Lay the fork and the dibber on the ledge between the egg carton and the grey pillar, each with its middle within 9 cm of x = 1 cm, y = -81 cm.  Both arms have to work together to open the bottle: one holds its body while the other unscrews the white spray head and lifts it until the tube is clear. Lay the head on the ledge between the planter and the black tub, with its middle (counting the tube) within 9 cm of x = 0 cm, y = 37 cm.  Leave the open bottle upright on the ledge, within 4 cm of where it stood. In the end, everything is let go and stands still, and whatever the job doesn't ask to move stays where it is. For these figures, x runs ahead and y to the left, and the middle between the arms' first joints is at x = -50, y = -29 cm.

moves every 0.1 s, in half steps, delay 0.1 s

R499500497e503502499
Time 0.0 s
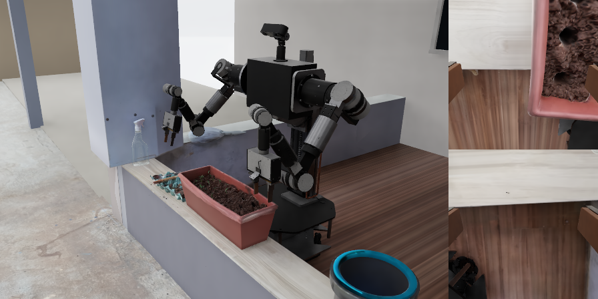C520 R418687787481597486447502585074e458682841 L532668579502600499445502584075e572662602

R498502484494496501500e509506497
R498506470488492504500e522512493
R499508458484492506500e534518489
R496506447481490507500e540520483
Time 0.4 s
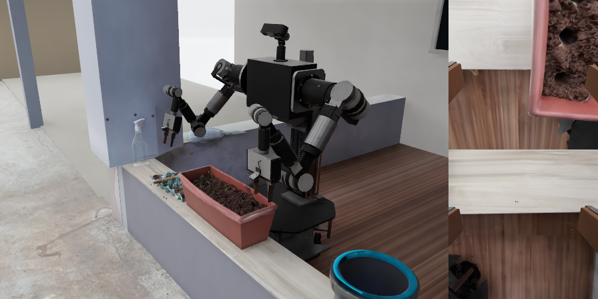C520 R417688780478594475443508581074e464684839 L532668579502600499445502584075e572662602

R495506442477490509500e548522481
R494504436473490511500e560526482
R494500436472490513500e566524479
R489496437470494516500e576524479
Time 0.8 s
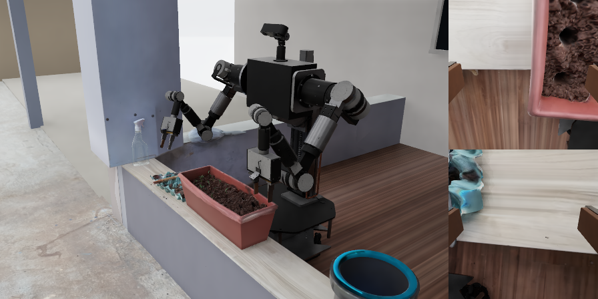C520 R415688767472586457436517575074e475689836 L532668579502600499445502584075e572662602

R486494448470496516500e582522477
R483492457471500519500e588520476
R476490467472506520500e594516478
R474492485475510520500e594510478
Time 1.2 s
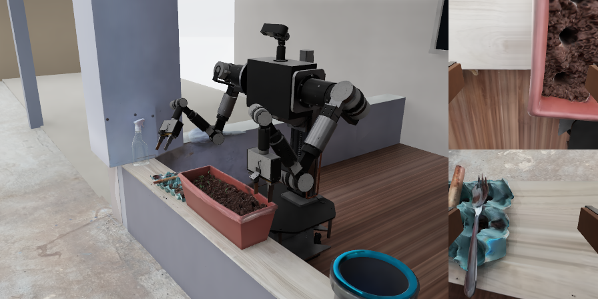C520 R409684757457566438433523571074e496693830 L532668579502600499445502584075e572662602

R467492502477514523500e601506478
R468498522483518522500e600500480
R468502541486524522500e600494480
R470508557491526521500e597490480
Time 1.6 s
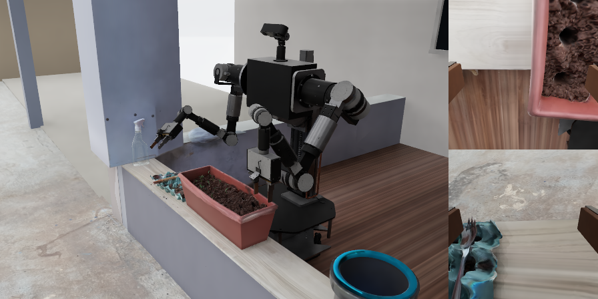C520 R401683762439549438439521577074e514693826 L532668579502600499445502584075e572662602

R475514570497526519500e590484480
R480516585501530517500e589480482
R488522590505530515500e580478484
R495524590507528514500e573476484
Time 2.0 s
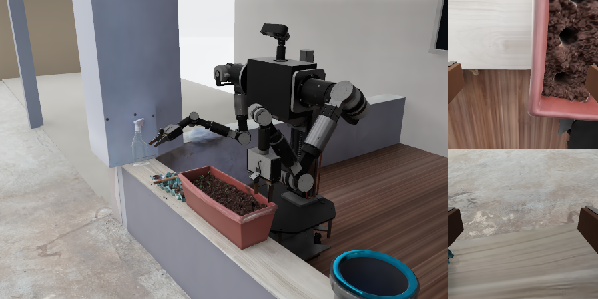C520 R396686782418538457458512590074e535689822 L532668579502600499445502584075e572662602

R502524592508526510500e566476484
R505522587509524508500e555478486
R510518576510522507500e547480488
R512516561509516504500e537482491
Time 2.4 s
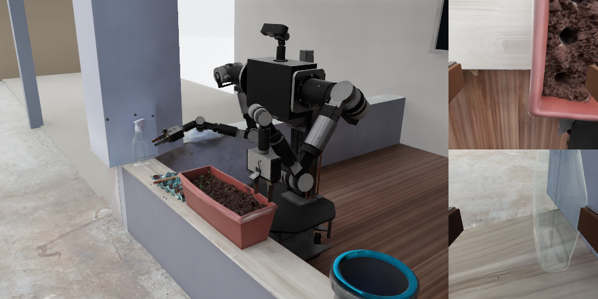C520 R397690798410535473472504596074e545685820 L532668579502600499445502584075e572662602

R510512547508512503500e526488493
R505508525504508501500e515492495
R503504507e506498499
hold
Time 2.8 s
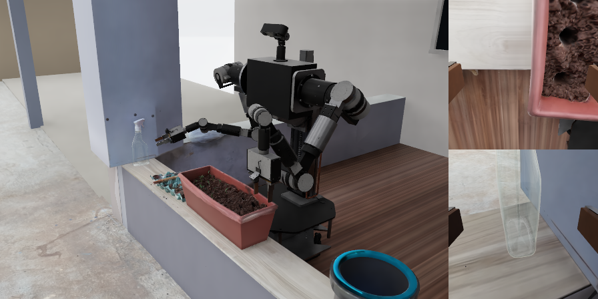C520 R398691805409535479478500598074e549683818 L532668579502600499445502584075e572662602

hold
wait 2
R489504498
R479508496499498502500
R476508493e472518535
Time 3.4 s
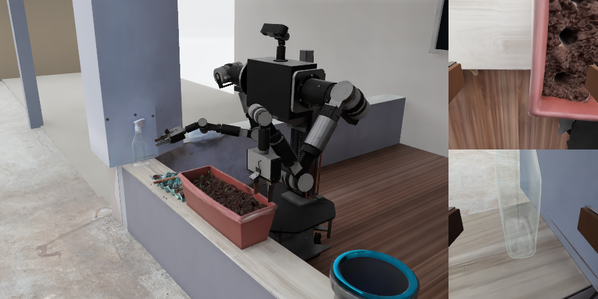C520 R396692804408534479477500597074e548684820 L532668579502600499445502584075e572662602

R476508493e471518533
R476508493
R476506493500498500500
R476506493
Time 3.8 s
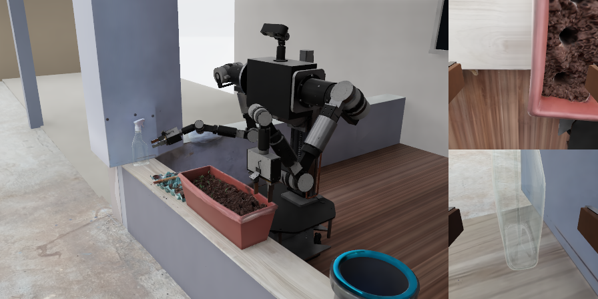C520 R391694803409534478476500597074e542687824 L532668579502600499445502584075e572662602

R474508495e471512522
R476508493e472512525
R476508493
R476508493
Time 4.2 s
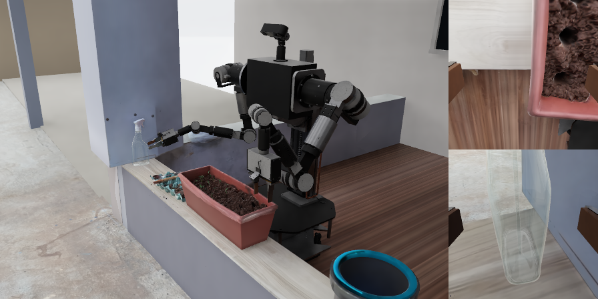C520 R385696801409534478476500597074e536689826 L532668579502600499445502584075e572662602

R476508493
R476508493
R476508493
R476508493e475508510
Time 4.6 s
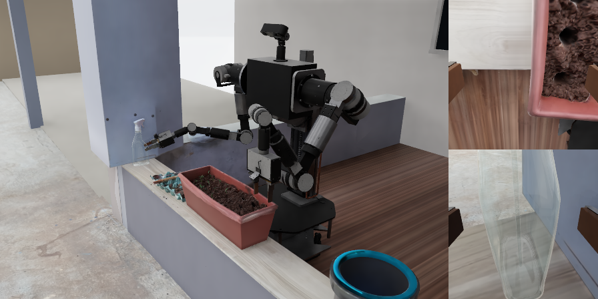C520 R380698800409534478476500597074e531690826 L532668579502600499445502584075e572662602

R474508495e473508511
R477506495
R480506494
R485506497
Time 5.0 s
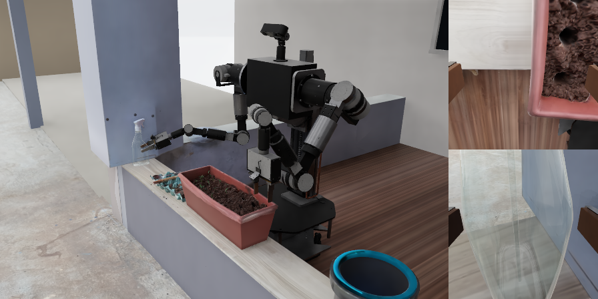C520 R375700799409534478476500597074e526691826 L532668579502600499445502584075e572662602

R488504497
R488504497
R494502498500498500460
R498500499500498500460
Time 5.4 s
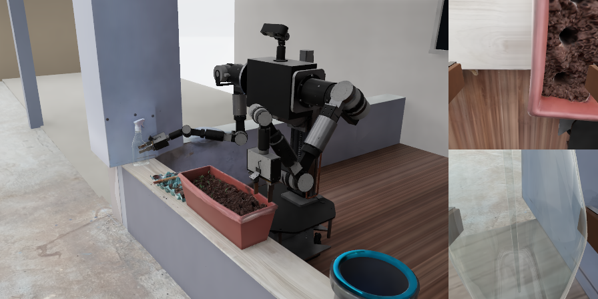C520 R373700798409534477476501597052e524692826 L532668579502600499445502584075e572662602

R500500500500500500460
R500500500500500500460
R500500500500500500460
R500500500500500500460
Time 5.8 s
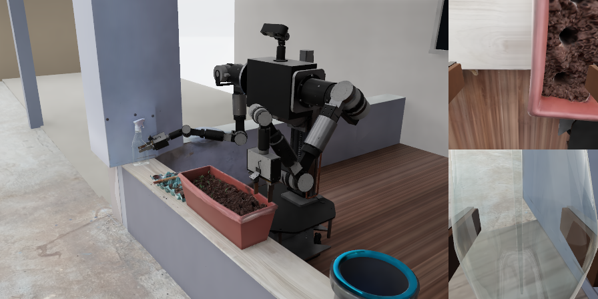C520 R373700798409534477476500597051e524692826 L532668579502600499445502584075e572662602

R500488500
R500476500
R498472499
R498472499
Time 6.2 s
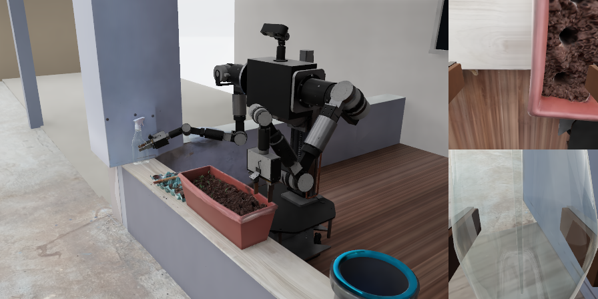C520 R373697798409534477476500597051e523692825 L532668579502600499445502584075e572662602

R499470502
R499470502
R500484500
R500494500
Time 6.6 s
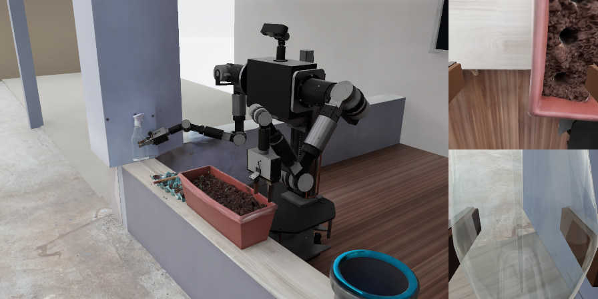C520 R373692798409534477476500597051e522692823 L532668579502600499445502584075e572662602

hold
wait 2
R500498486500498500490e498500496
R506492444501490498490e492500490
R514486392501482498490e484500480
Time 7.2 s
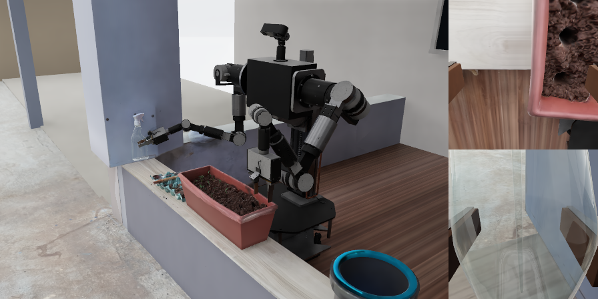C520 R374691789411535472470500596051e520692820 L532668579502600499445502584075e572662602

R523474345503474499490e478500471
R539466310504466498490e469498463
R556454288507462500490e463498459
R576444279512460503490e460496455
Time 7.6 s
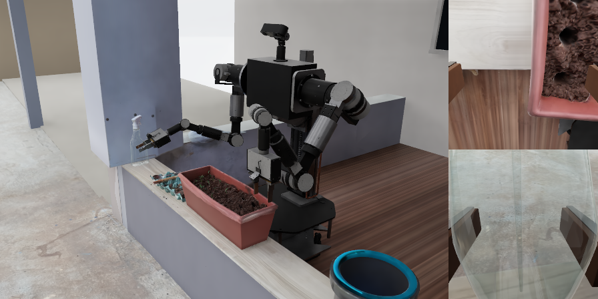C520 R382685753419538455450497587051e515691814 L532668579502600499445502584075e572662602

R597438281516460505490e457494453
R612436294519460510490e454490450
R621436314523462515490e453488452
R622440344524468518490e452486454
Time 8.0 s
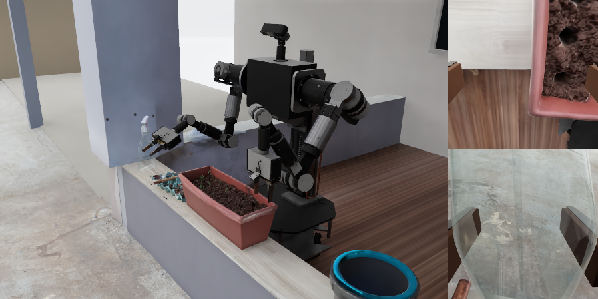C520 R409671705434542438426478564051e505689803 L532668579502600499445502584075e572662602

R619442370525474521490e453484455
R612450396522478524490e454484458
R599456419521482526490e457484464
R587464437520488528490e458482465
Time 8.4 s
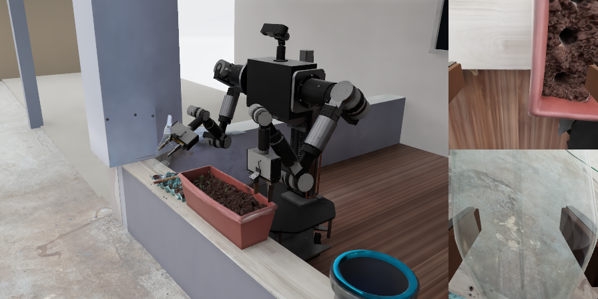C520 R431662686436542436423457548051e496686796 L532668579502600499445502584075e572662602

R571468454517492525490e464484471
R556476470513494520490e471486479
R538480482508496517490e480490487
R521488490505498511490e488494492
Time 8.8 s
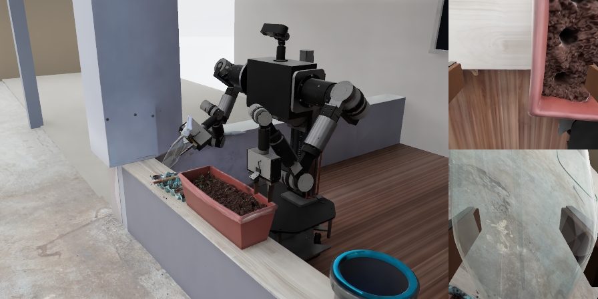C520 R443657679433538437430440539051e490683791 L532668579502600499445502584075e572662602

R508496496e495498497
hold
hold
hold
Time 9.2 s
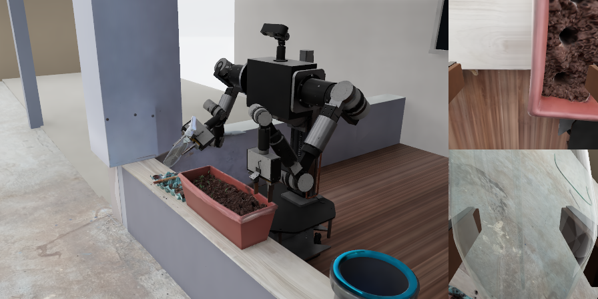C520 R444657678432538437430439538051e489683790 L532668579502600499445502584075e572661602

hold
L489496502499506502500e497496498
L458484506498522511500e490488493
L418468515497542519500e479474488
L385450532492560526500e471462483
L362432553491574532500e466450480
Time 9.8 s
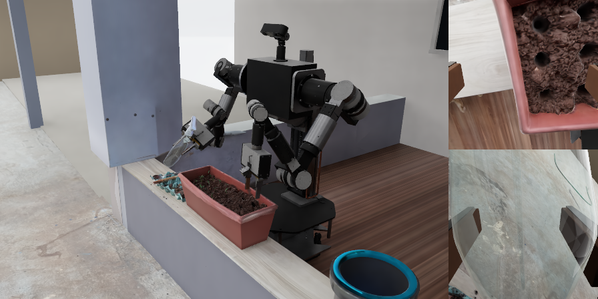C520 R444657678432538437430439539050e489683790 L515661583487599497474499596075e568656600

L352418579489584536500e459440478
L357410604487590534500e459434478
L370406628487594534500e459428478
L388406649486596536500e460424481
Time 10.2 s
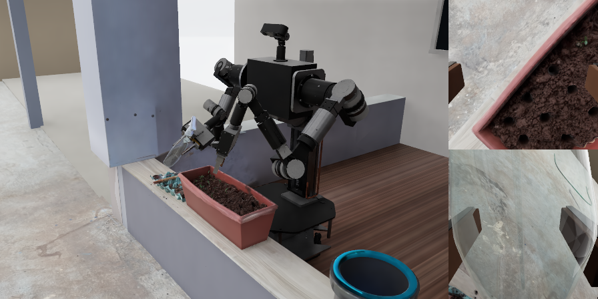C520 R444657678432538437430439539050e489683790 L480639610459591510549513586074e558640595

L414412656486590532500e465424484
L436420659490584529500e467422485
L461434647491574528500e474432488
L480448628492562523500e478438493
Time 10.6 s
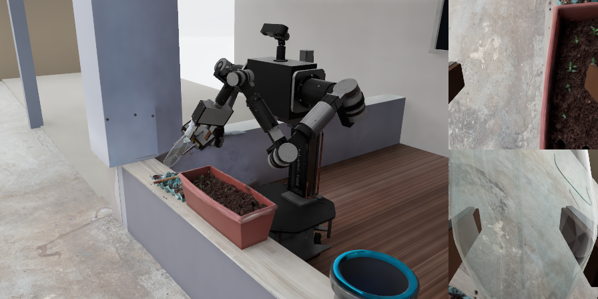C520 R444657678432538437430439539050e489683790 L468625641452582530583532546074e553627592

L493460605493550517500e482448495
L497472577497536512500e488458497
L501486542498518506500e494476498
L501494513499506502500e497492501
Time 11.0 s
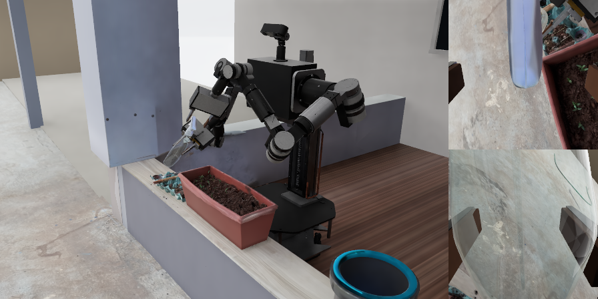C520 R444657678432538437430439539050e489683790 L467618658454579541589541521074e550618591

hold
hold
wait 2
L495510504501496498500
L490518508505490496500
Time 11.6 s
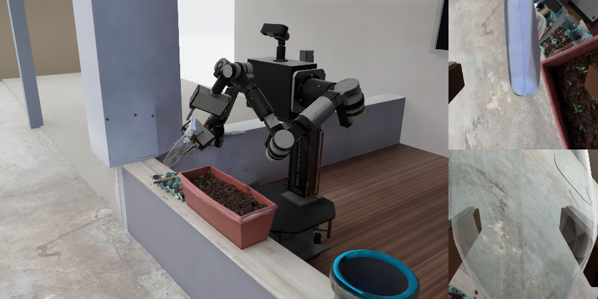C520 R444657678432538437430439539050e488683790 L467619659454579541589541522074e549619592

L489522509506490494500
Re473496504 L488522511506490494500e489532531
Re467494502 L488520511504494498500e487534534
R497498501 L487520513
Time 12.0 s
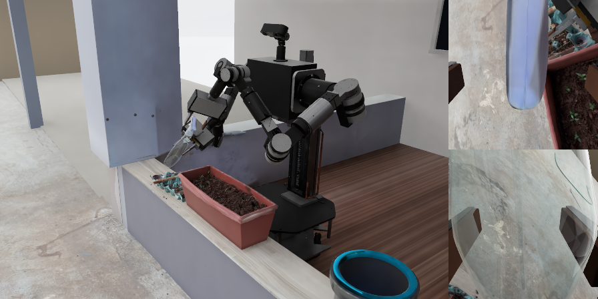C520 R444656678432537437431439539050e486682790 L464624661454578541588537529074e548624596

L488522511
L489522509
L492518509
Re470494502 L493512507e493516522
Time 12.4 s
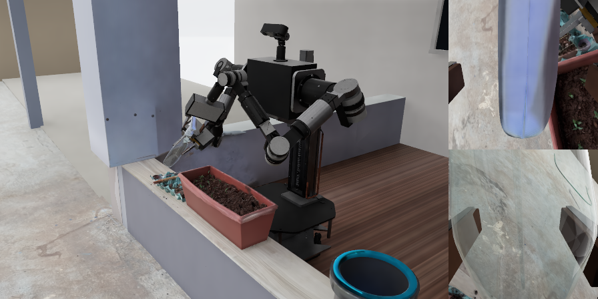C520 R444657678432538437430439538050e485682790 L462627663454578541588537529074e547626599

Re473494501 L496506502498500499460e493512517
L501502503501500498460
L500500500500500500460
L500500500500500500461
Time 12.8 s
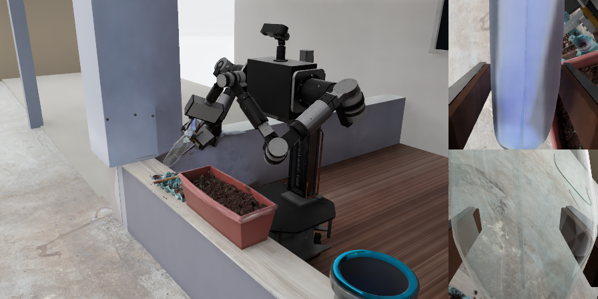C520 R444657678432538437431439539050e482682790 L461628663454579541588537529031e547628601

L500500500500500500471
L500500500500500500471
L500500500500500500471
L500500500522462481490
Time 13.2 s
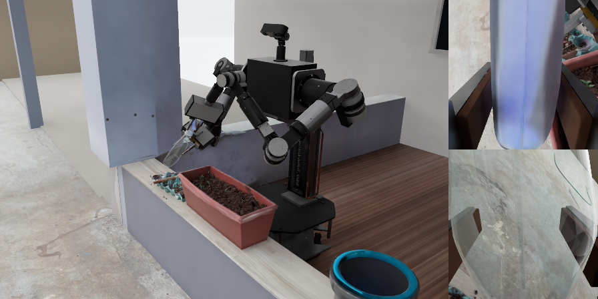C520 R444657678432538437430439539050e482681790 L461628663454579541588537529030e546629602

L500500500545424460490
L499500502550418456490
L499500502547418457490
Re480494501 L499500502547418457490
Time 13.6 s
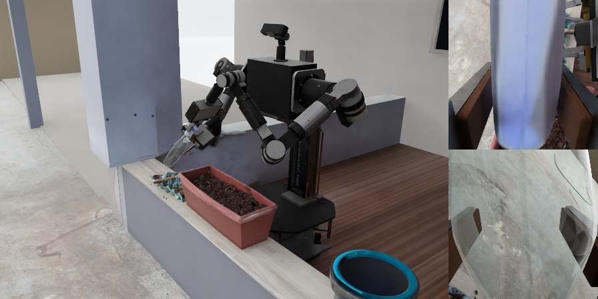C520 R444657678432538437430439538050e481681790 L461628663454579541549484586030e545633608

Re476494501 L499500502549418458490e496512521
L502498501534442470490e501500498
L504498498519466482490
L504494498517472485490
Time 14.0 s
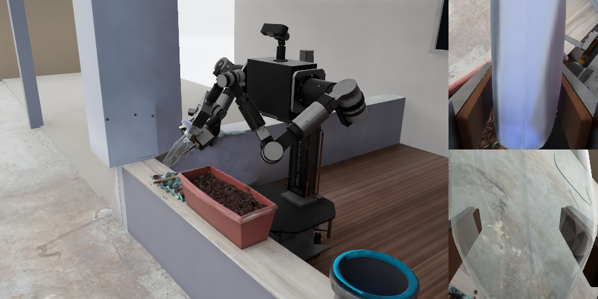C520 R444657678432538437431439538050e479681790 L461628663454579541506457590030e544634611

L504494498516472487490e501492491
L506488494511482491490e504484476
Re480494501 L509484489503492495490
R495508504e476498511 L509482489
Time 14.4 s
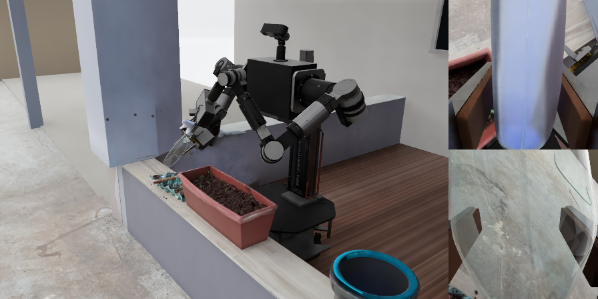C520 R444657678432538437430440539050e478681791 L463626662454579541493451587030e544633609

R489516509 L511480491
R488522511 L511480491e505480474
R488522511 L509480489e506478473
R488522511 L512480486
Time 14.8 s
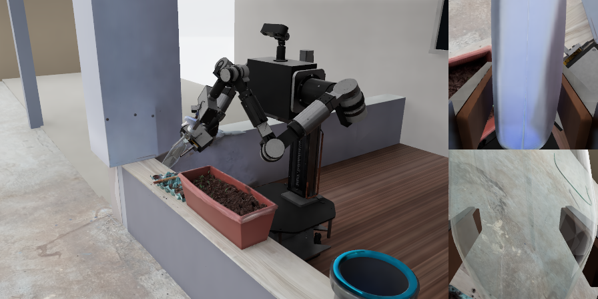C520 R441660680432537437431439539050e476682794 L465622660454579541492451587030e544630606

R488522511 L512480489
R488522511 L511480491
R488522511 L511478491
R490522512 L509478489497508505490
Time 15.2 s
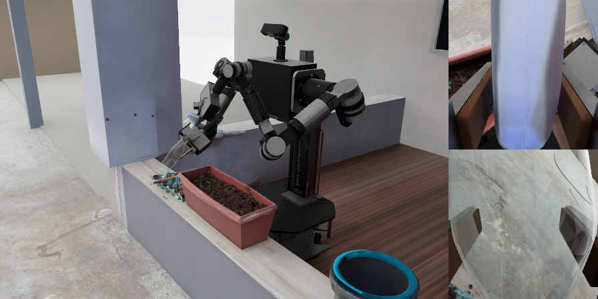C520 R439665682432537437431439539050e475683799 L468617657454579541492451587030e545627603

R488522511 L510480488491518511490
R488522511 L512480489488522511490
R488524511 L512478489486522510490
R488524511 L510480488488520511490
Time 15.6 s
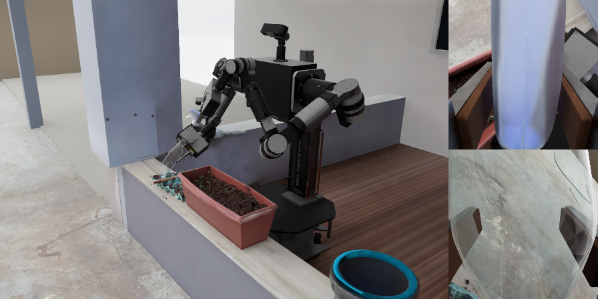C520 R436670685432537437431439539050e474685804 L471612655454579541512460591030e545623600

R487522513 L510480488488520511490
R490522512 L512480489488520511490
R490522512 L512478489488520511490
R488522511 L512480489488520511490e495492504
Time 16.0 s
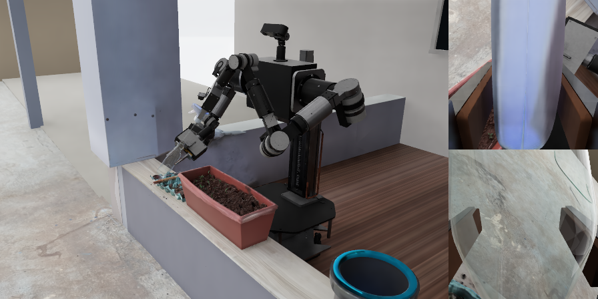C520 R433674687432537437431439539050e473686808 L473608652454579541530470591030e546619597

R488522511 L511480491488520511490e494496508
R493514507 L505488496494512506490
R493514507 L506488494494510506490
R492516509 L507486493490516508490
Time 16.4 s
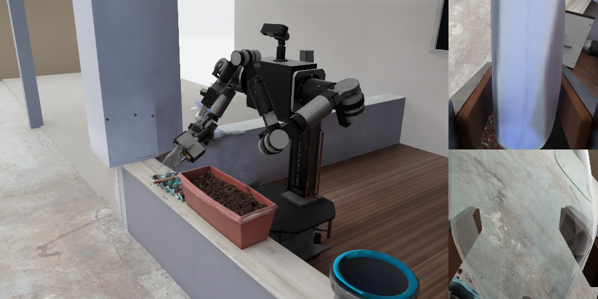C520 R432677689432537437431439539050e472686811 L475605651454579541540477589030e545618598

R493514507 L506488494493514507490e494498508
R493504507 L502494497494510506490e493506514
R493496510 L500498500494510506490
R492494512 L500500500494510506490
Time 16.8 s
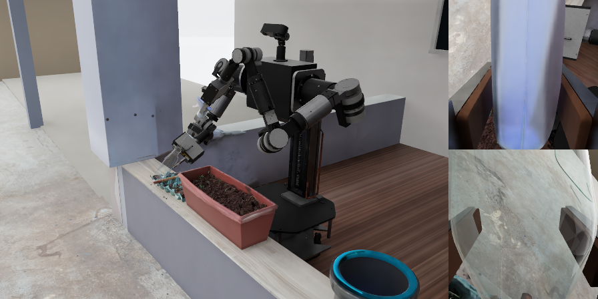C520 R430678691432537437430439539050e472687814 L475604650454579541550485585030e545617598

R493494510 L500500500494510506490
R494494508 L500500500495510504490
R494496508 L500500500495508504490e495506511
R496496507 L500500500495506504490e493508514
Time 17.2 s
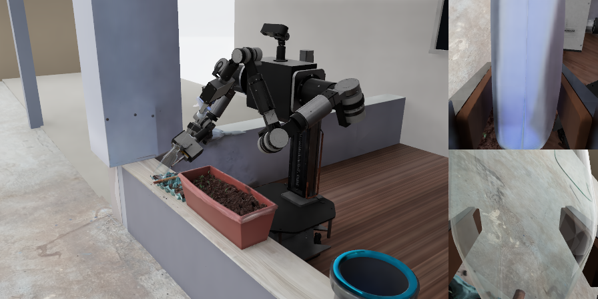C520 R429677692432537437431439539050e471686815 L475604650454579541556490582030e545618598

R496496507 L501500503498506503490
R497496505 L500500500498506503490
R497498505 L500500500496506502490
R497498505 L500500500496504502490
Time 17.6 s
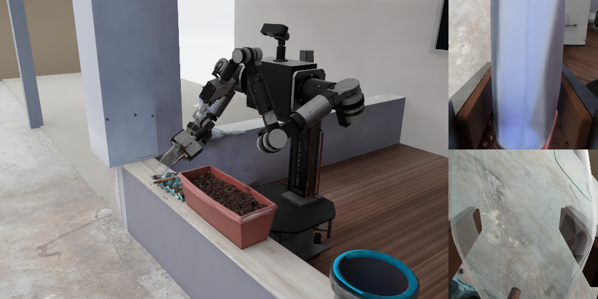C520 R428676693432537437431439539050e470686816 L475604650454579541560493580030e544618599

R495498504 L500500500498504503490
R496498502e505502503
R498498503e507504504 L501500498499504502490e495504511
R499500504 L500500500496506502490e494504513
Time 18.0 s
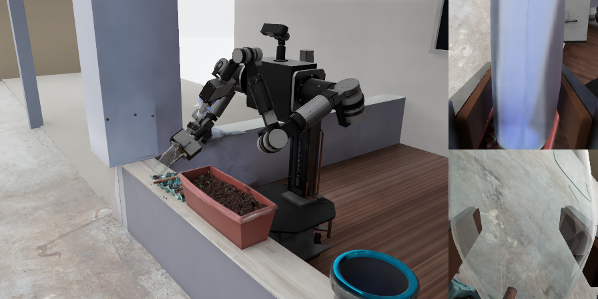C520 R428675694432537437431439539050e470687816 L476604650454579541563496578030e544618599

R498498503
R498498503 L500500500499502502490
R498500503 L500500500499504502490
R498500503 L500500500499504502490
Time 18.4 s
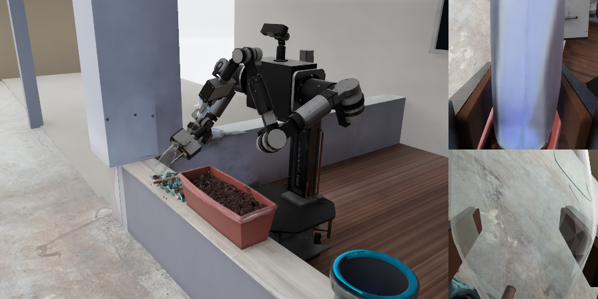C520 R427675695432537437431439539050e470687816 L475604650454579541564497577030e544619600

R498498503 L500500500496504502490
R498498503 L500500500496506502490
R498498503 L500498500498506503490
R498498503
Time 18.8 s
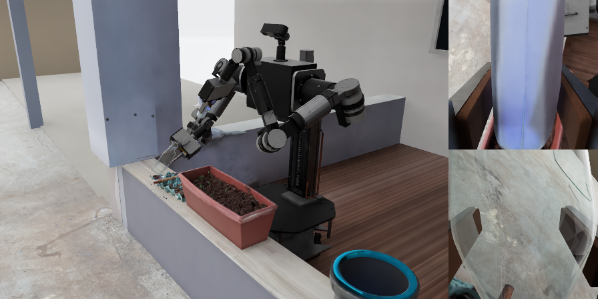C520 R427674696432537437431439539050e470687817 L475604650454579541566500575030e544618600

hold
hold
hold
hold
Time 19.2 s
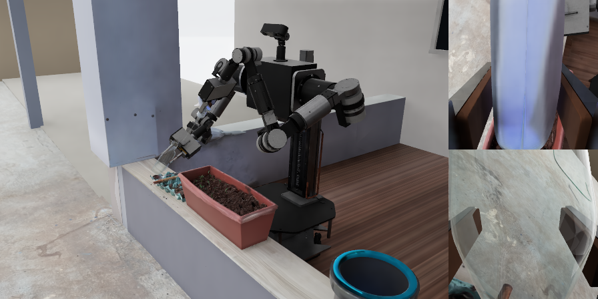C520 R427674696432537437431439538050e470687817 L475603650454579541567500574030e544618600

hold
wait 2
R500498500498500499490e503502502
R494494501496500495490e512504500
R487488501491502492490e524508499
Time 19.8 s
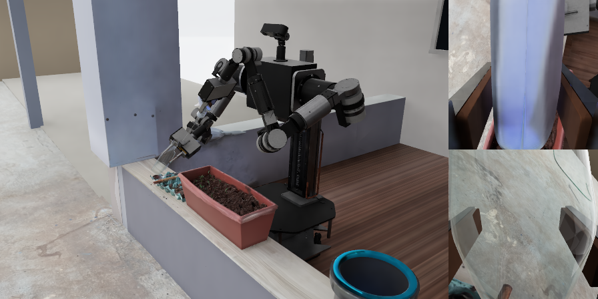C520 R426673696433538436429442540050e472687817 L475603650454579541567500574030e544618600

R480482506486502488490e535512497
R471478512484504485490e544514498
R457476522480508482490e552514494
R442478534477510480490e561514495
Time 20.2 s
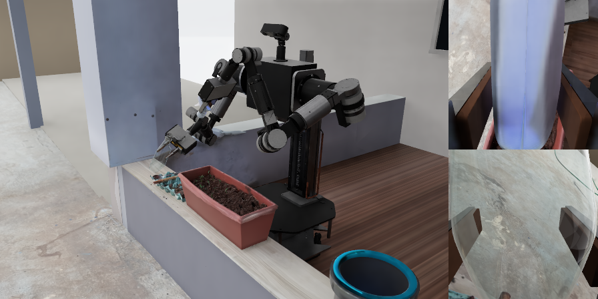C520 R419668698435536434425454549050e480689817 L475603650454579541567500574030e544618600

R431486550477514480490e567512496
R419492571474518481490e570512499
R409502594473522482490e573510502
R405518615475526483490e573506502
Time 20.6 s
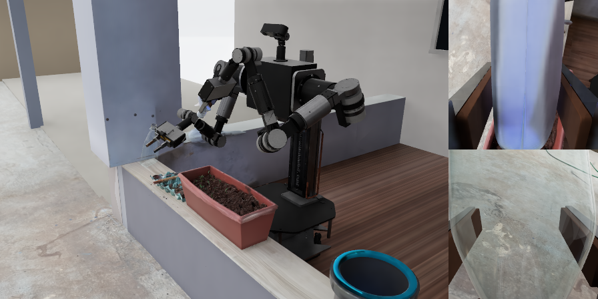C520 R402666713431533436428476565050e494692816 L475603650454579541567500574030e544618600

R407534637478530486490e574504504
R411544657482534488490e570502503
R422556669483536489490e566498505
R435564682488536490490e563496506
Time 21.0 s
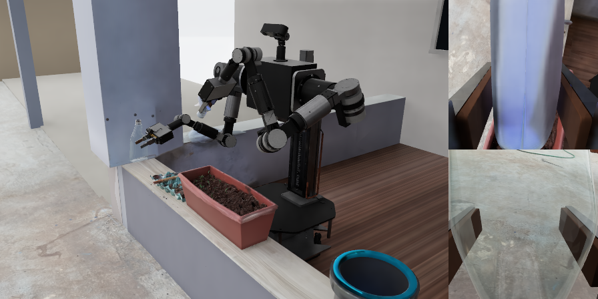C520 R382674746419530449445493583050e509692817 L475603650454579541567500574030e544618600

R453568680494534491490e556496506
R467566677494534494490e553494506
R482560661496530495490e546494506
R495550631499524494490e534496506
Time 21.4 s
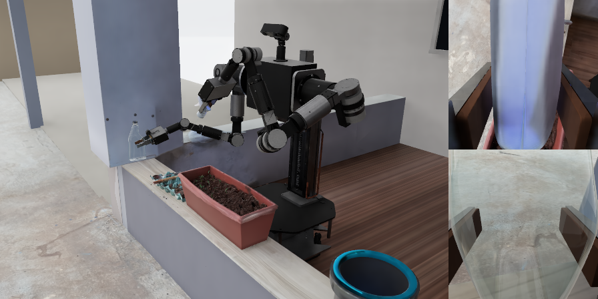C520 R374689787410533471469500595050e520691818 L475603650454579541567500574030e544618600

R500536598501518496490e524496504
R502520559501512498490e515498503
R501508520e506498502
R499502504
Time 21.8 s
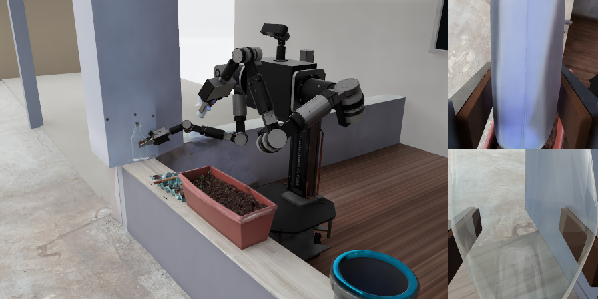C520 R374693798409534478476500597050e524691819 L475603650454579541567500574030e544618600

hold
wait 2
L501502496e501502498
L497502486503500502490e504510498
L493502474508500503490e508520498
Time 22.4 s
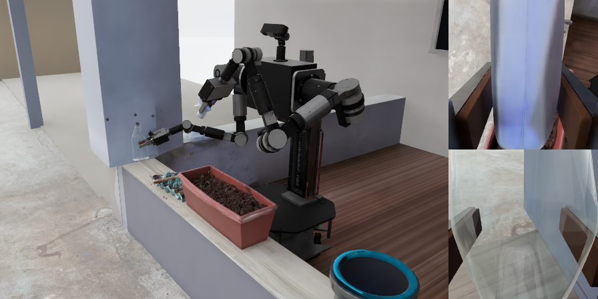C520 R374693798409534478476500597050e524691819 L475604648453577543567500574030e545621600

L492506461512498503490e512528496
L491510448517498504490e517536497
L491516434518498505490e521544497
L491522422522496507490e526550498
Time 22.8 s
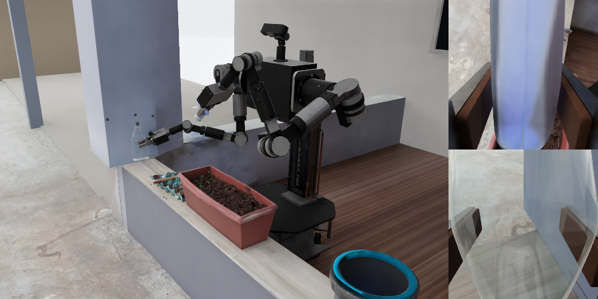C520 R374693798409534478476500597050e524691819 L473605638450571550567494574030e548628599

L494530407523494508490e532558499
L501540397524492511490e536562500
L508552386524490514490e541568503
L517566377524486514490e544568505
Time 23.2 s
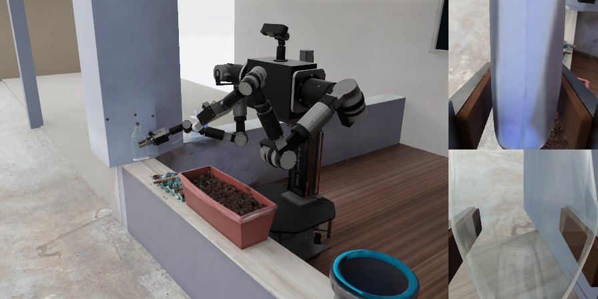C520 R374693798409534478476500597050e524691819 L473614615442556559564486576030e556640599

L527576372524484514490e548568508
L539590368523482515490e550568511
L552600367521478516490e554568516
L567610369519474515490e557566519
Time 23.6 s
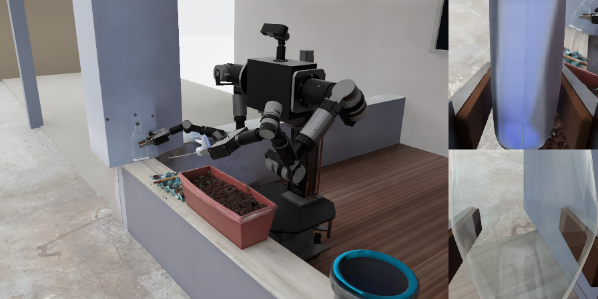C520 R374693798409534478476500597050e524691819 L483635583426536556553480583031e568657602

L583618375517472514490e561564521
L596624384513470513490e561560524
L605626395508470513490e559556527
L615626406507468512490e557550526
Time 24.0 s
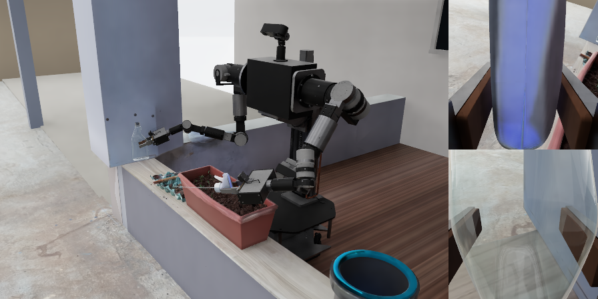C520 R374693798409534478476500597050e524691819 L502659560413524543538478590031e579668607

L627624416505466511490e558548529
L633618429503466507490e556542527
L632610441501468506490e552536527
L628600455498470503490e548530525
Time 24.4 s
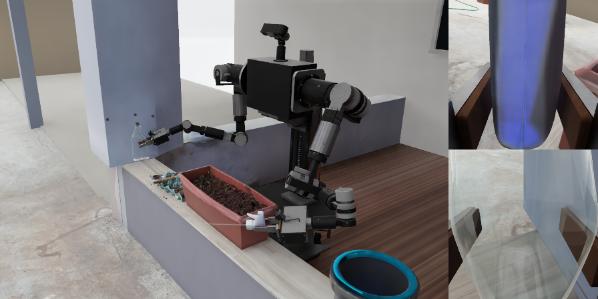C520 R374693798409534478476500597050e524691819 L530684544404517520516479596031e591677613

L623590466496470502490e546528525
L617580474497472501490e541524522
L605568483497478501490e536518519
L587554488496482499490e529514514
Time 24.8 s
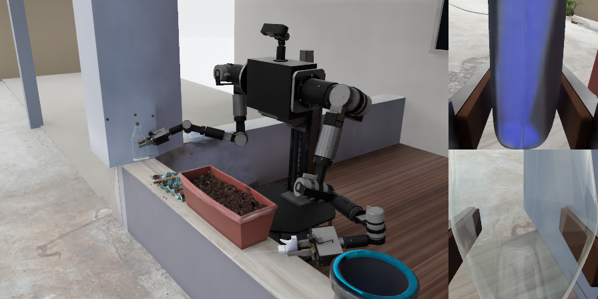C520 R374693798409534478476500597050e524691819 L555702538401516499496482598031e600682617

L570540491497484498490e522512514
L553530496498488499490e517508511
L527516499498494499490e508504506
L510506499e503502502
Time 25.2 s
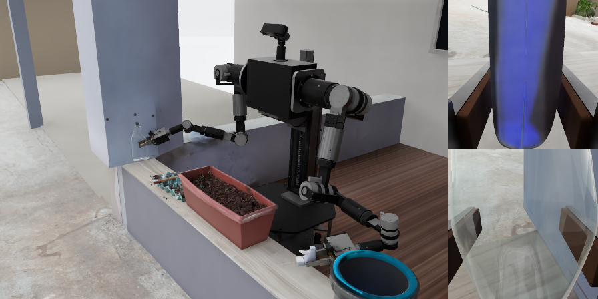C520 R374693798409534478476500597050e524691819 L567708537402517490487484598031e604684619

L502502501
hold
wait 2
R501512498 L500510500499498509490
R501524498 L500520500499498516490
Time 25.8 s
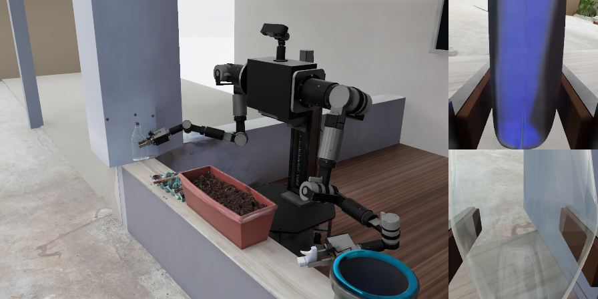C520 R374694798409534478477500597050e524691820 L567710537401513489487484598031e605685619

R502528501 L500524500499500509490
R502526501e502504530 L500524500
R501520498e500504529 L500520500
R501516498 L500516500
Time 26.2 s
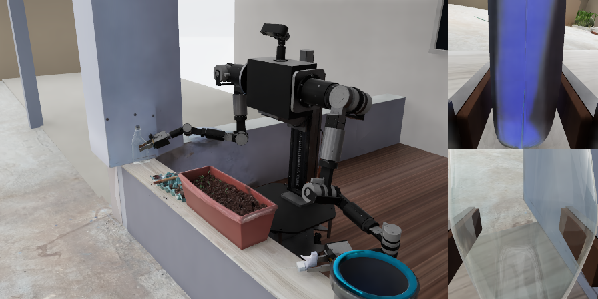C520 R374699798409534478476500597050e525691823 L567714537401510489487484598031e606685619

R500512500 L500510500
R500508500 L500506500
R500504500500498500522 L500504500500500500540
R500502500500498500522 L500502500500500500540
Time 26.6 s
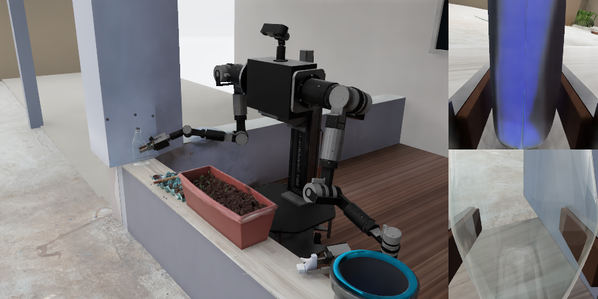C520 R374700798409534477476500597057e525691825 L567716537401510489487484598043e607685619

R500500500500500500514 L500500500500500500529
hold
hold
hold
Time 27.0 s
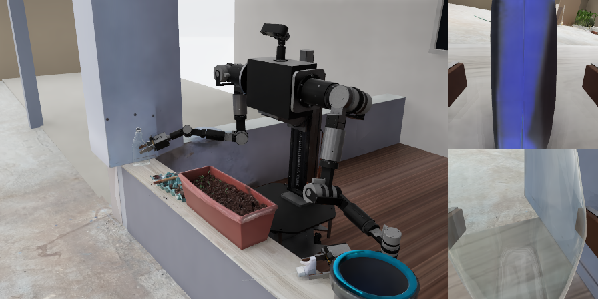C520 R374701798409534477476500597071e526691825 L567716537401510489487484598071e607685618

hold
R508492503 L501488496
R515482503 L500478493
R517480504 L501476491
R517480504 L501474491
R516480505 L501474491
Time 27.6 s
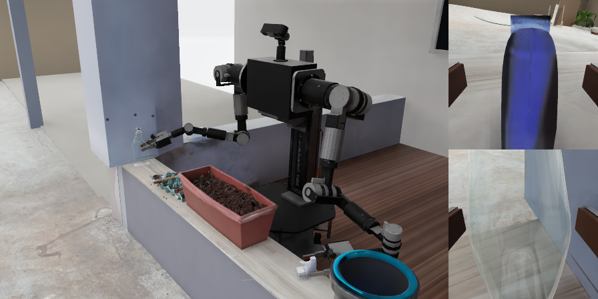C520 R378696799409534477476500597071e528691825 L567710535401510489487484598071e606684617

R517480507 L501474491
R518480505 L501474491
R517480504e511500512 L501474491
R517480504e509500515 L501474491
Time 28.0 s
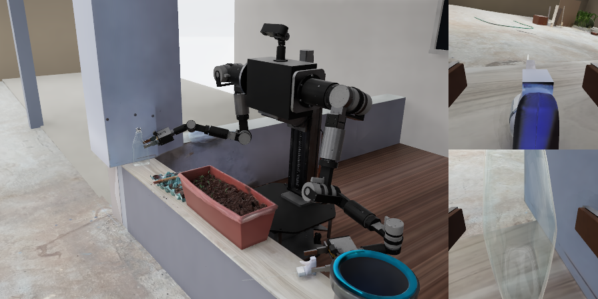C520 R381692799409534477476500597071e531690825 L567705534401510489487484598071e605683616

R517480504 L501474491
R517480504 L501474491
R516480505 L501474491
R516480505 L500476493
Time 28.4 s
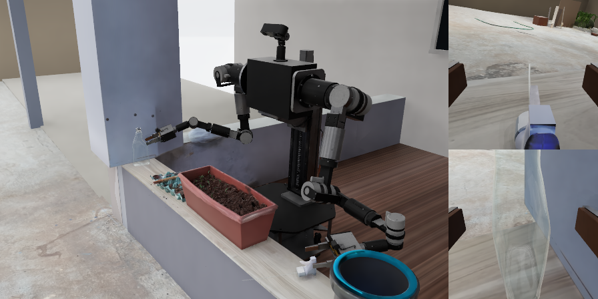C520 R385687800409534477476500597071e533690827 L567699532401510489487484598071e604682614

R517480504 L500476493
R511488502e503500517 L501486496
R505494503e498502521 L499496497
R503496502
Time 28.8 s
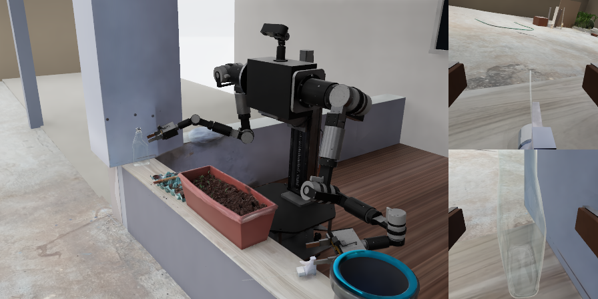C520 R387684801409534477476500597071e534690828 L567696531401510489487485598071e603682613

R503496499
R503496499
R503496502
R503498502
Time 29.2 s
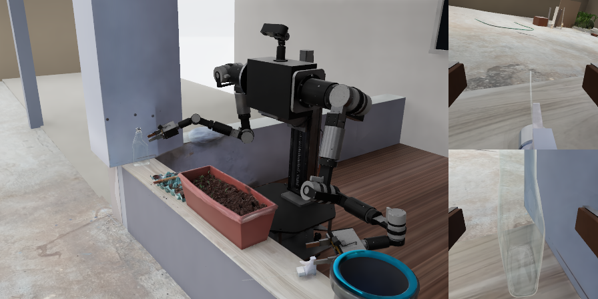C520 R388683801409534477476500597071e534690829 L567696531401510489487485598071e603682613

R503498499e498502513
R503496499e497502515
R503496502
R503496502
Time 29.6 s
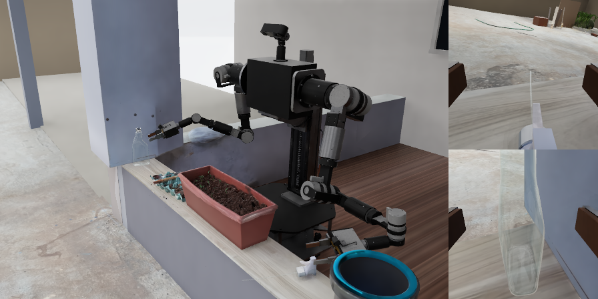C520 R389683801409534477476500597071e534690830 L567696531401510489487485598071e603682613

hold
hold
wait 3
R500500488498498499500e496502499
R506500458496492495500e486504500
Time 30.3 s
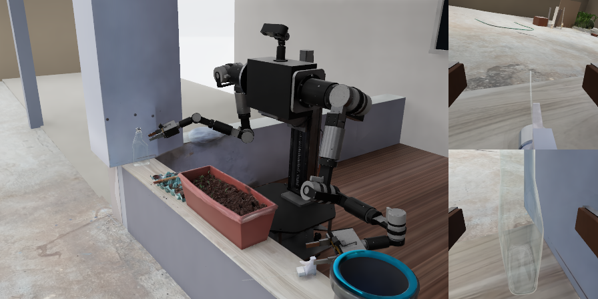C520 R389683800409534477475501597071e533690830 L567696531401510489487484598071e603682613

R512500420492484490500e471508500
R520498386490476486500e457512500
R534500364492472483500e445512500
R550502356495470478500e436512499
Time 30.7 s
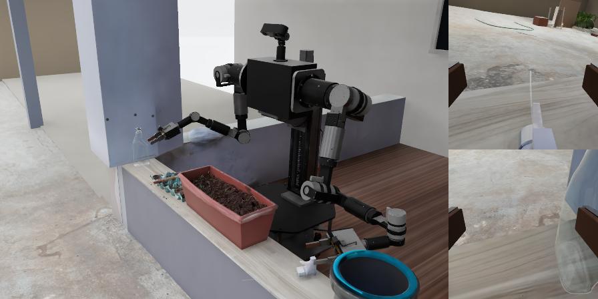C520 R394684777419542460460511591071e525692831 L567696531401510489487484598071e603682613

R566506357499466476500e426512499
R581512366505466474500e421510503
R592522390510470473500e420506502
R598532414519472474500e417504503
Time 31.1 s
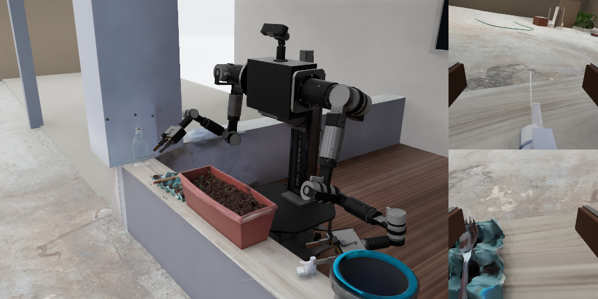C520 R415689746446562444441518578071e507694831 L567696531401510489487484598071e603682613

R591538445525478476500e414500503
R581542475529484478500e418496504
R568544499532490485500e425492505
R556542517532494488500e431490507
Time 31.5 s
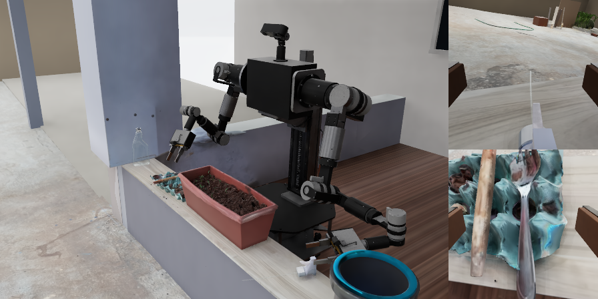C520 R433699742463582456435511575071e491693832 L567696531401510489487484598071e603682613

R542534528530498491500e439490505
R530528531525500495500e449490505
R517520528518500498500e465492506
R508512520513500499500e480494501
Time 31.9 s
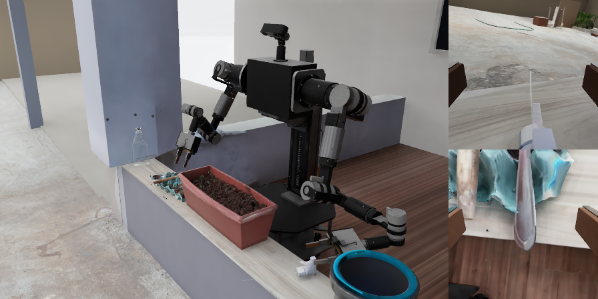C520 R439705749467590471435501576071e482692833 L567696531401510489487484598071e603682613

R501504506e491498499
hold
hold
hold
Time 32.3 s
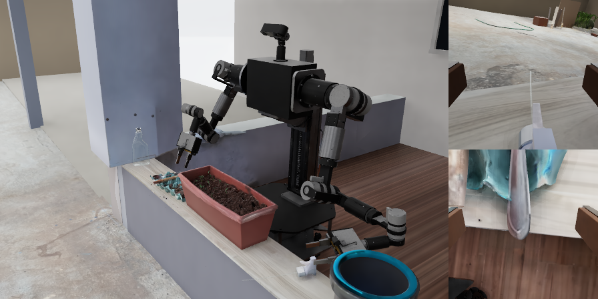C520 R439705749467590472435500576071e480691833 L567696531401510489487484598071e603682613

hold
R502510501500502500466
R503522499500502500466
R503526499498502499487
R503526502
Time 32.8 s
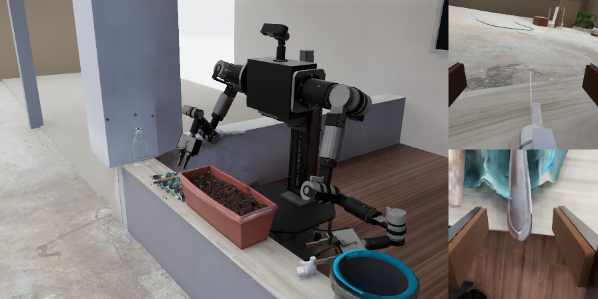C520 R440709749466590471436500577039e482692835 L567696531401510489487484598071e603682613

R503528502
R502526501
R502526501
R502526501
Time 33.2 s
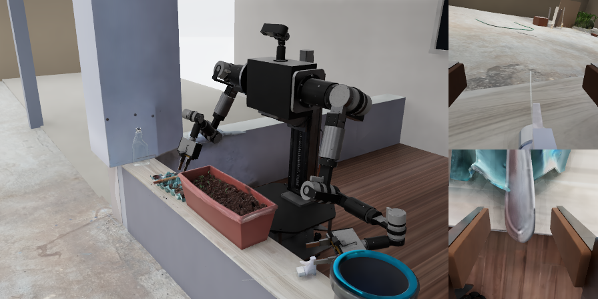C520 R440714749466590471436501577038e485692838 L567696531401510489487484598071e603682613

R502522501
R502516501
R502508501500502500461
R500502500500502500461
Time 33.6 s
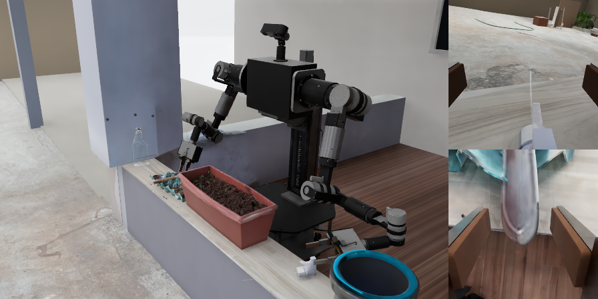C520 R440718749466590472437500577021e486693840 L567696531401510489487484598071e603682613

R500500500500500500480
R500500500500500500480
R500500500500500500480
R500488500
R500476500
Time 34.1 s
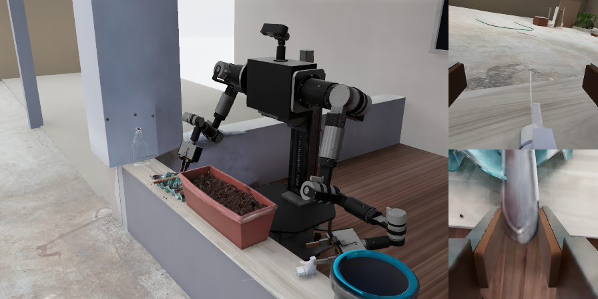C520 R440716749466590472437500578020e486693839 L567696531401510489487484598071e603682613

R498472499
R498474499
R498472499
R501472498
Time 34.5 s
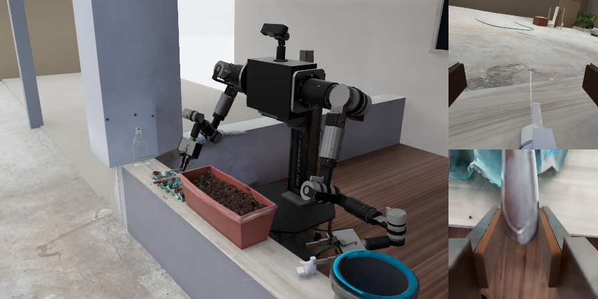C520 R440710749466590472437500578020e483692836 L567696531401510489487484598071e603682613

R499472497
R498472499
R498484499
R498496499
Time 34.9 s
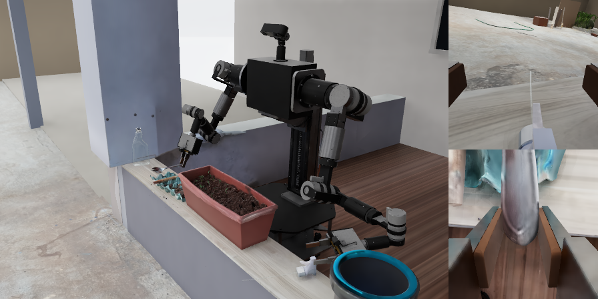C520 R440706749466590472437500578020e482692833 L567696531401510489487484598071e603682613

hold
hold
R494496501e502500494
R473490504497504501490e512502489
R449484512493508503490e527504484
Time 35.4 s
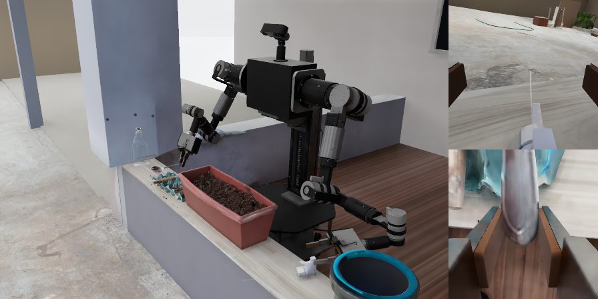C520 R437705749465589471438501578020e484692832 L567696531401510489487484598071e603682613

R431482529493512503490e539506480
R415488552493518500490e548506474
R413502574494520501490e551504476
R417518596500520500490e553504478
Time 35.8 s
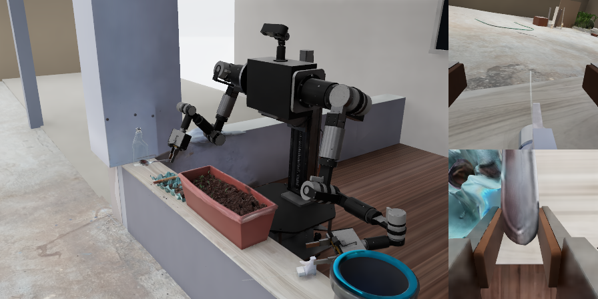C520 R417703763459587473449503586020e493693826 L567696531401510489487484598071e603682613

R432532613504522498490e551502476
R451542618505520496490e548500481
R468548613506518494490e542500484
R484542593506514494490e532498488
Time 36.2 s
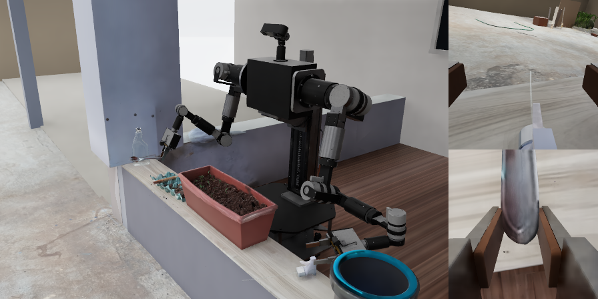C520 R407711787458589482461500592020e502693823 L567696531401510489487484598071e603682613

R495526554505508496490e517498492
R498510521e507500497
hold
hold
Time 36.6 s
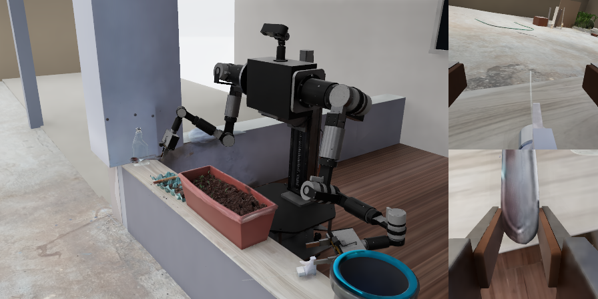C520 R406714792459590485464499593020e504693822 L567696531401510489487484598071e603682613

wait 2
R502512501502500494490
R503522499503498488490
R500522500502498494490
R498522499
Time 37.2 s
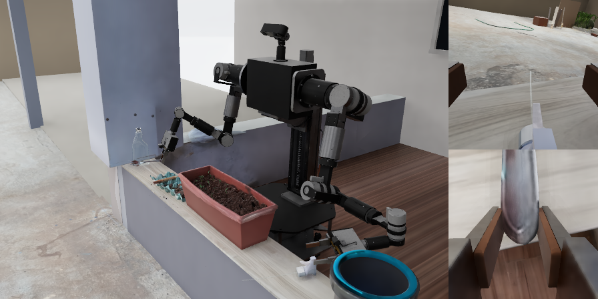C520 R406717792463592485463500593020e503693821 L567696531401510489487484598071e603682613

R502516501
R502510501
R500512500
R500510500
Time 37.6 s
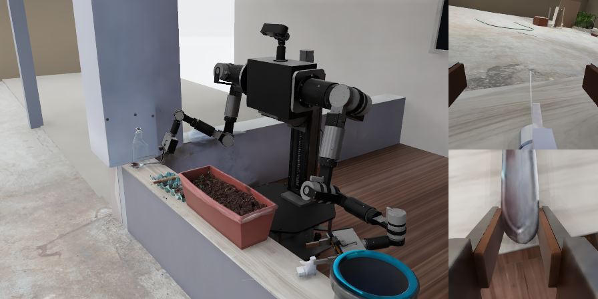C520 R406720792464592485463500593020e504693823 L567696531401510489487484598071e603682613

R501508498e498502513
R501504498500500500514e496502514
R501502503501500498513
R499500502500502500507
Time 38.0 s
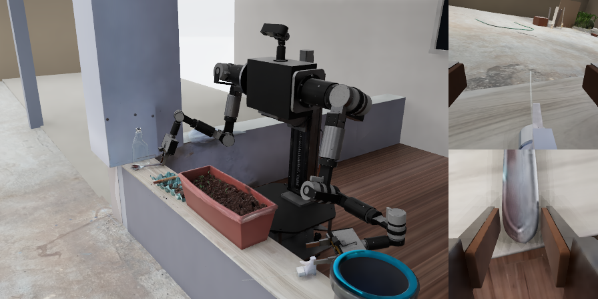C520 R407721792464592486463500593034e504693824 L567696531401510489487484598071e603682613

hold
hold
hold
R500488500
R500478500
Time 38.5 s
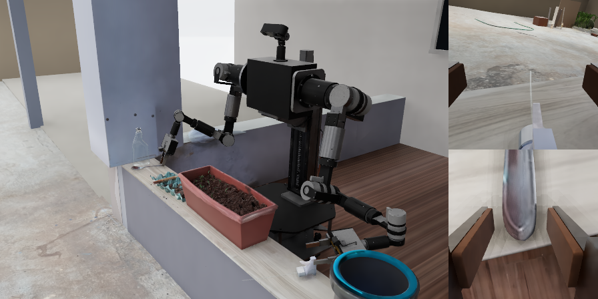C520 R407720792464592486463500593034e503693823 L567696531401510489487484598071e603682613

R498474499
R498472499
R498472499500500500504
R497472501
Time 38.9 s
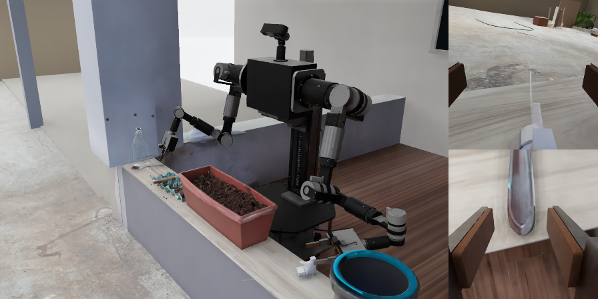C520 R407715792464592486464500593036e501693823 L567696531401510489487484598071e603682613

R497484501
R498496499e493500510
Re496502509
hold
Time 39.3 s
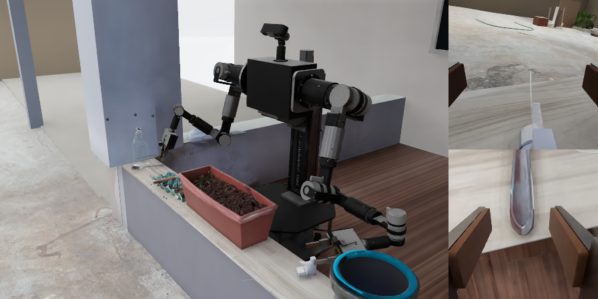C520 R406713792464592486463500593037e499693823 L567696531401510489487484598071e603682613

hold
hold
R502498489e497500501
R509490453499494502500e493500496
R519478409495490504500e491498489
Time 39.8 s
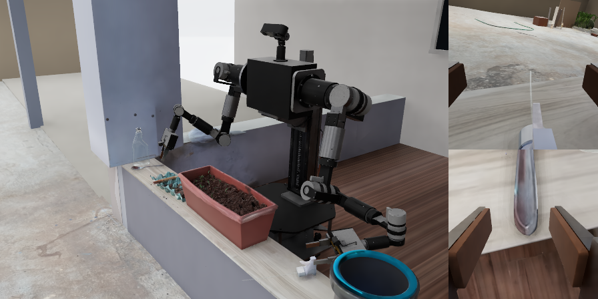C520 R408711785463592484461501592037e498693822 L567696531401510489487484598071e603682613

R533472378494486506500e487498484
R549470360496484507500e482498481
R564468353496482507500e477496480
R576472359496480507500e477496480
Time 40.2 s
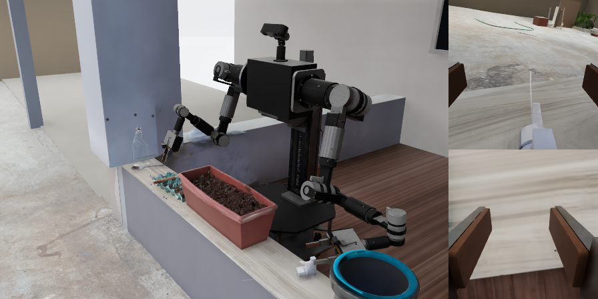C520 R420705755462589476450502587037e494692819 L567696531401510489487484598071e603682613

R581478376497484508500e478496483
R585484393499484509500e477496485
R573492419498486506500e480496487
R556496444499490504500e485496490
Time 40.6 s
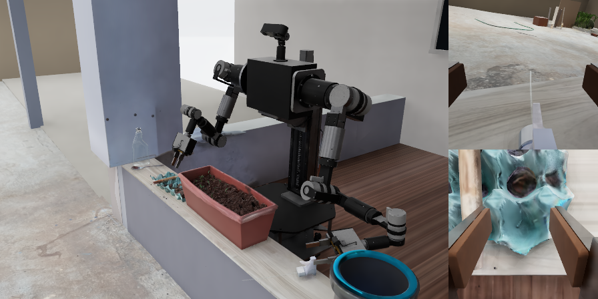C520 R435702735461587471442501581037e490692816 L567696531401510489487484598071e603682613

R535498468501494503500e490498493
R512500489e495498497
hold
hold
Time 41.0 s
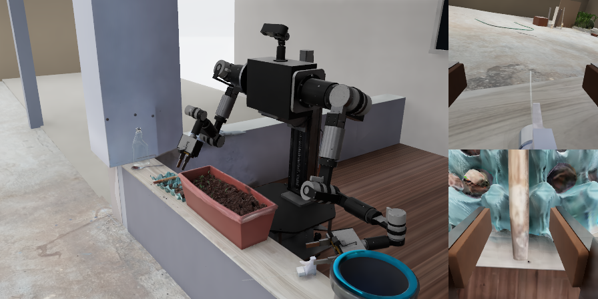C520 R440702731460587470439500579037e489691815 L567696531401510489487484598071e603682613

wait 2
R502510501
R502522501
R502526501
R502526501500498500500
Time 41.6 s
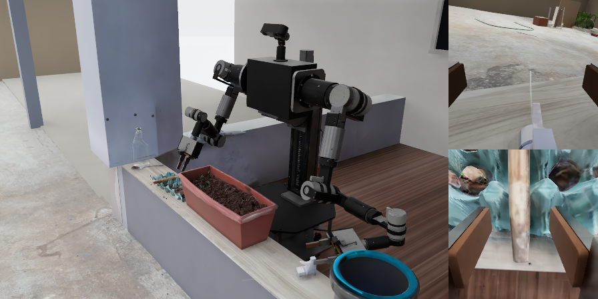C520 R440706731460586469439500579037e490692818 L567696531401510489487484598071e603682613

R502528501
R502528501
R502526501
R502526501
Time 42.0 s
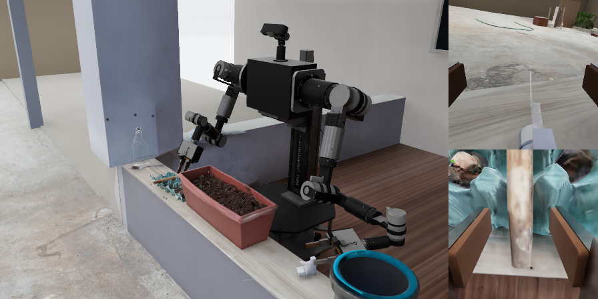C520 R440711731460586469439500579037e492693821 L567696531401510489487484598071e603682613

R502522501
R501516503
R501508503500500500462
R502502501500500500462
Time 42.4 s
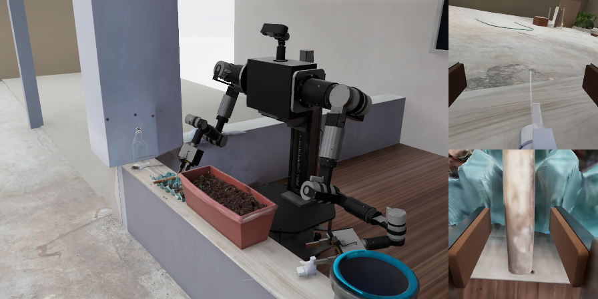C520 R440715731460586469439500579016e493693822 L567696531401510489487484598071e603682613

R500500500500500500484
R500500500500500500484
R500500500500500500484
R500488500
R500476500
R499472497
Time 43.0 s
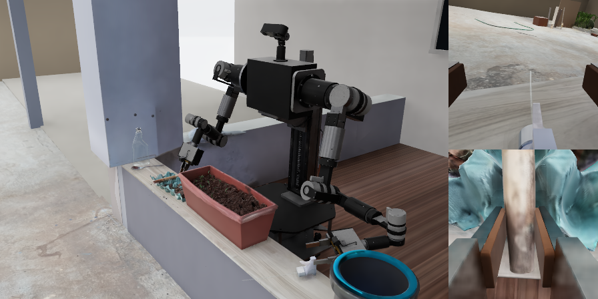C520 R440712731460587469439500579016e492693821 L567696531401510489487484598071e603682613

R499472497
R498472499
R498474499
R498472499
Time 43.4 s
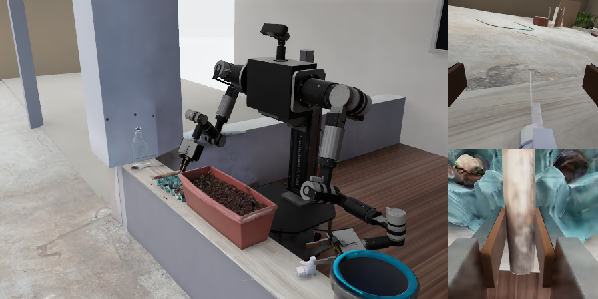C520 R440706731460587469439500579016e491692818 L567696531401510489487484598071e603682613

R498472499
R498484499
R500494500
hold
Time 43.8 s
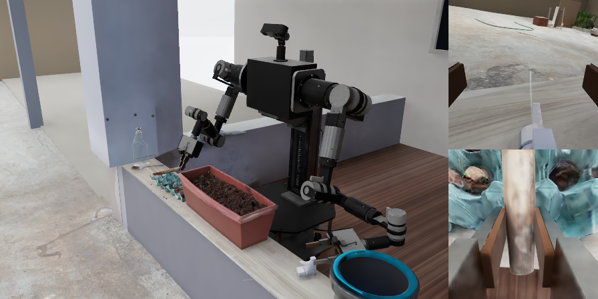C520 R440703731460587469439500579016e489692816 L567696531401510489487484598071e603682613

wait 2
R494500501e502500497
R479496510498502499490e512500496
R459492523494508498490e528502494
R440494540493512500490e541504496
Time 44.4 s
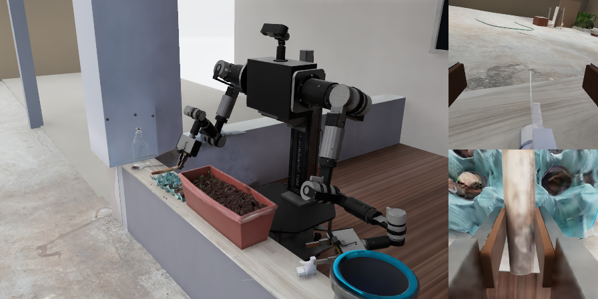C520 R433702735459586468442502581016e494692816 L567696531401510489487484598071e603682613

R430502562494514498490e548504496
R426514583496518499490e552502498
R423526605498520499490e555502500
R435536620504520498490e550500500
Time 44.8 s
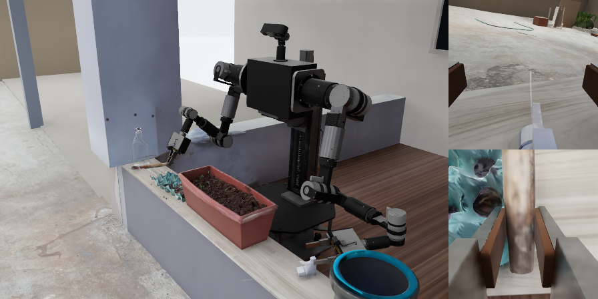C520 R418704751456585471451504587016e503692815 L567696531401510489487484598071e603682613

R447542628506520499490e548498500
R465542616506516499490e542498501
R480536595507514497490e531498501
R491522557506508499490e516498501
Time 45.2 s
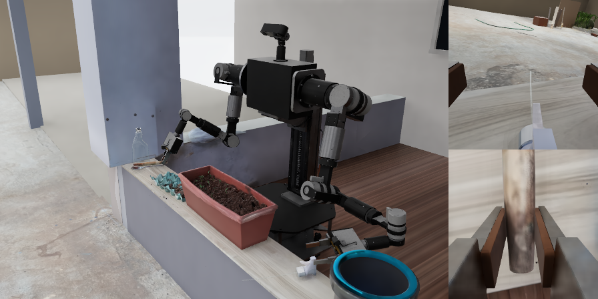C520 R410712776453586481463500593016e511692815 L567696531401510489487484598071e603682613

R497508519e504500501
R499502504
hold
hold
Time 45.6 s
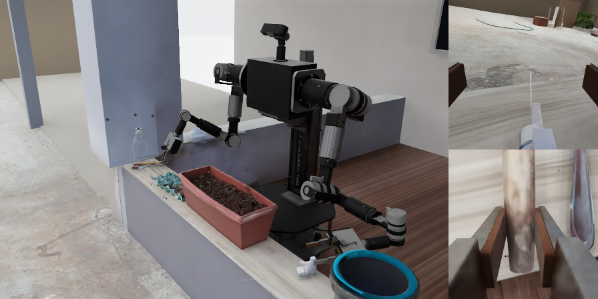C520 R409713779453587482464500593016e513692816 L567696531401510489487484598071e603682613

hold
R500510500
R500520500499500497490
R503526499
R500526500e506504523
R502520501e502504526
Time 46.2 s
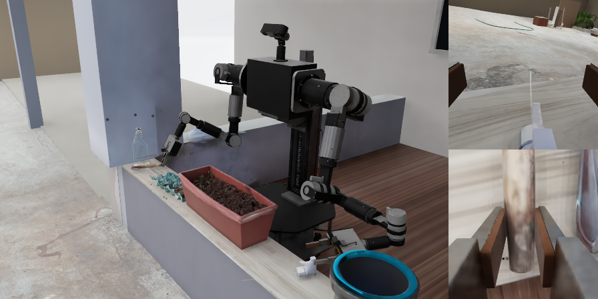C520 R409718778454587482464500593016e514692817 L567696531401510489487484598071e603682613

R502516501
R500512500
R500508500
R500504500500500500517
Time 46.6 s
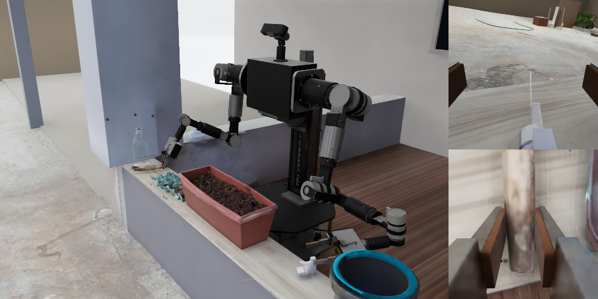C520 R409721778454587482463500593016e514692819 L567696531401510489487484598071e603682613

R502500501500500500517
R502500501500500500508
hold
hold
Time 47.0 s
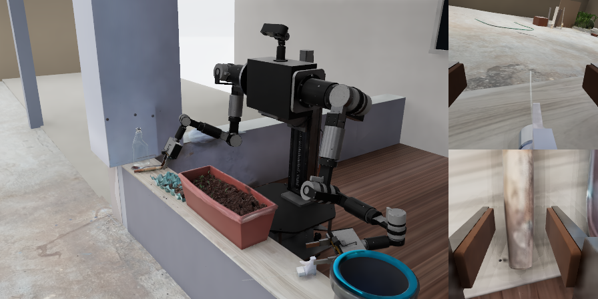C520 R409721779454587482463500593032e514692819 L567696531401510489487484598071e603682613

hold
R500488500
R500476500
R498472499
R498474499e482502505
R497472501499500502540e480502506
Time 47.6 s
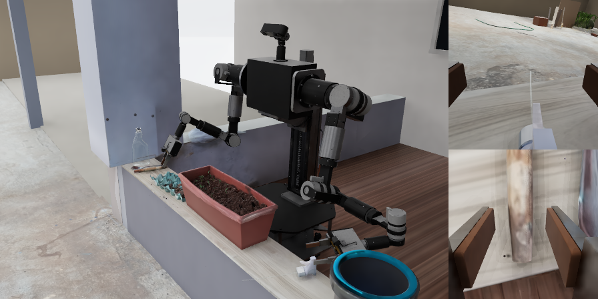C520 R410715778454587482463500593043e512692819 L567696531401510489487484598071e603682613

R497472501499500502540
R500474500500500500519
R497474501
R497472501
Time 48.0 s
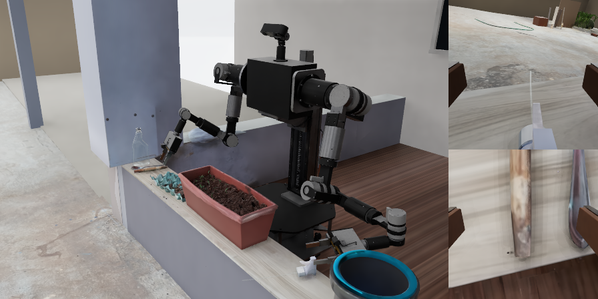C520 R409709778454587482463500593073e508692818 L567696531401510489487484598071e603682613

R498472499
R498484499
hold
hold
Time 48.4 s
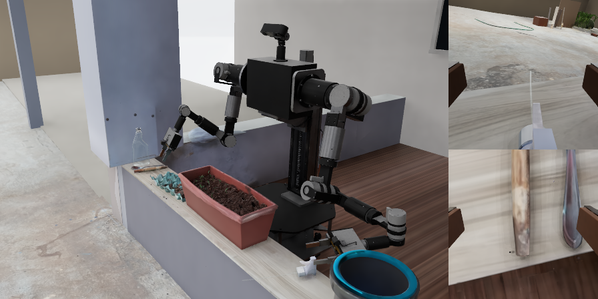C520 R409707778454587482464500593073e506692817 L567696531401510489487484598071e603682613

hold
hold
hold
hold
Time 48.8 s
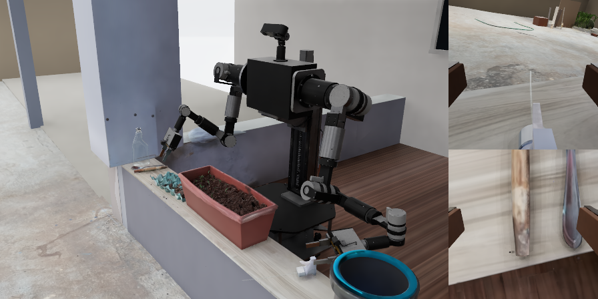C520 R409706778454587482463500593073e506692817 L567696531401510489487484598071e603682613

hold
hold
hold
hold
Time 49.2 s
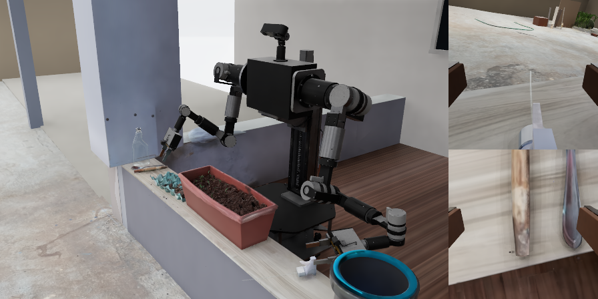C520 R409706778454587482463500593073e506692817 L567696531401510489487484598071e603682613

hold
hold
hold
hold
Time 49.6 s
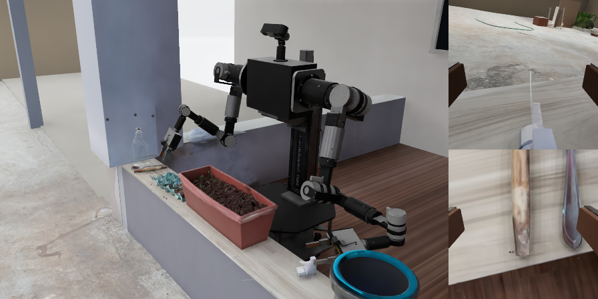C520 R409706778454587482463500593073e506692817 L567696531401510489487484598071e603682613

done
